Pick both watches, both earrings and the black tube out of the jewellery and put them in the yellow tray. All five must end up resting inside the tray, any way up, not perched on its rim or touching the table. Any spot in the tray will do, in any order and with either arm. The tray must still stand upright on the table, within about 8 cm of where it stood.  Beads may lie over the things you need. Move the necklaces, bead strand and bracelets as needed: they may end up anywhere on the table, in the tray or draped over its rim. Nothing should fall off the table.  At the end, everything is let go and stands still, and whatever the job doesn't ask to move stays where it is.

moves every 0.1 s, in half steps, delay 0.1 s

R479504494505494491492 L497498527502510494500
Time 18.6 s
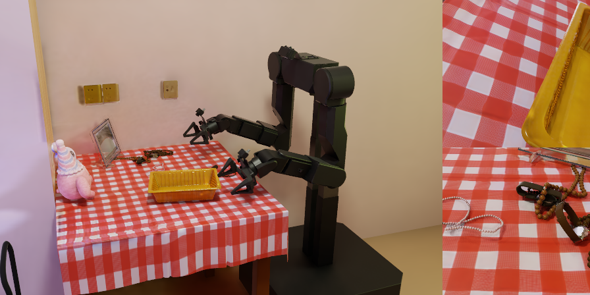C520 R466671746412535467465499594100e569684797 L506675636414539467455472585099e615686678

R457508491509486482492 L494496553504520489500
R413504488516478474482 L490484594504536484500
R386508491524472468487 L488478621504548478500e488498464
R372514490531470467479 L486474627497550478500e474496453
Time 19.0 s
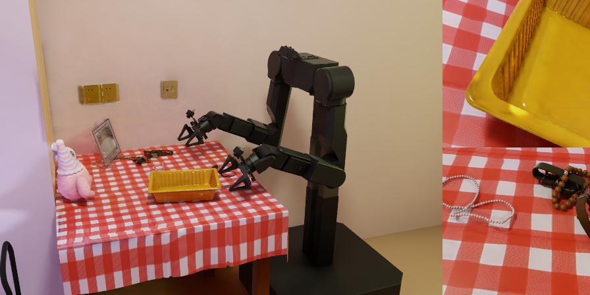C520 R457674743424552460453499588081e555681798 L506676650416552485467472590099e613685676

R376524492534472463486 L485468620490552480500
R379528488536472464479 L483470624488552479500
R378530490538470465487 L483474624486552480500
R395530496534476470485 L483476619481552482500
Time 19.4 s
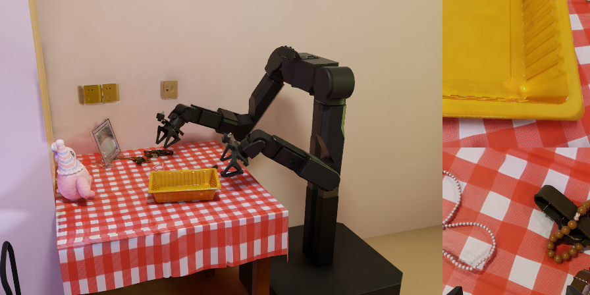C520 R435676738449576460432492573053e522666798 L504674676427567512497480598099e605685670

R413528507530484475492 L483480619479552482500e408480461
R445528510521490482492 L483490619478552484495e397470448
R466526513514494486500 L482500617474554484495
R483516511507498492500 L489534579473538480500
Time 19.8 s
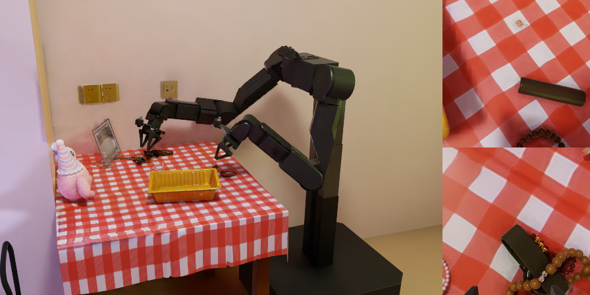C520 R420678736464588468422490562039e503649793 L502669702443577528532490594096e587680662

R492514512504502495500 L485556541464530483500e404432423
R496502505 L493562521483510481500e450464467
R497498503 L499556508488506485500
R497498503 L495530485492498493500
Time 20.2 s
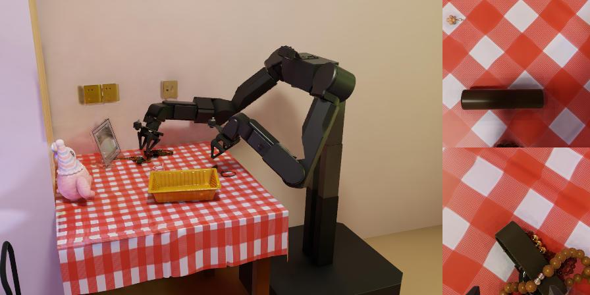C520 R420681737467590470421492561038e501647792 L500676713457587525548499588094e570670650

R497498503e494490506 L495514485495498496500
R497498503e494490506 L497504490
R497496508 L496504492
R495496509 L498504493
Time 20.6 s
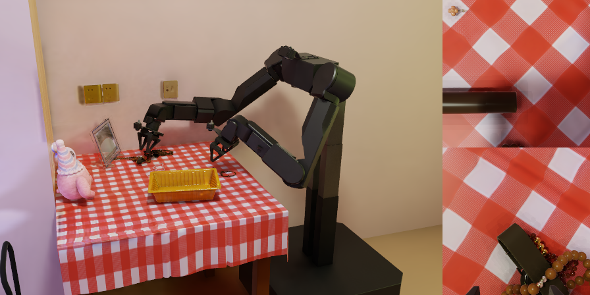C520 R420681736467590471421490561038e501646792 L500678712458588524548499588094e570670649

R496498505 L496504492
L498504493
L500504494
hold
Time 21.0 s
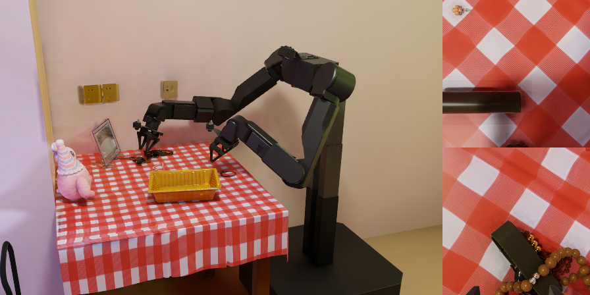C520 R419680737467590471421491561038e500646793 L500679711458588523547500588094e570669649

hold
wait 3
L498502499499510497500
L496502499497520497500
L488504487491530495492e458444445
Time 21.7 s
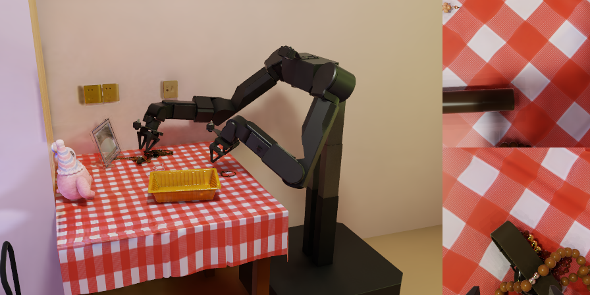C520 R419680737467590471421491561038e500645793 L500679712462589525552498585094e568667647

L486506486490542492492e445424434
L478506473482546496489
L480508480486544491494
L485514488486548491491e441420468
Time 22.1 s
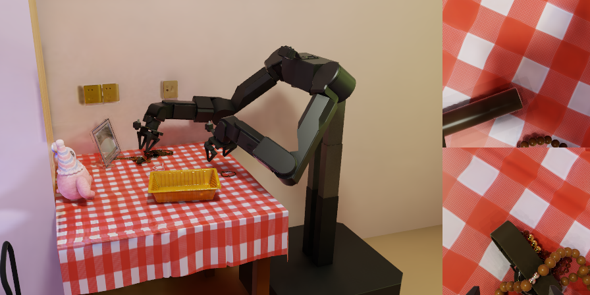C520 R419680737467590471421491561038e500645793 L499680711476592530577500564081e559655637

L482512485485548495494e435408473
L479510471480546497490
L481512481483544494494
L484516492483546494491e438422512
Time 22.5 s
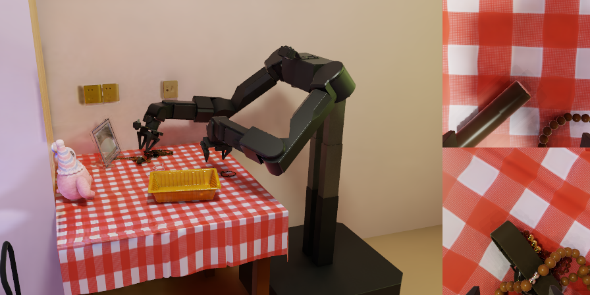C520 R419680737467590471421491561038e500645793 L497680709489595528594501535070e549641632

L481510500484550498494e432412523
L478502496480552501490
L482504502485548501494
L485514505487548502491
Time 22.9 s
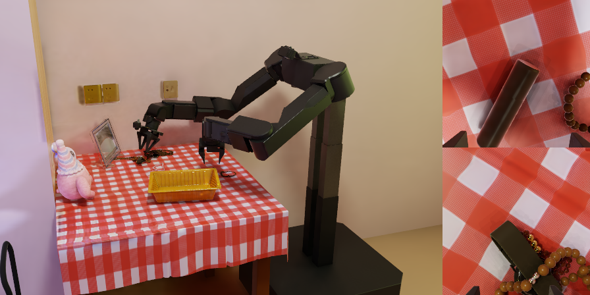C520 R419680737467590471421491561038e500645793 L494682705499598518600501499057e538626635

L485518505486550503495e456462550
L487534508489532502495e469486544
L487546506490518503500
L503548516501508498500
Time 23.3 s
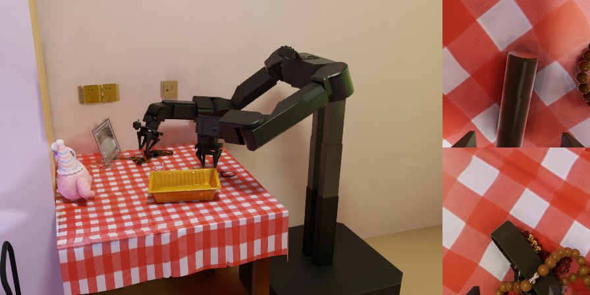C520 R419680737467590471421491561038e500645793 L491687703501600507594501466047e531620642

L512542521
L504522518
L501510522
L501506520502502501464
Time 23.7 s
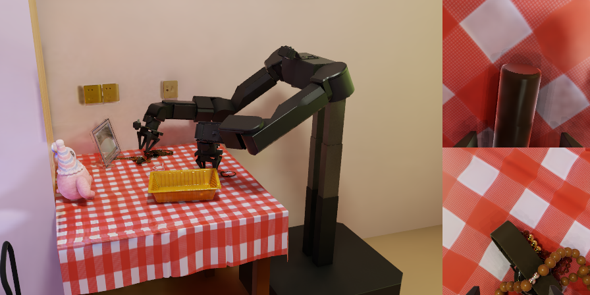C520 R419680737467590471421491561038e500645793 L492694703503600508594500465046e532624644

L503506520502504501464
L504506518502504501478
L504504518502502501493
L506504519503502499493
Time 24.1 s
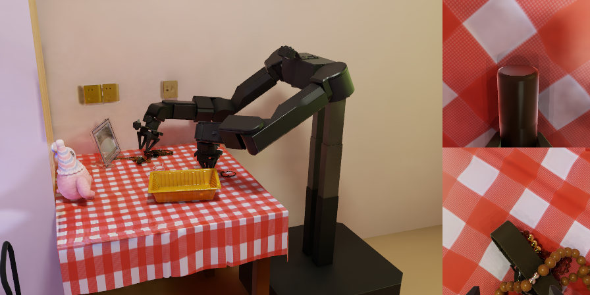C520 R419680737467590471421491561038e500645793 L491694704502600507594500465018e531624645

L508504520503504499493
L505476517505498498490
L503448510510492497490
L498422495513480498490
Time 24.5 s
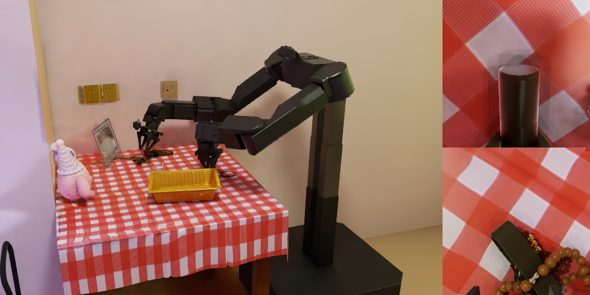C520 R419680737467590471421491561038e500645793 L493692707505599511594499466018e532624645

L492404482515472499490
L490416469512470502490
L497428480515470501490
L505456493510486501490e514472467
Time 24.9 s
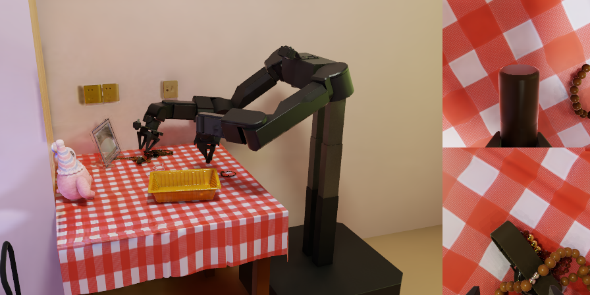C520 R419680737467590471421491561038e500645793 L492677706504597523599498487018e533617637

L502478494e504476484
L500490494
L503496497
L503498497
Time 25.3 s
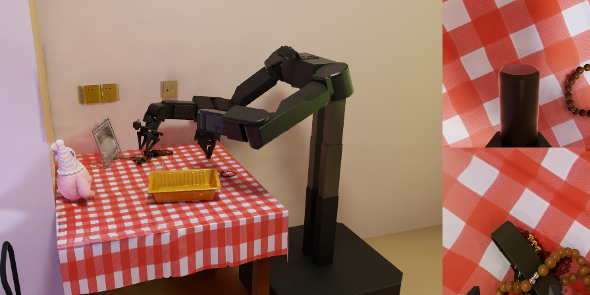C520 R419680737467590471421491561038e500645793 L491673705503596526600500491018e535615634

L503496497
L501496496
L500496494
L498498495
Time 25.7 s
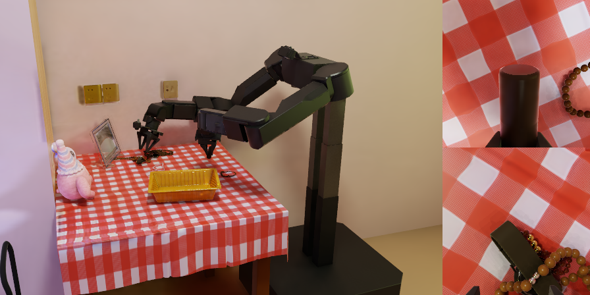C520 R419680737467590471421491561038e500645793 L492673705503596526600500490018e535614634

hold
hold
hold
L486500480502490501490
L471498462504480499490
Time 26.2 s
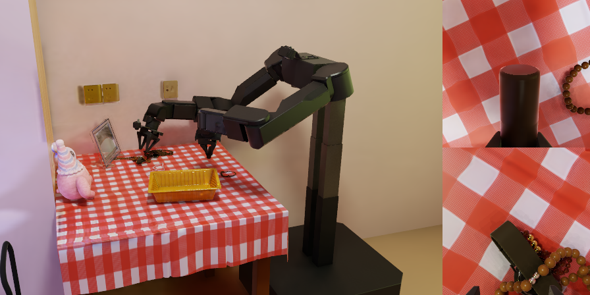C520 R419680737467590471421491561038e500645793 L492673705502597526600500491018e535614634

L449498424506462500490
L428498398508448501490
L423500383508444501490
L421504382508442501490
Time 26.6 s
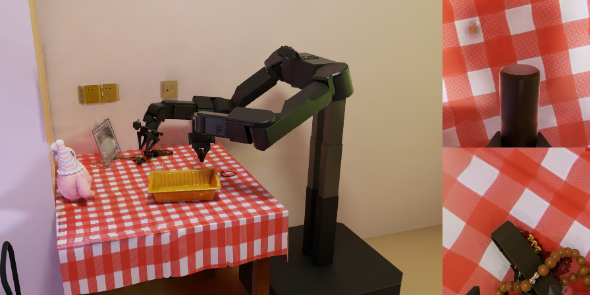C520 R419680737467590471421491561038e500645793 L482672692494595530599501516018e539613628

L422502387510442501490
L422502387510442501490
L423506383508442503490
L424510381508442503490
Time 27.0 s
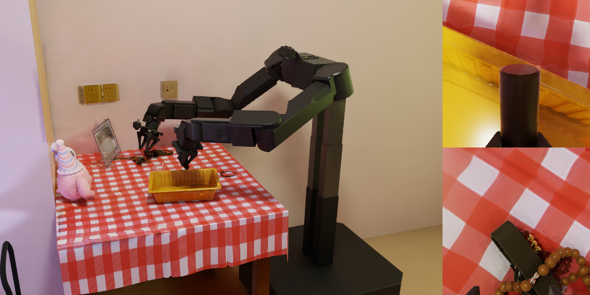C520 R419680737467590471421491561038e500645793 L466671671480593532586501552018e543613623

L440542400499452496490
L451570417491462488490e467520544
L472578466488480485490e458524557
L486574510495492485490
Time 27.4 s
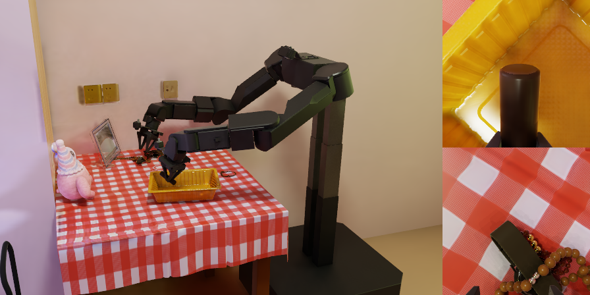C520 R419680737467590471421491561038e500645793 L455678650474594521566502575018e541613626

L502564513494500487490
L506554500494496487490
L505538498496496492490
L503530503498498495490
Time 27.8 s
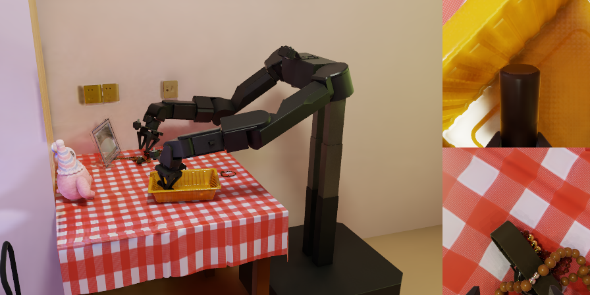C520 R419680737467590471421491561038e500645793 L453686651479596517564501576018e535615634

L504522512499502496516
L505520515499502496516
L504516512499500497512
L505514510
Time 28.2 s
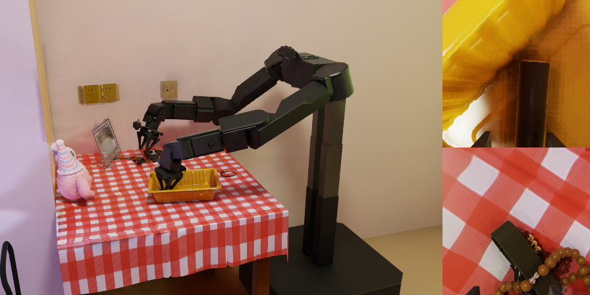C520 R419680737467590471421491561038e500645793 L453688650480597516564501577031e534615635

L506516513
L506516513
L504512512
L501504509
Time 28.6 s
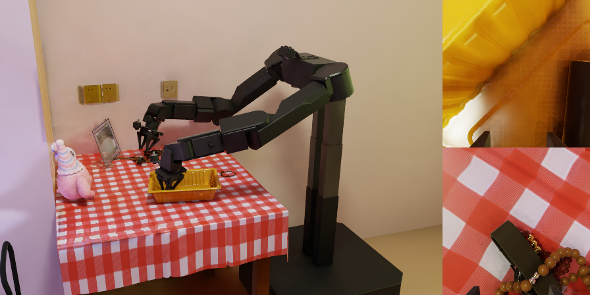C520 R419680737467590471421491561038e500645793 L454689651481597516564500577031e534616635

L498500506
hold
hold
hold
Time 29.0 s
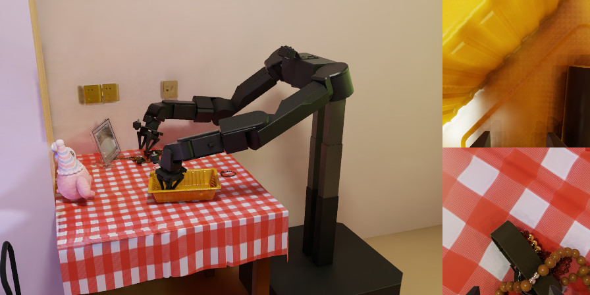C520 R419680737467590471421491561038e500645793 L454689652481597516564500576031e534616636

hold
hold
R499506497502492501500 L501478498506500506500
R496510494504484501500 L501456498511500510500
R491518497508476503500 L519422490518496521500
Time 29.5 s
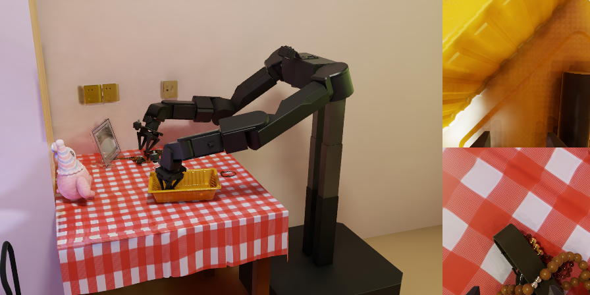C520 R419681736467589469419490558038e499644793 L454688654479596518565500576031e536617633

R488522498509470505500 L533398474523488530500
R487530502509470503500 L573416473523480532500
R487536500510470501500 L598444482519468530500
R487542500511478500500 L622472503518470528500e661566419
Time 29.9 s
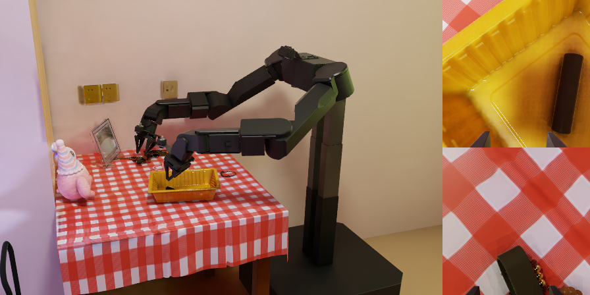C520 R417684734470589464408484537038e495636791 L460672646458588523551502586031e555619616

R490546492509484499500 L630476504516466527500e662562439
R500544483505492498500 L629470495511464529506
R508538471504496495500 L624464491506466530506
R511524470 L619466494504466529506
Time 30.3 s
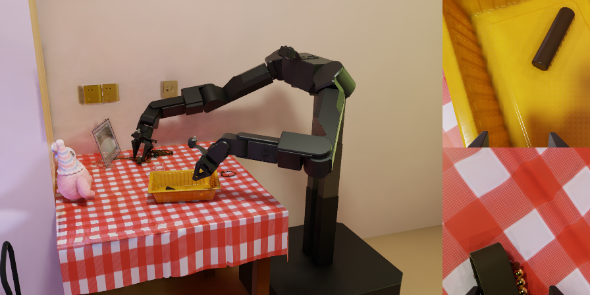C520 R413691736472590465406482528038e490627787 L483671643437576515522499597035e583630604

R506514477 L622474493503464527500
R504506478 L607480498503470520500
R506506477 L592478499500478517500
R508504473500496500470 L549480500500490513500
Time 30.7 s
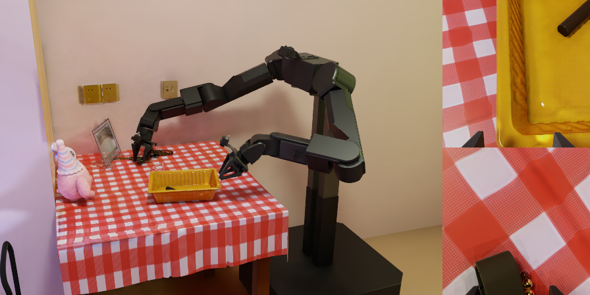C520 R413693735473590466406483528038e489626785 L504668640424564497495499600039e604633602

R508504473500496500470 L521488501e523504502
R508502473500496500484 L502492494e508504503
R509502476500496500488 L501494492
R508502477500496500488
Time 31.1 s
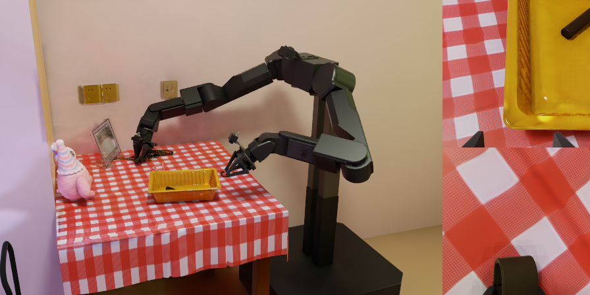C520 R413693734473590465406483528021e489626784 L508665639421561494492499600039e609634602

R505502487500498500488
R503502491
R505502491
R504496484490500499490
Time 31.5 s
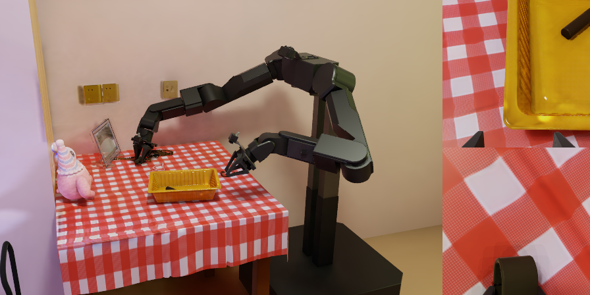C520 R414693732473590466405482527021e489626783 L508665639421561494492499600039e609634602

R500484481480502501490
R500478477470506500490
R502474471461506501490
R504478478461508501490
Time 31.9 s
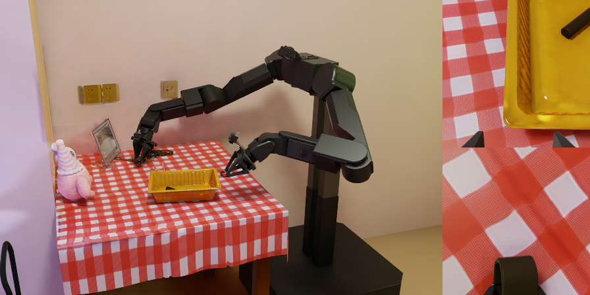C520 R415689724473583452405486529021e490628783 L508665639421561494492499600039e609634602

R501476479461508503490
R505464468465506502490
R509454457470508500490
R521436442487508495490
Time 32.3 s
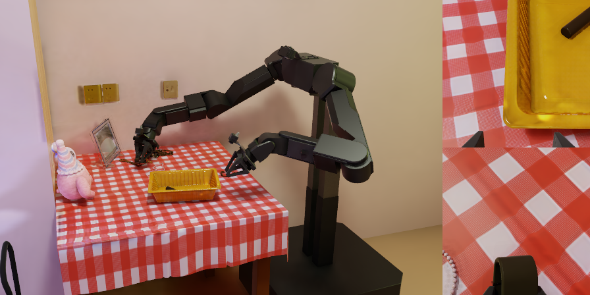C520 R417684715471569433407495535021e493635784 L508665639421561494492499600039e609634602

R536426430504506489490
R526438439
R510460467492498504490
R494492511
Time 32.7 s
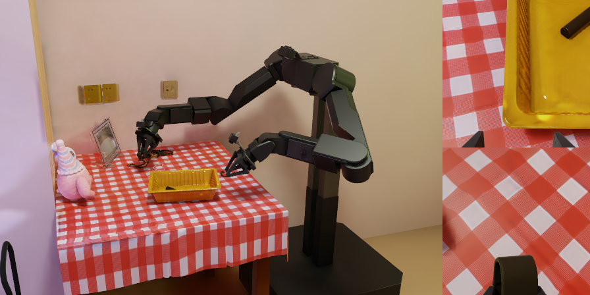C520 R422674702472570434407499538021e496641780 L508665639421561494492499600039e609634602

R490500522
R490502522
R490502522
R493502521
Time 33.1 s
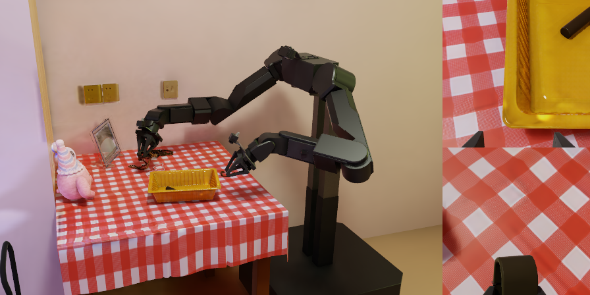C520 R422673702472570434407499538021e496641780 L508665640421561494492499600039e609634602

R493502519
R496504511
hold
hold
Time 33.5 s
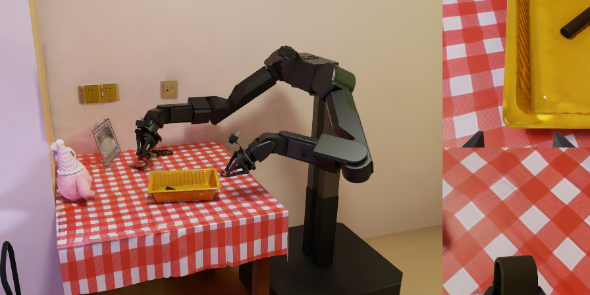C520 R421673704471570434408499539021e496642781 L508665640421561494492499600039e609634602

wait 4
R499502496492504504490
R500504489482506508490
R505514485471510515490
R504520484465514519490
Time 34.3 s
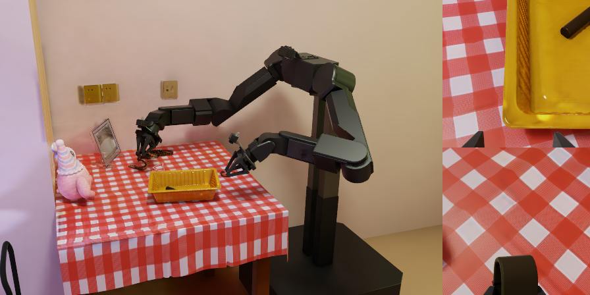C520 R421673702466561428410500543021e499645782 L508665640421561494492499600039e609634602

R509520480462516523490
R509518476462516523490
R513510469467510520490
R514508460475506517490
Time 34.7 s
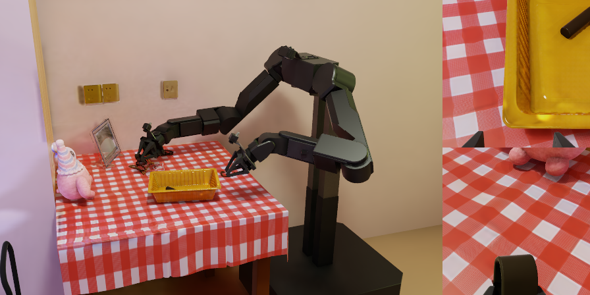C520 R419677702448533421416499555021e506655785 L508665640421561494492499600039e609634602

R513502462486502510490
R514508473
R511508483
R511506483
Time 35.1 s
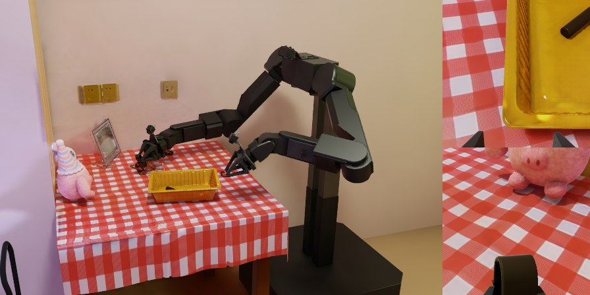C520 R420677699444522420418499557021e508657783 L508665640421561494492499600039e609634602

R509506482
R509504482
R508504484
R506502489
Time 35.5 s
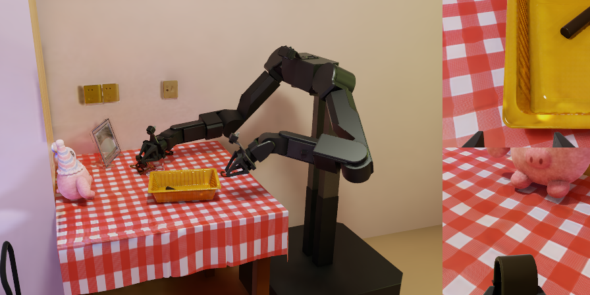C520 R421677698444522420418499557021e509657782 L508665640421561494492499600039e609634602

R503504497
hold
hold
hold
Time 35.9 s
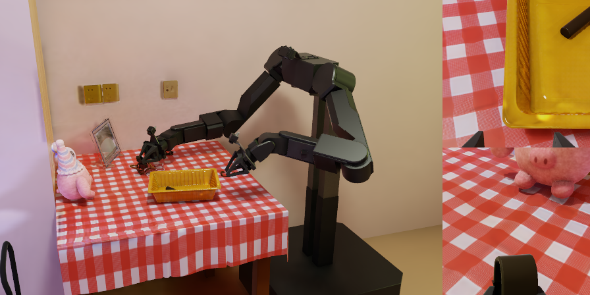C520 R421677697445522420417499556021e509658782 L508665640421561494492499600039e609634602

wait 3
R511488481506496494490
R522474463514492490490
R538432429516488491490
R548406407519484490490
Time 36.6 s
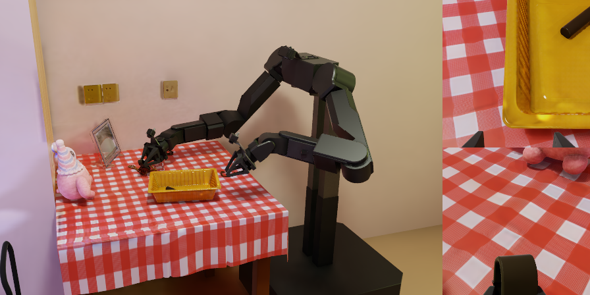C520 R423681696448533422417500555021e509658781 L508665640421561494492499600039e609634602

R559394394520480490490
R556384392522482493490
R570402400521482495490
R589426405519480494490
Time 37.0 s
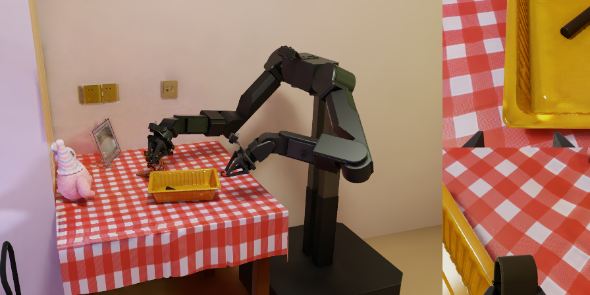C520 R436668678463559428411501546021e507655768 L508665640421561494492499600039e609634602

R606454419517480495490
R610468429517482495490
R615474435514482497490
R621488435515480495490e513500464
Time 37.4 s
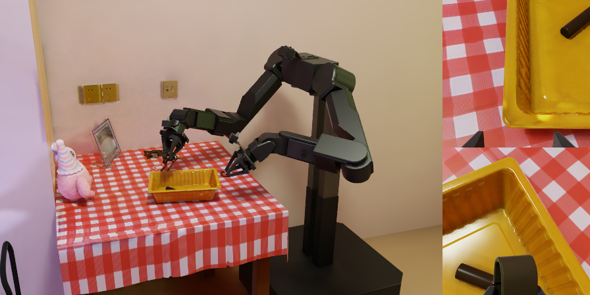C520 R452662665473571435408500538021e508654757 L508665640421561494492499600039e609634602

R609522444519482494490e507496475
R588544457524486498490
R554572475523492495490
R533596486521494495490e496492492
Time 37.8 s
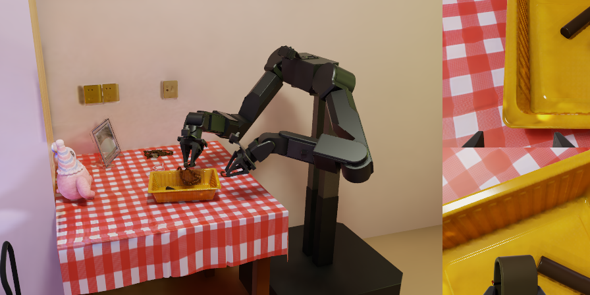C520 R474667654483581444404500528021e511654750 L508665640421561494492499600039e609634602

R508602503519498494490e485486505
R495588515520498497490
R481562523516502497490
R482544519511502500490
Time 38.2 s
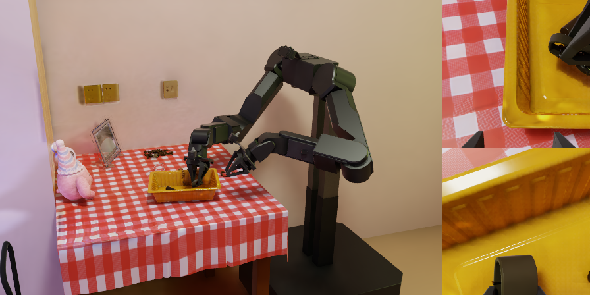C520 R480684652489588453403501526021e512654747 L508665640421561494492499600039e609634602

R485522512506502500490
R488514510e477480511
R488504509503500503518e477480511
R479498516504500506518
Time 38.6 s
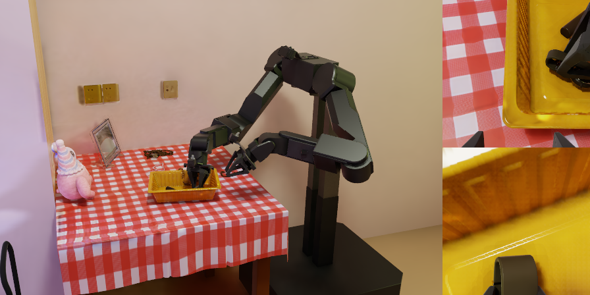C520 R480690652491589455404503526021e512653747 L508665640421561494492499600039e609634602

R472496518502504505514
R475496517
R478496515
R478496515
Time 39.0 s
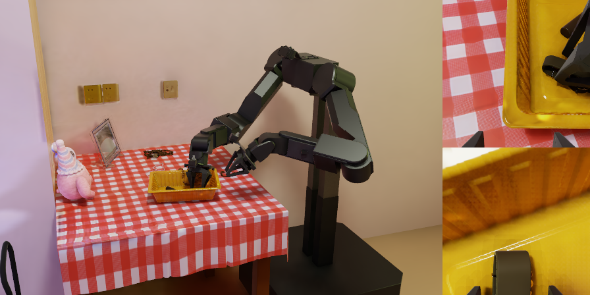C520 R481690652490589456403502525037e511652747 L508665640421561494492499600039e609634602

R481496512
R492496506
hold
hold
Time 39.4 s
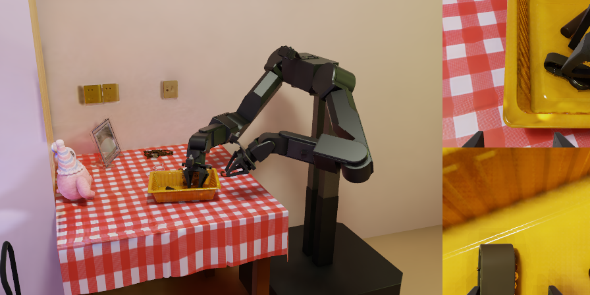C520 R478690654489589457404500526037e509651749 L508665640421561494492499600039e609634602

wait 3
R499472504490500503500
R501446504482500504500
R494420536470510506500
R485406560463520508500
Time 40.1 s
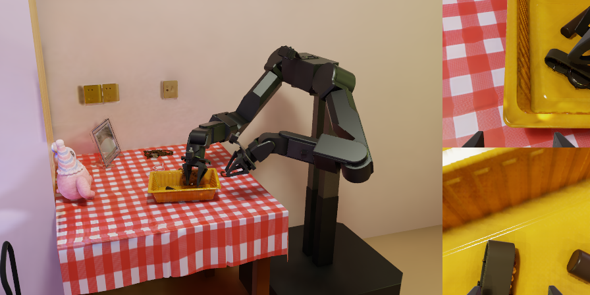C520 R476682655483585451404498528037e509652753 L508665640421561494492499600039e609634602

R474444601475534506500e519550602
R462478623487544502500e523544595
R459492627492546504500
R459498627493548502500
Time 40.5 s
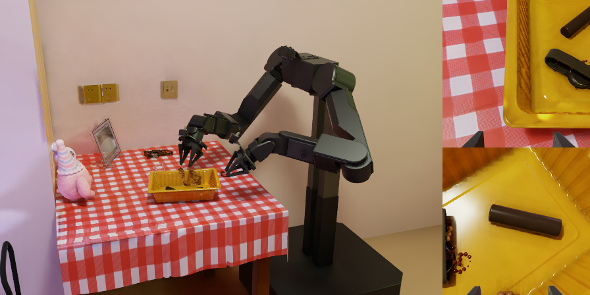C520 R469672672468577445413498549037e510659768 L508665640421561494492499600039e609634602

R459498626494548500500
R454498628496548501500
R454500628495548502500
R453502630495550502500
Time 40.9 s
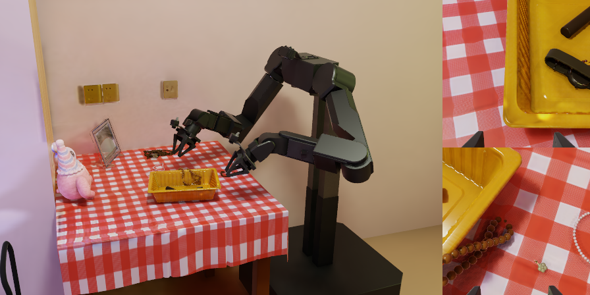C520 R457670701446575461440499580037e516665783 L508665640421561494492499600039e609634602

R455506632496550499500
R453504632498550499500
R450506633499550502500
R453510632498548499500
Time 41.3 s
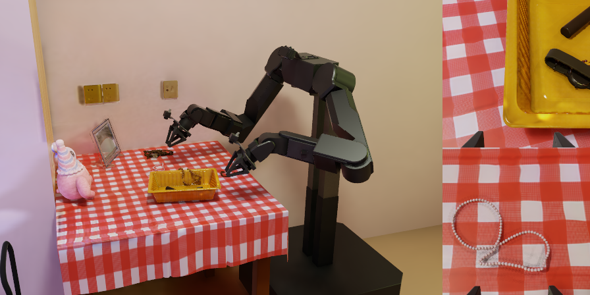C520 R446669727433572481472499596037e520666791 L508665640421561494492499600039e609634602

R461528609501540492500
R465544587501532485500
R477550547502518482500
R488546521502508482500e488490504
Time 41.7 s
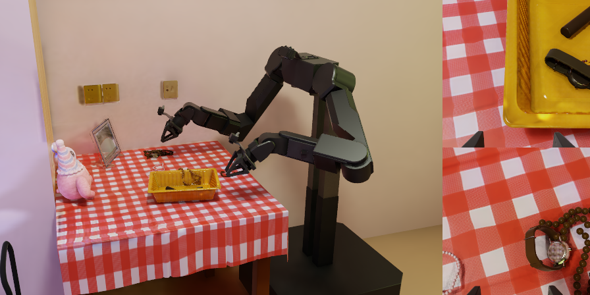C520 R439672746434575497496500600037e520666795 L508665640421561494492499600039e609634602

R494528506500504489500e490492503
R494510504
R500508500
R503510499
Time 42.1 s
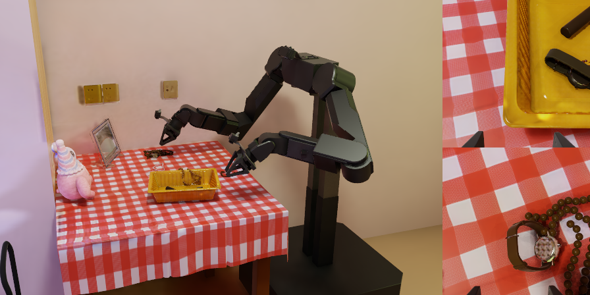C520 R437676748437578500499499600037e519665796 L508665640421561494492499600039e609634602

R503510499
R503508499
R501506498
R501506498
R503504499
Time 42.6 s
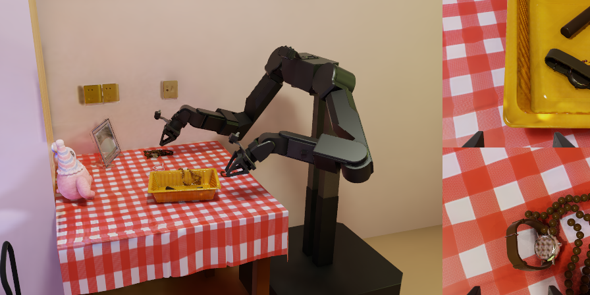C520 R437677748438579500499499600037e519665796 L508665640421561494492499600039e609634602

hold
hold
R488516498500498500496
R477532498
R471548504
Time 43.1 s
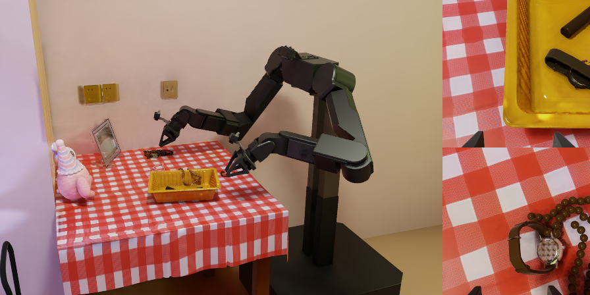C520 R436679748438578499498500600035e519665796 L508665640421561494492499600039e609634602

R468548501499500496500
R472534496
R479522493
R489512490
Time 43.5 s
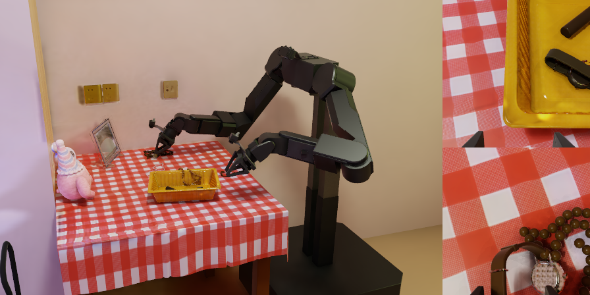C520 R430687749439579500498498600033e519665795 L508665640421561494492499600039e609634602

R493508489
R495502490497498501466
R497498490497498501466
R499496491496500499481
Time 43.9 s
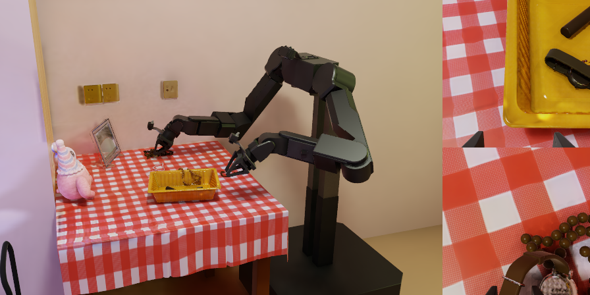C520 R429689749439579500497498600015e518665795 L508665640421561494492499600039e609634602

R498496493496500499490
R498496493497500501491
R498496493497500501491
R499496491
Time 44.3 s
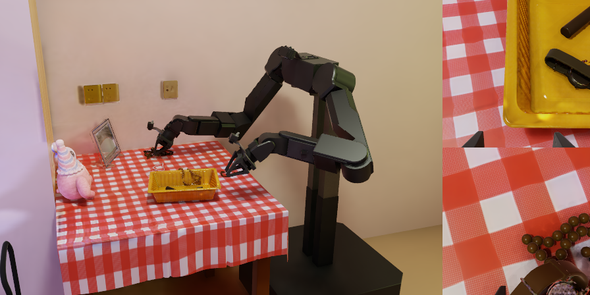C520 R429689749439579499497499600009e518665795 L508665640421561494492499600039e609634602

R500476489499498504491
R500456487499496510491
R504422478498490518491
R508398471500482523491
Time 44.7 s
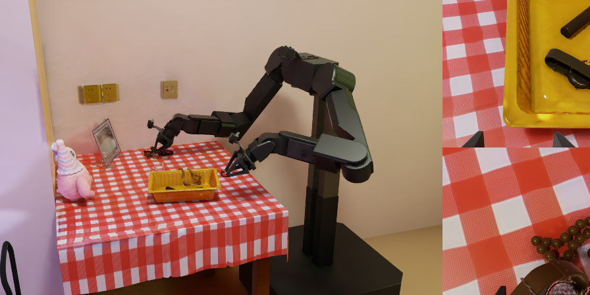C520 R429685747438578497495501600009e518664794 L508665640421561494492499600039e609634602

R511394464500476523492
R510400467501476522492
R505440487501486515492
R501474503502494507492
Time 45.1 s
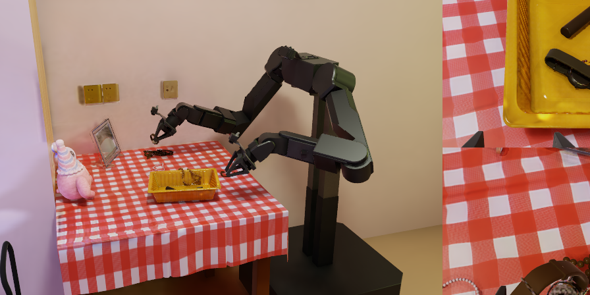C520 R431668739430570486482501598009e516663795 L508665640421561494492499600039e609634602

R503498510
R500500513
R500498511
R500498511
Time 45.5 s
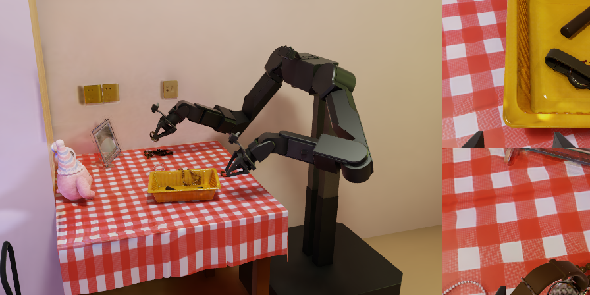C520 R431666738429569485480501598009e516662795 L508665640421561494492499600039e609634602

R499498508
hold
hold
hold
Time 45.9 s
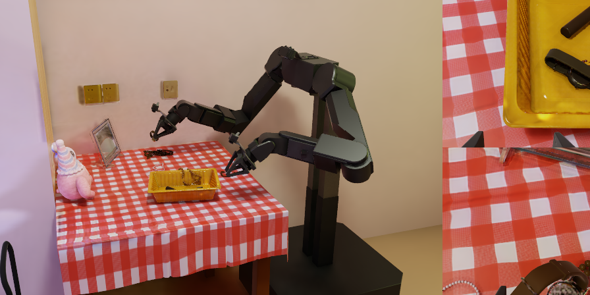C520 R431666739429569485480500598009e516662796 L508665640421561494492499600039e609634602

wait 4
R506500477500494500492
R513502452500488500492
R525502407500476500492
R533498372498466499492
R538496346494462498492
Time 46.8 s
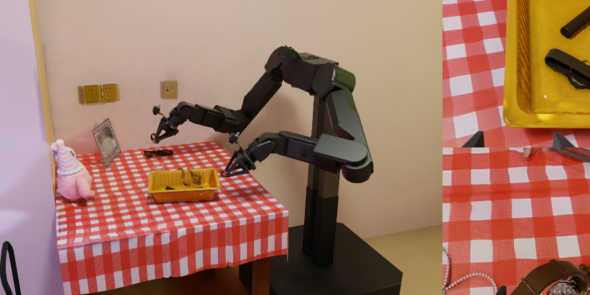C520 R434667730431569479469498595009e515662794 L508665640421561494492499600039e609634602

R537496350497464497492
R534504357499466496492
R535504355499464497492
R537504354499464496492
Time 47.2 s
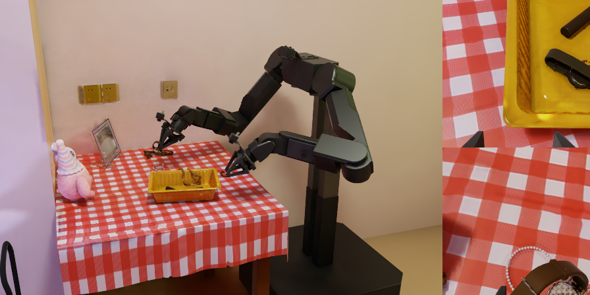C520 R441667703439569461445499583009e511660782 L508665640421561494492499600039e609634602

R537504356499464496492
R535502355501464498492
R537504356501466496492
R539506357502466494492
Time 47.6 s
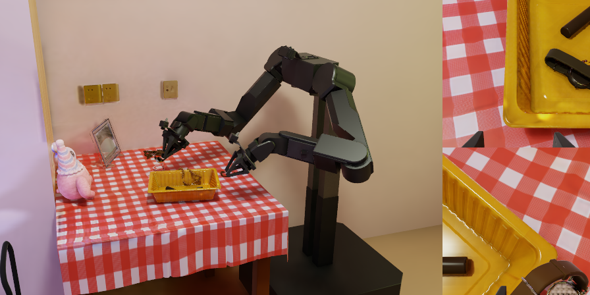C520 R448667677452570447425499566009e507655768 L508665640421561494492499600039e609634602

R539506357503466497492
R531536377511472493492
R528564398519476488492
R518584443522488485492
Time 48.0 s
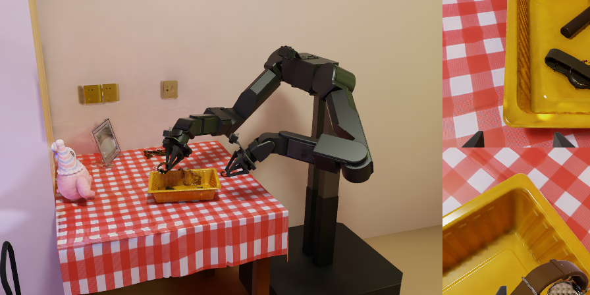C520 R455669652467572439411498546009e504646752 L508665640421561494492499600039e609634602

R509584476522498485492
R505564493517500489492
R505542491513500494492
R510516484506500496492
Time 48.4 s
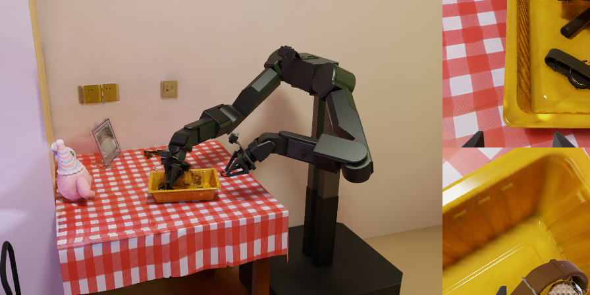C520 R455684649475582448410500544009e504640743 L508665640421561494492499600039e609634602

R514506479e497474478
R514500479501498498520e495480483
R501498492507496505520
R498498495503500503516
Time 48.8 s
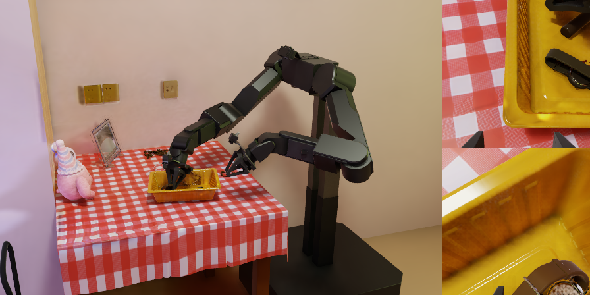C520 R457686647477583449410501543018e503637741 L508665640421561494492499600039e609634602

R501496492
R505496491
R505496491
R506496489
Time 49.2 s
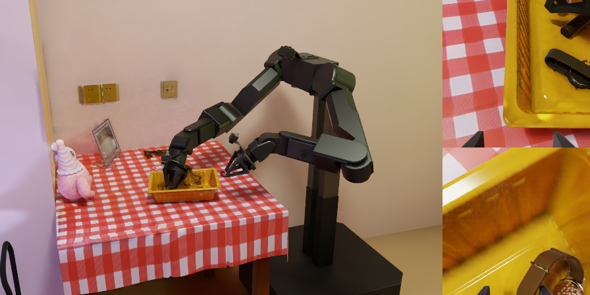C520 R456686648476583450410500543027e503637741 L508665640421561494492499600039e609634602

R506496489
R505496491
hold
hold
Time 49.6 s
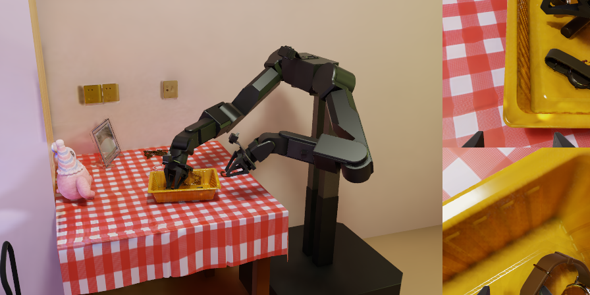C520 R458686646476583450409500542027e503637740 L508665640421561494492499600039e609634602

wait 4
R502476505490500503500
R503450510480500508500
R511428546477506511500
R515440595482516508500
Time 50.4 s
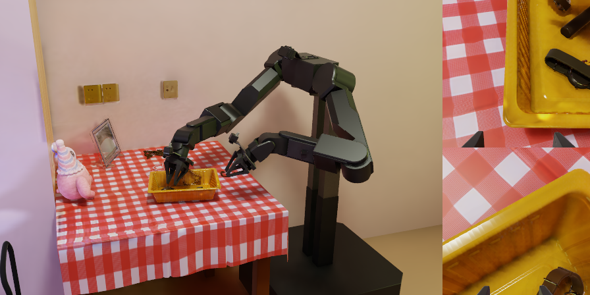C520 R458676645473578444410500544027e503640744 L508665640421561494492499600039e609634602

R524474628495520502500
R532492635508524496500
R536500630511524493500
R538506632512526491500
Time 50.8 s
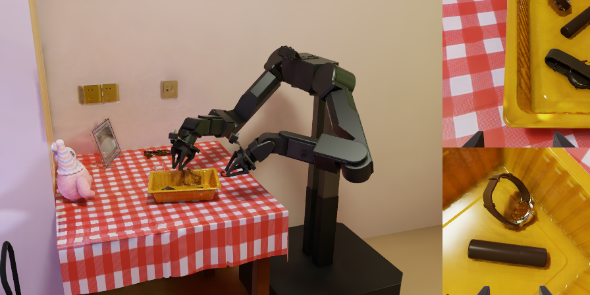C520 R462673669464580452419500559027e506653763 L508665640421561494492499600039e609634602

R533512639512528490500
R533514639513526488500e510516601
R532520637514526486500e504502601
R532530637518522485500
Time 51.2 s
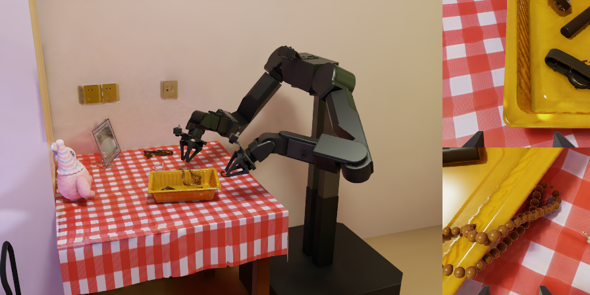C520 R467675692464587466433502574027e510659777 L508665640421561494492499600039e609634602

R530554594517514483500
R525574556517504483500e492484546
R517564525512502485500e488482521
R503554522512500490500
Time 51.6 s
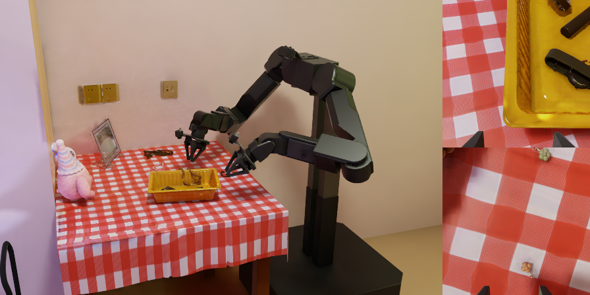C520 R472683709472593478443502582027e509657790 L508665640421561494492499600039e609634602

R494530521508500494500
R493514519505502498500
R498508516
R498508516
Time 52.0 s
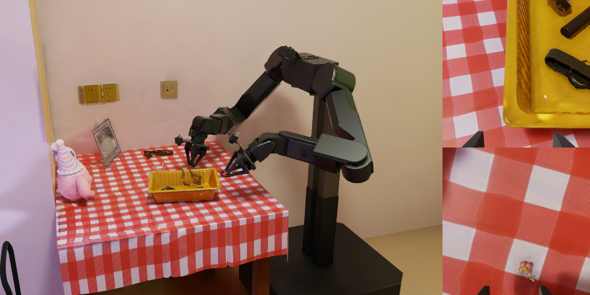C520 R472688710475595481443501582027e508656790 L508665640421561494492499600039e609634602

R499508515
R499508515
R500506513
R499504508
hold
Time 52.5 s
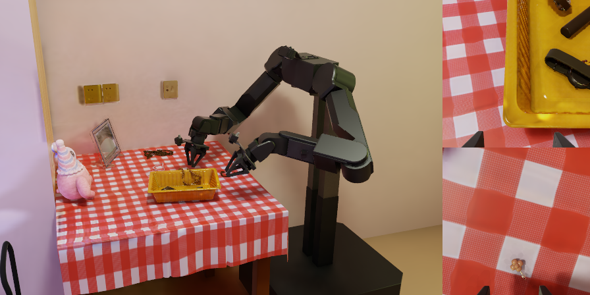C520 R472688712475595482444501583027e508656791 L508665640421561494492499600039e609634602

hold
hold
R496514499
R492522497
R494528498e487486500
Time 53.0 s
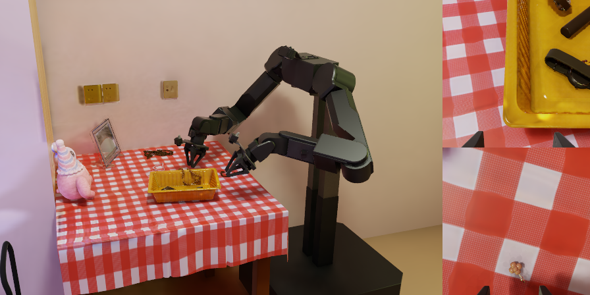C520 R472689711475595482443501582027e508656792 L508665640421561494492499600039e609634602

R499526496e484480498
R491516501
R489512502
R494516498
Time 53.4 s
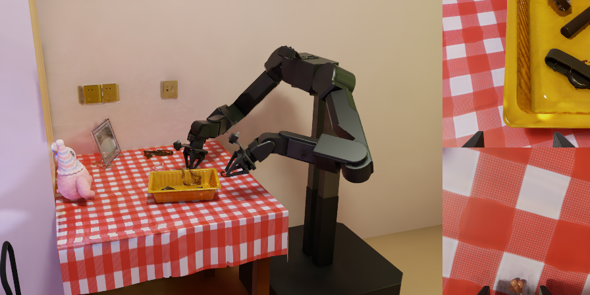C520 R471693711475595482443501582027e506653791 L508665640421561494492499600039e609634602

R497516497e486482497
R500518494e482480496
R497510501
R501510503
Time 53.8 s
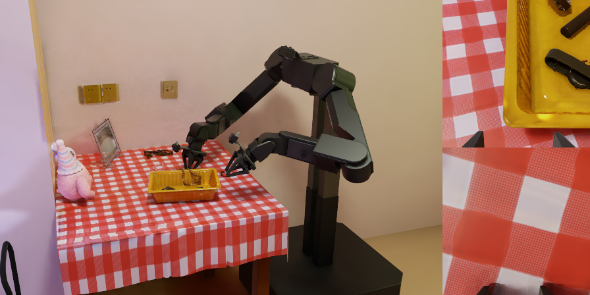C520 R469695710475595482443501582027e504651791 L508665640421561494492499600039e609634602

R503510503
R503510503
R503510503
R503510503
R503510503
R503510503
R503510503503500499472
R503510503503500499472
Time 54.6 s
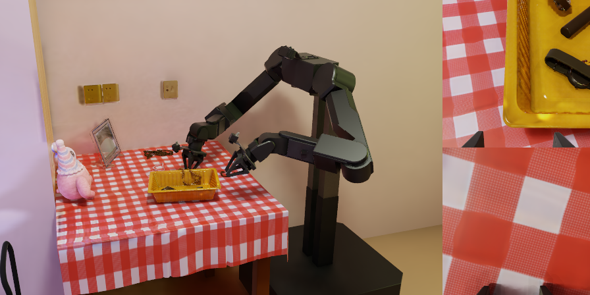C520 R469695710474595482444501583021e503650791 L508665640421561494492499600039e609634602

R506510500503500499486
R505506498501500498493
R503504497500498500493
R503504497500500500493
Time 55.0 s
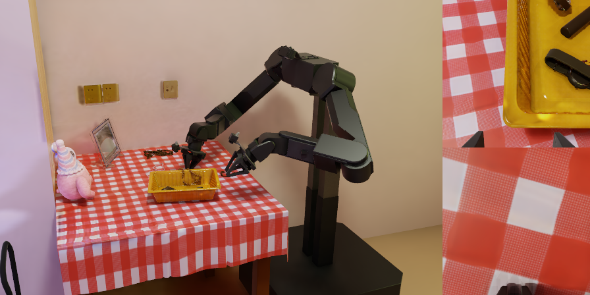C520 R469695710474595482444500583008e503650791 L508665640421561494492499600039e609634602

R501476498496500505493
R501450496494500511493
R501410496487498519493
R501384496482496526493e475458527
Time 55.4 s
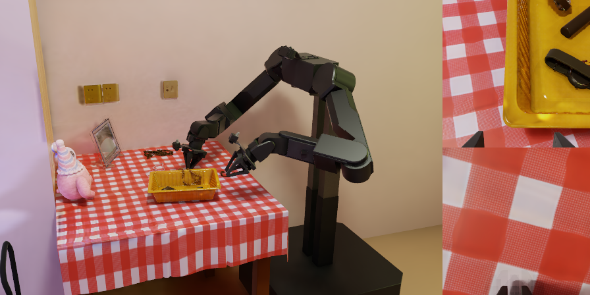C520 R469693710473595482444500583008e503650791 L508665640421561494492499600039e609634602

R493408495486496521493e477462522
R496450494494494511493
R504488495
R505496498
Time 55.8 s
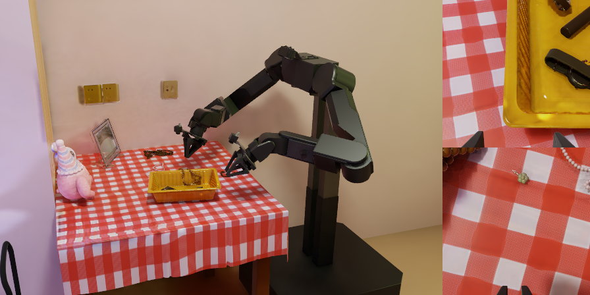C520 R468678710462589476444499583008e499644795 L508665640421561494492499600039e609634602

R505496498
R505496498
R505496498
R505498498
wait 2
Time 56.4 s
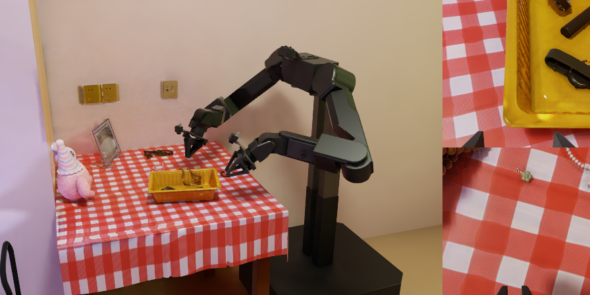C520 R468678710462589475443499582008e500644795 L508665640421561494492499600039e609634602

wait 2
R498492476497496503493
R496484452496490505493
R494476411494482506493
R493472376491476507493e473474414
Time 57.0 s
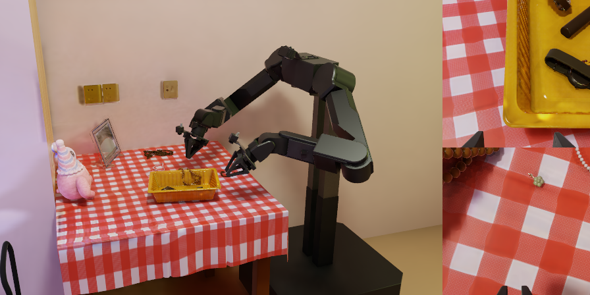C520 R469678706463588472439499579008e499644792 L508665640421561494492499600039e609634602

R487470359490472509493e472468401
R481480364493472513493
R484500367493474508493
R486506367494474506493
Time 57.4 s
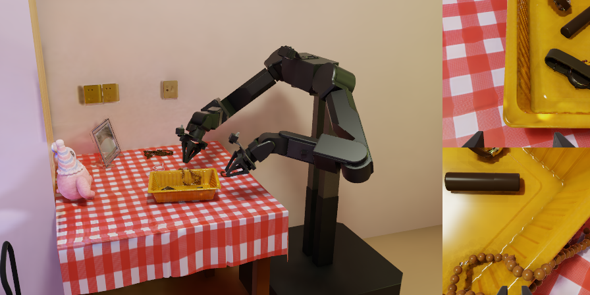C520 R468673682463583458425500566008e496641777 L508665640421561494492499600039e609634602

R481506368494476506493
R479506369494478506493
R482540396504482499493
R482570419515488495493
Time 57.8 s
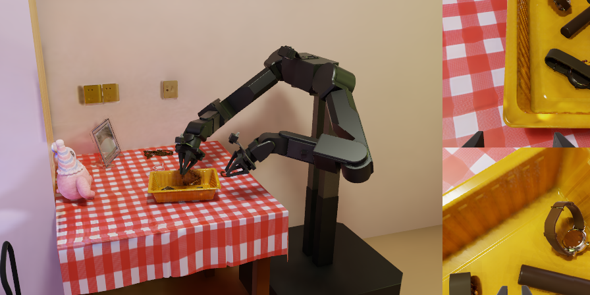C520 R467674652471577444411501546008e497636756 L508665640421561494492499600039e609634602

R479584463522498493493
R481576493522504493493
R483552505517504495493
R486532503512504496493
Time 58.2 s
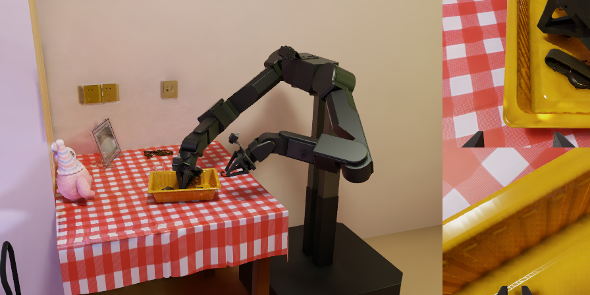C520 R466689645478585451409501542008e500633741 L508665640421561494492499600039e609634602

R494512494507502498493
R498502489
R498496489502500501514
R498494493502498501513
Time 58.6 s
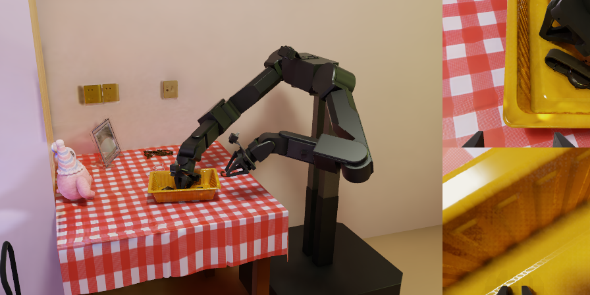C520 R465693646479587455410501544008e501632738 L508665640421561494492499600039e609634602

R498494495501500503510
R500494494
R501494492
R500496494
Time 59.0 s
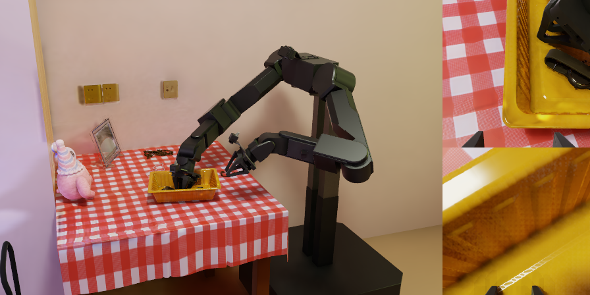C520 R465693646479587456410500543019e502632738 L508665640421561494492499600039e609634602

R503494492
R500494494
R499494496
R496496499
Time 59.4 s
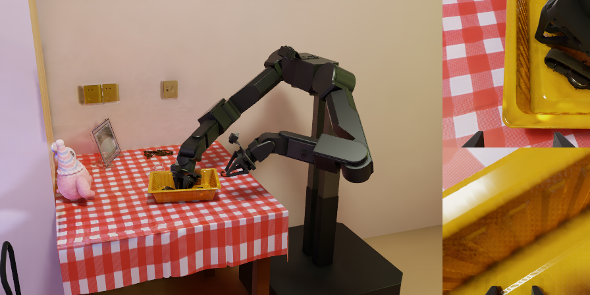C520 R466693645479587456410500543019e502631737 L508665640421561494492499600039e609634602

hold
hold
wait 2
R502474501493500502500
R503448503488500504500
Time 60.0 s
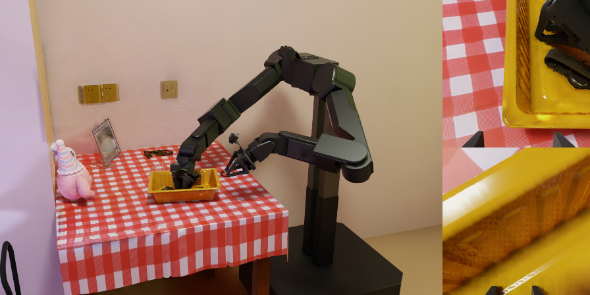C520 R465692645478587456410499544019e501631738 L508665640421561494492499600039e609634602

R505404515478498509500
R494384536473504511500
R479410584485514507500
R473446616499524502500
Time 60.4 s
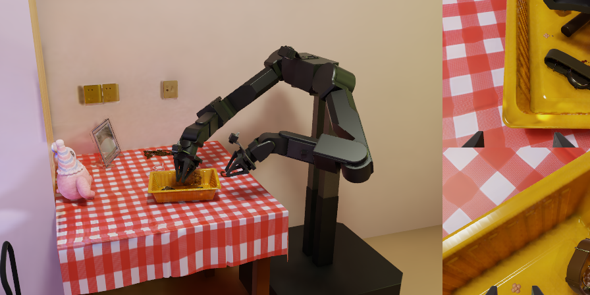C520 R465674648472580447412500547019e497632749 L508665640421561494492499600039e609634602

R470488636508530496505
R470514642512532490505
R468520644513532488505
R463514644513534488500e504524591
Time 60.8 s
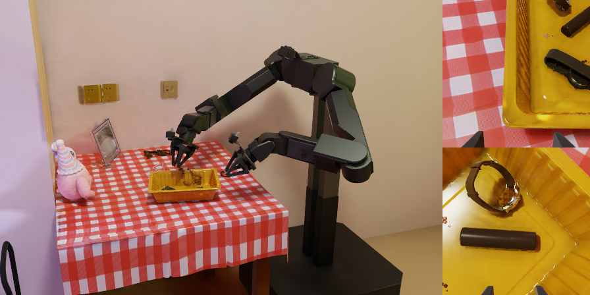C520 R459672672466585460424500565023e493634766 L508665640421561494492499600039e609634602

R462524641515534486500e506520585
R467542635513534481500
R474562595514522484500
R481574559512512485500
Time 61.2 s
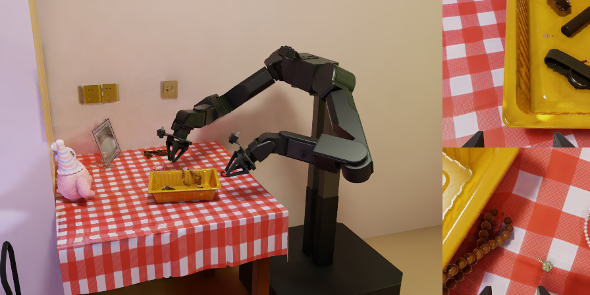C520 R454676694467591475438500579025e493637778 L508665640421561494492499600039e609634602

R491568531509508486500
R498556518508506490500
R504530501502502494500e498496495
R507516498e497494497
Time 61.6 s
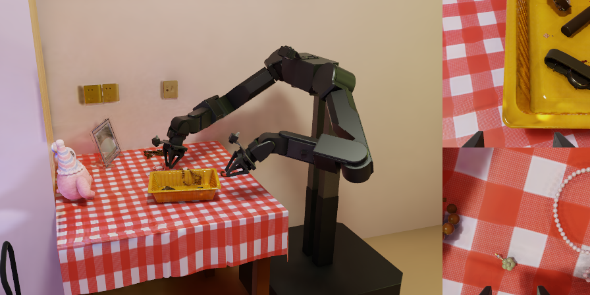C520 R450686702472595483444499583025e494638780 L508665640421561494492499600039e609634602

R502508507
R495498509
R495498509
R495498507
R495498507
R496498505
R496500505
R496500505
R498500506
R498500506
R496500505
R496502505
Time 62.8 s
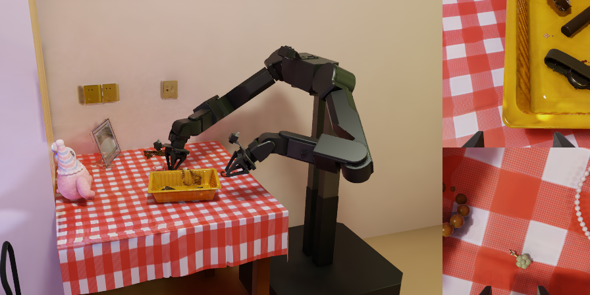C520 R453689701475595482443500582025e494638780 L508665640421561494492499600039e609634602

R499502504
hold
hold
hold
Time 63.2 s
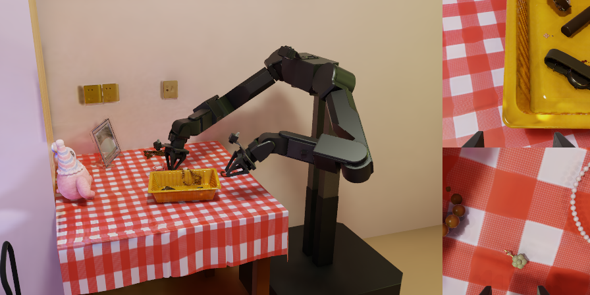C520 R452689701475595483443500582025e494638780 L508665640421561494492499600039e609634602

hold
R494512498
R491522497
R491526497
R497522490
R501518485
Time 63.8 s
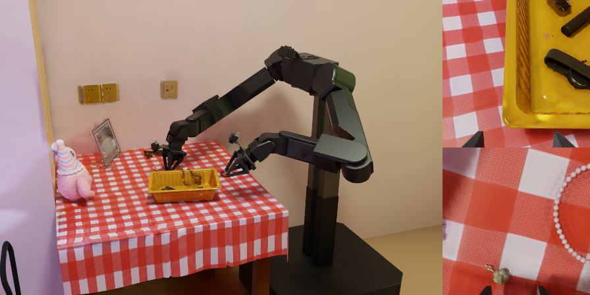C520 R449691703473595483444499583025e494638780 L508665640421561494492499600039e609634602

R506516479
R507514475e497496478
R509514474e497496478
R509518480
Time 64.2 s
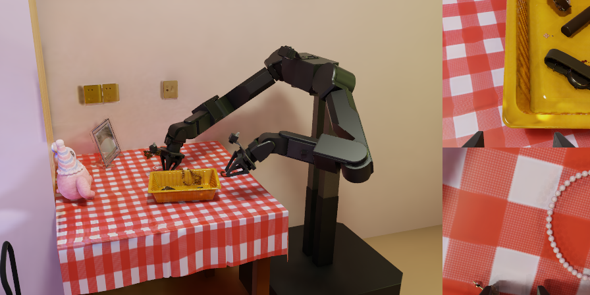C520 R447694703473595483445499583025e494638779 L508665640421561494492499600039e609634602

R511516483
R512514483
R515512482
R515512482
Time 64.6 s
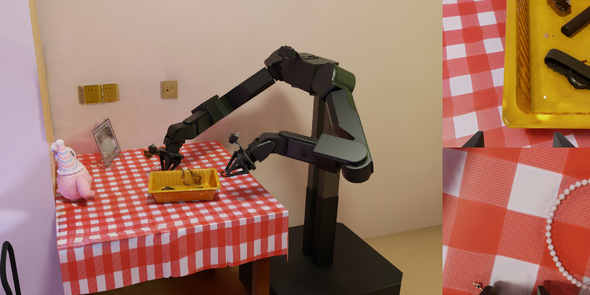C520 R446694703472595483445499583025e494638778 L508665640421561494492499600039e609634602

R515510482
R514510484
R514508484
R512508490
R508506494
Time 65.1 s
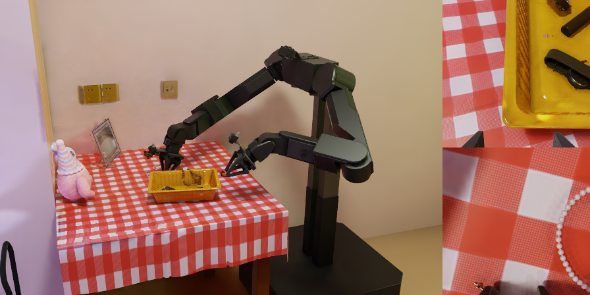C520 R446694701472595483444499583025e494637777 L508665640421561494492499600039e609634602

R508506496
R508506496
R507506498501498498475
R507506498501498498475
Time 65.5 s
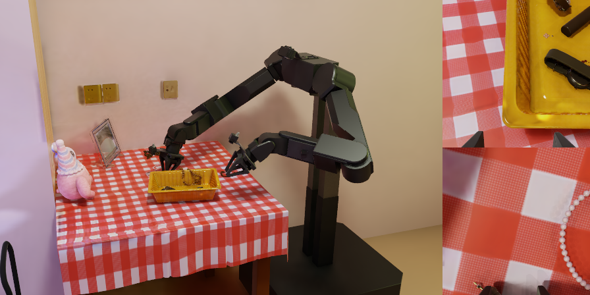C520 R447694700473595482444500583019e494637777 L508665640421561494492499600039e609634602

R501506504503500499488
R498506512
R496506511
R496506511
R496480511498502506500
R496454511494502511500
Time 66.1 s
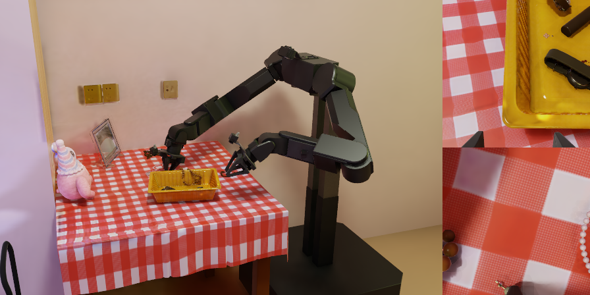C520 R448694699474595482443500582000e494637776 L508665640421561494492499600039e609634602

R496412505487498519500
R489380507484498526500
R487410506487498519500
R487446502492498510500
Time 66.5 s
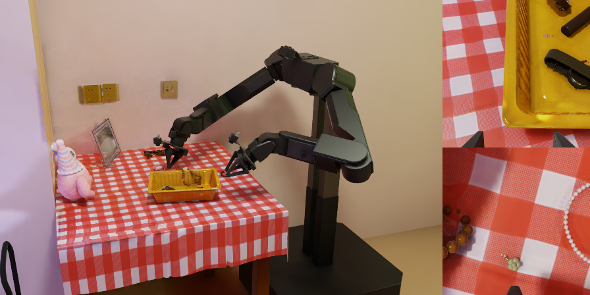C520 R450684699467591477443500582000e494637781 L508665640421561494492499600039e609634602

R486470503495502507500
R485476507496502505500
R485476505498500506500
R485476505498502506500
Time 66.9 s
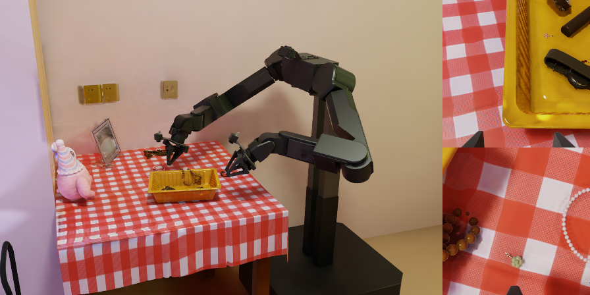C520 R450682699466591476443500582000e493636782 L508665640421561494492499600039e609634602

R485478507498502506500
R490484505
R494492506
hold
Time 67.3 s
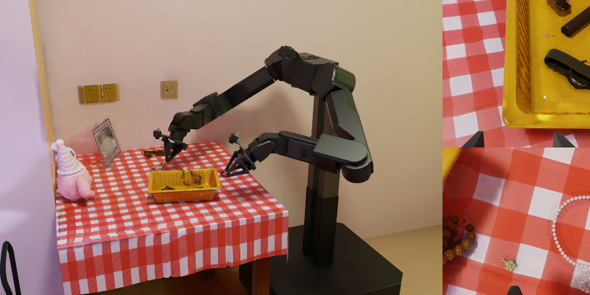C520 R449679700464590475443500582000e493635783 L508665640421561494492499600039e609634602

hold
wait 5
R501514498504500495514
R501526496506500489508
R502548494513500481517
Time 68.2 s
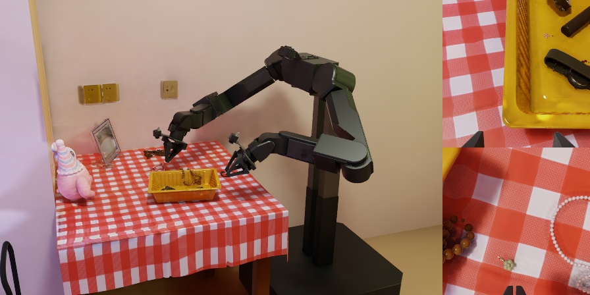C520 R448679700464590476443499582005e493635782 L508665640421561494492499600039e609634602

R508560490515500476510
R512548479511500481507
R512542479507500486508
R511538483507498487507
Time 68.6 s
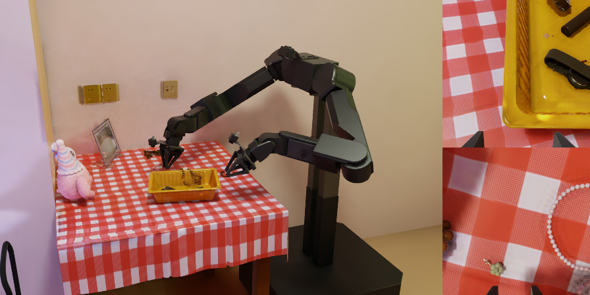C520 R447687701474595483444499583019e492634778 L508665640421561494492499600039e609634602

R510536484506498489500
R511532483505500491500
R513522481503500492500e496488475
R513520481e495488479
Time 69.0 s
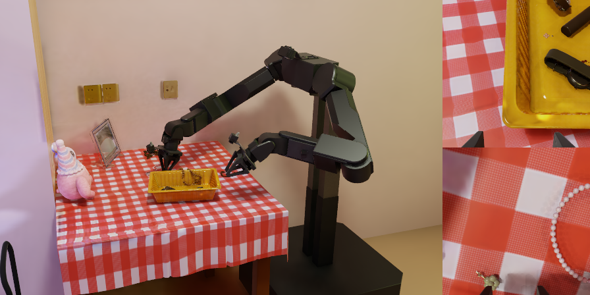C520 R446691701478597486444499583024e492634775 L508665640421561494492499600039e609634602

R507518486
R508524488
R514524486
R518524481502496494500
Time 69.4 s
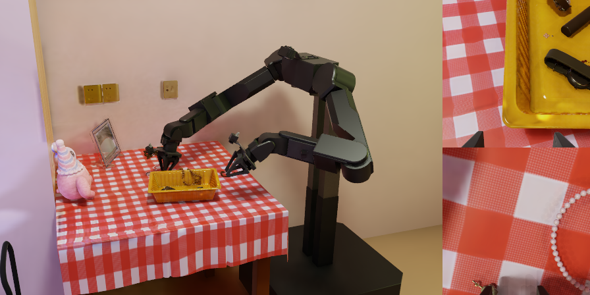C520 R446693701478597487444499583024e492632774 L508665640421561494492499600039e609634602

R518524479501496496500
R519522481
R521518484
R519516483
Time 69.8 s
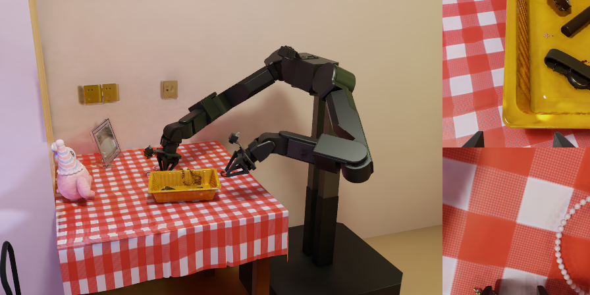C520 R445694701478597487444499583024e492633773 L508665640421561494492499600039e609634602

R519516483
R519516483
R515512486
R509508493
R504508499
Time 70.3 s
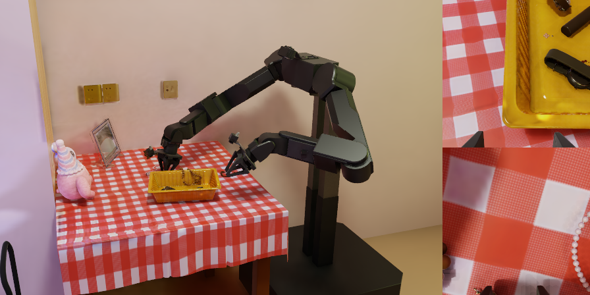C520 R446694698479597486443499582024e492633772 L508665640421561494492499600039e609634602

R504508501
R504508501
R504498501
R504486501
R510476497497492501506
R513468494494486506506
R513474498493484508509
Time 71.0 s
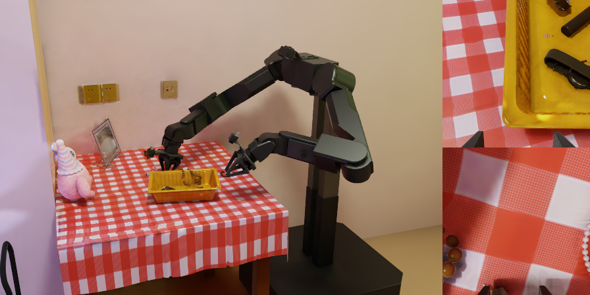C520 R449693697480597485441500581028e492632772 L508665640421561494492499600039e609634602

R505486510495484509506
R496494518497492508500
R496498518
R496500516
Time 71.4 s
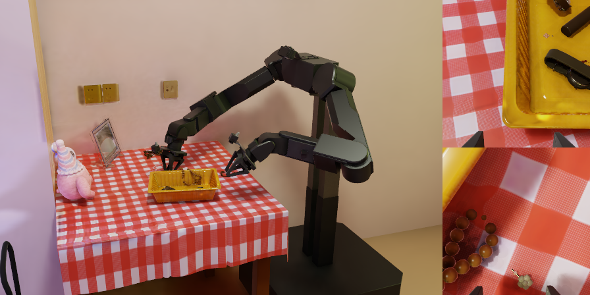C520 R451689695478595480434501575034e491632775 L508665640421561494492499600039e609634602

R494502517
R494500517
R493502514
R495500507
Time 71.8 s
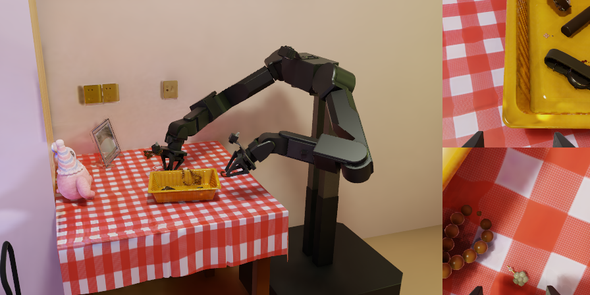C520 R451690696478595480434500575034e491632776 L508665640421561494492499600039e609634602

hold
hold
R499504502
R499512502
R499516502
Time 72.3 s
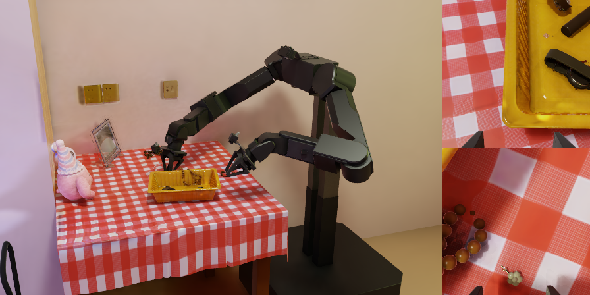C520 R450690697477595480434500575034e491632776 L508665640421561494492499600039e609634602

R496518501
R494516500
R494516500
R498514495
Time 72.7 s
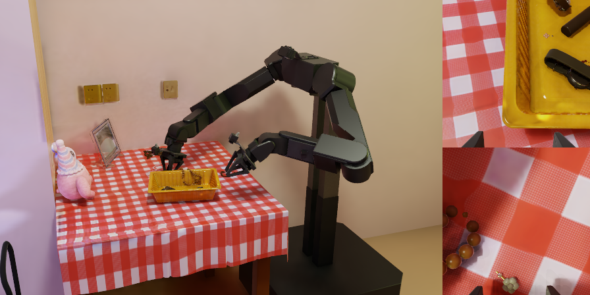C520 R449692697477595480434500575034e492633776 L508665640421561494492499600039e609634602

R500512494
R501510490
R505510487
R505506487
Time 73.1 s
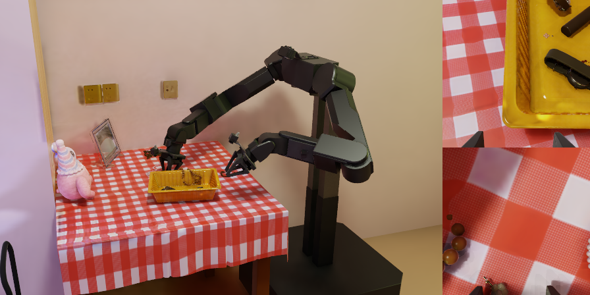C520 R448694698476595480434499575034e492634776 L508665640421561494492499600039e609634602

R508504484
R508502484
R508502484
R508502484
R507502487
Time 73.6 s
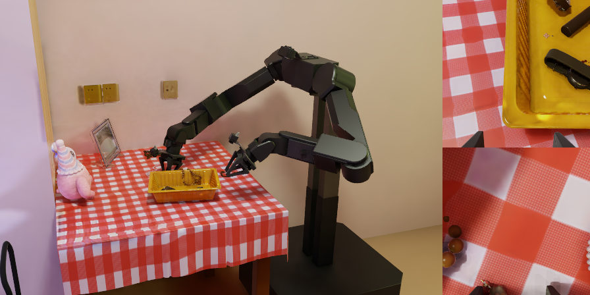C520 R448694698476595481435499576034e492634776 L508665640421561494492499600039e609634602

R503502492
hold
hold
hold
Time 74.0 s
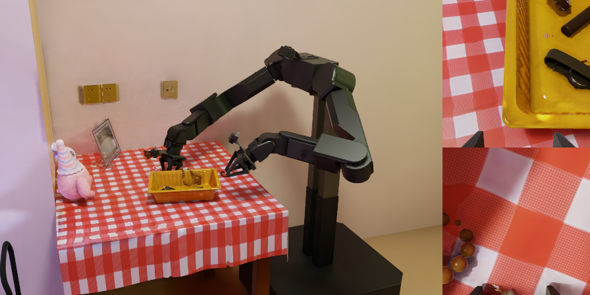C520 R449695697477595480434500575034e492634775 L508665640421561494492499600039e609634602

hold
hold
hold
hold
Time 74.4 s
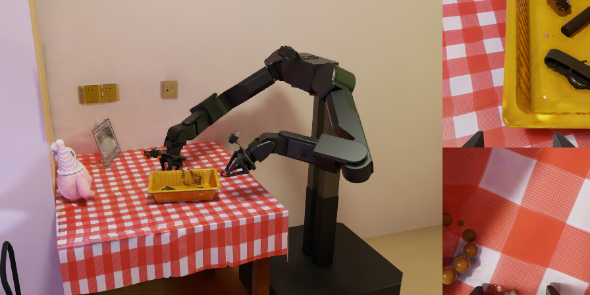C520 R449695697477595480434500575034e492634775 L508665640421561494492499600039e609634602

hold
hold
R500502500
R500504500
hold
R500500500
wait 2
R499498502
R499496502
R499494502
R499492504
R499490504
R499492504
R499492504499500502465
R499492504499500502465
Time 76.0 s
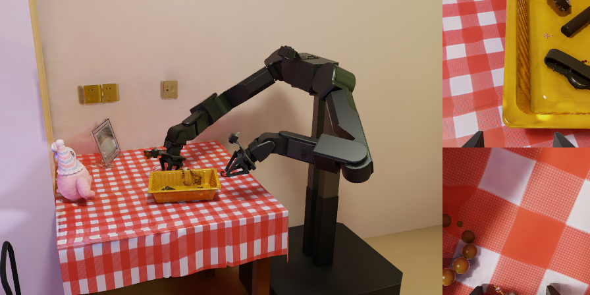C520 R449695696477595480434500575027e492634775 L508665640421561494492499600039e609634602

R499492504500500500479
R496494505500500500492
R497494503499500502492
R497494503499500502492
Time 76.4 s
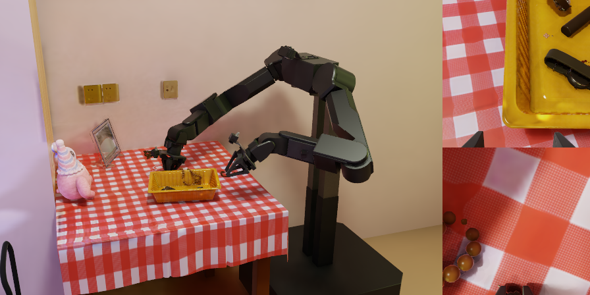C520 R449695696477595480434500575009e492634775 L508665640421561494492499600039e609634602

R496470505496500505492
R492448510492502510492
R491414514485500518492
R492390512480500520492
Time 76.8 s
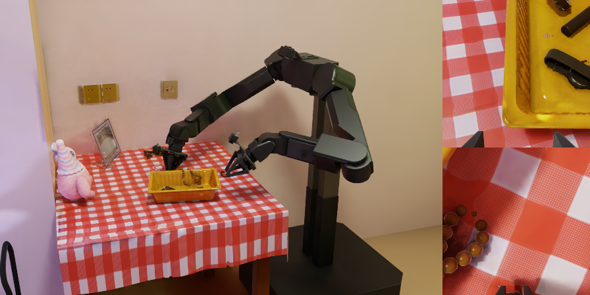C520 R450690697474594477434500575009e492633778 L508665640421561494492499600039e609634602

R492418504486498514492
R492456497493498508492
R495488496
R496494499
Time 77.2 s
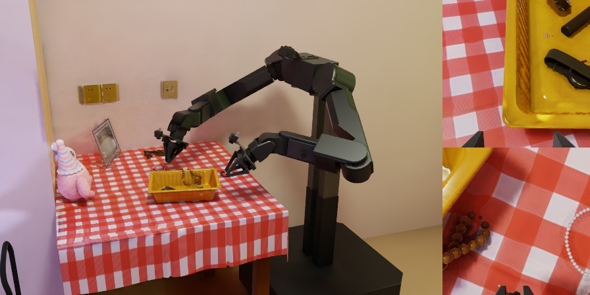C520 R450678698467590471433500575009e491631784 L508665640421561494492499600039e609634602

R496494501
R496494501
R496494499
R498496499
hold
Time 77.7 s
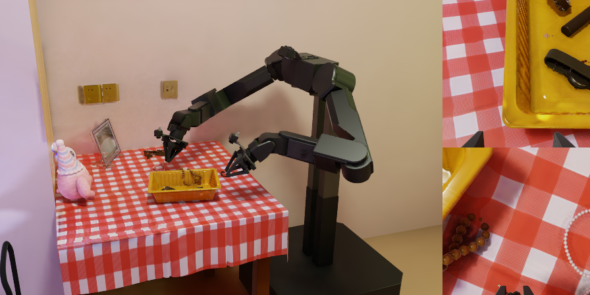C520 R449678698467590470434500575009e491631784 L508665640421561494492499600039e609634602

hold
R512490479499494502492
R524482458499488504492
R545474416496478505492
R565468377492470506492
R581478357492464506492
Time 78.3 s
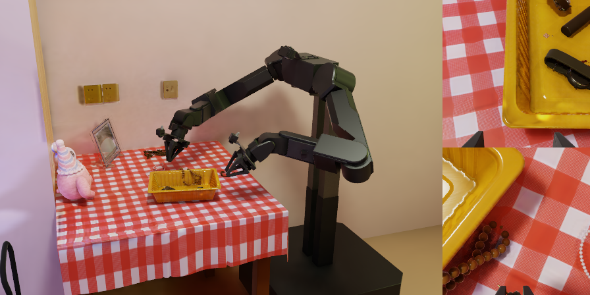C520 R453675690467588466428500570009e491631780 L508665640421561494492499600039e609634602

R578494364494464506492
R561530388502472501492e519516407
R548560409512478496492e526516405
R528580446517490489492
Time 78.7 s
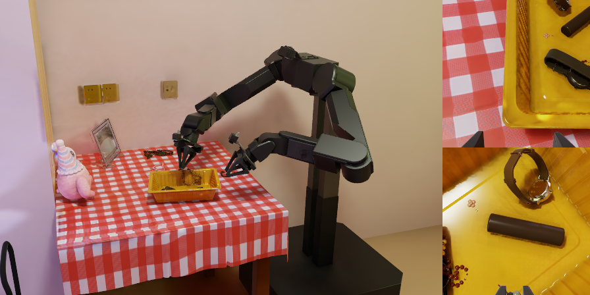C520 R466672667472585455414499552009e492631765 L508665640421561494492499600039e609634602

R511588481520500486492
R501578504519504488492
R502562507516504491492
R511540498509500493492
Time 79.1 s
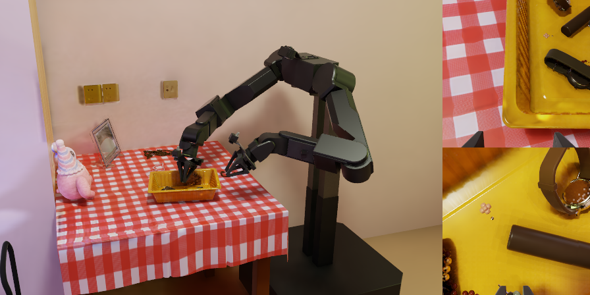C520 R467685661478591464412498548009e495632754 L508665640421561494492499600039e609634602

R518528492505498493492
R515520495504500495514
R514518497503500497513
R517516493501498496510
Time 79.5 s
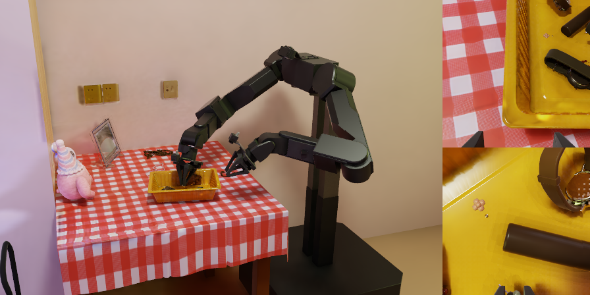C520 R467687661479592466412498548010e496632752 L508665640421561494492499600039e609634602

R517516493
R517514493
R515514495
R513510494
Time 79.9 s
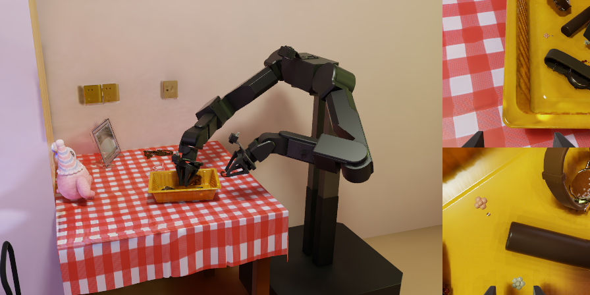C520 R468688661480592466412499548020e496632752 L508665640421561494492499600039e609634602

R507508498
hold
hold
hold
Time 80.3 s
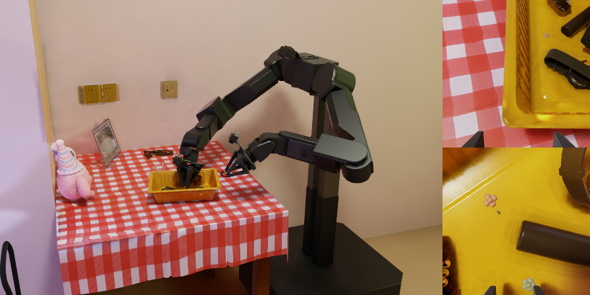C520 R469689660481592467412499548020e496633751 L508665640421561494492499600039e609634602

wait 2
R502476501497500503500
R503452503492500506500
R508410513479496512500
R502382535471498517500
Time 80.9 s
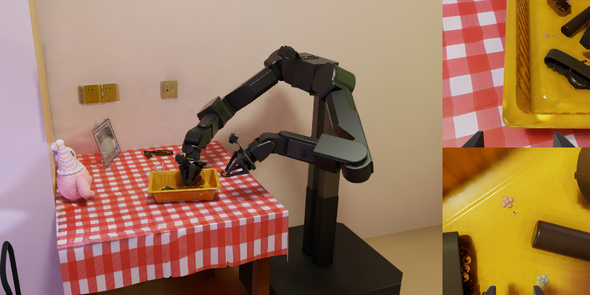C520 R472685659481591463412500547020e496633754 L508665640421561494492499600039e609634602

R504388572465500521513
R525406590462500523513
R540442584471496517514
R538456567476496513508e518538592
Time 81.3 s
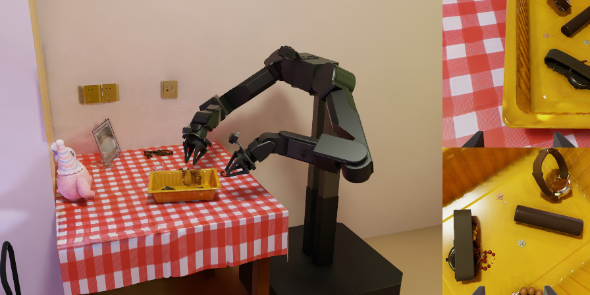C520 R475668671470579446412500548034e494636772 L508665640421561494492499600039e609634602

R513464534486498510500e513522547
R502478518492500504500
R486484510
R485486512
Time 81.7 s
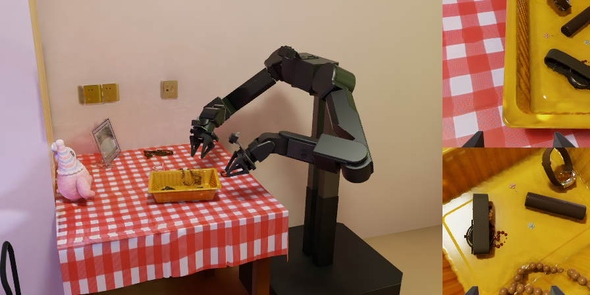C520 R480665676469573439411501546039e496641781 L508665640421561494492499600039e609634602

R485488512
R485488512
R488492510
R491494507
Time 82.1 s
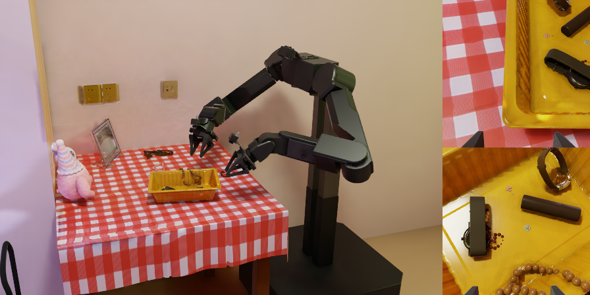C520 R479664677468572439412501547039e496641782 L508665640421561494492499600039e609634602

R497494503
R497496501
R497498501
hold
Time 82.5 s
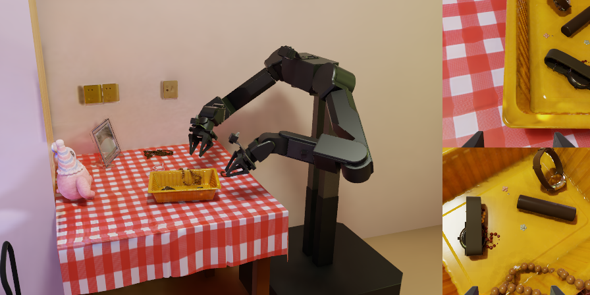C520 R478663677467572439412500547039e496641782 L508665640421561494492499600039e609634602

hold
hold
hold
hold
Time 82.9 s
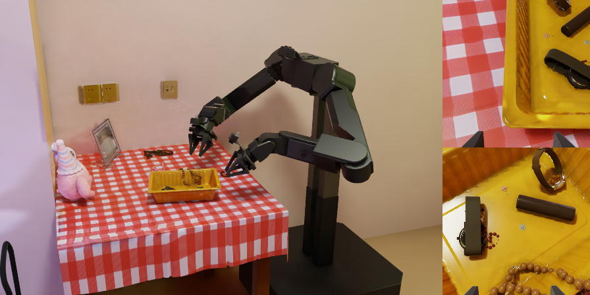C520 R478663677467572439412500547039e496641782 L508665640421561494492499600039e609634602

hold
hold
hold
hold
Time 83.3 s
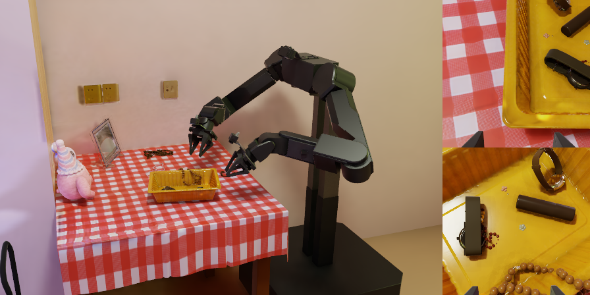C520 R478663677467572439412500547039e496641782 L508665640421561494492499600039e609634602

hold
hold
hold
hold
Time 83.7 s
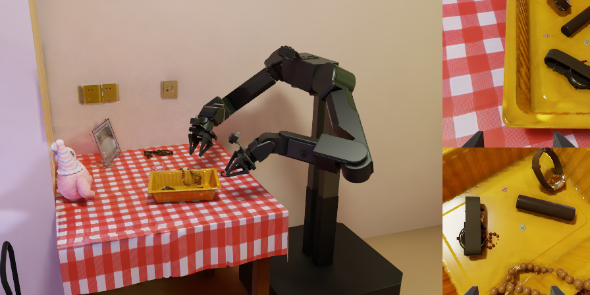C520 R478663677467572439412500547039e496641782 L508665640421561494492499600039e609634602

done
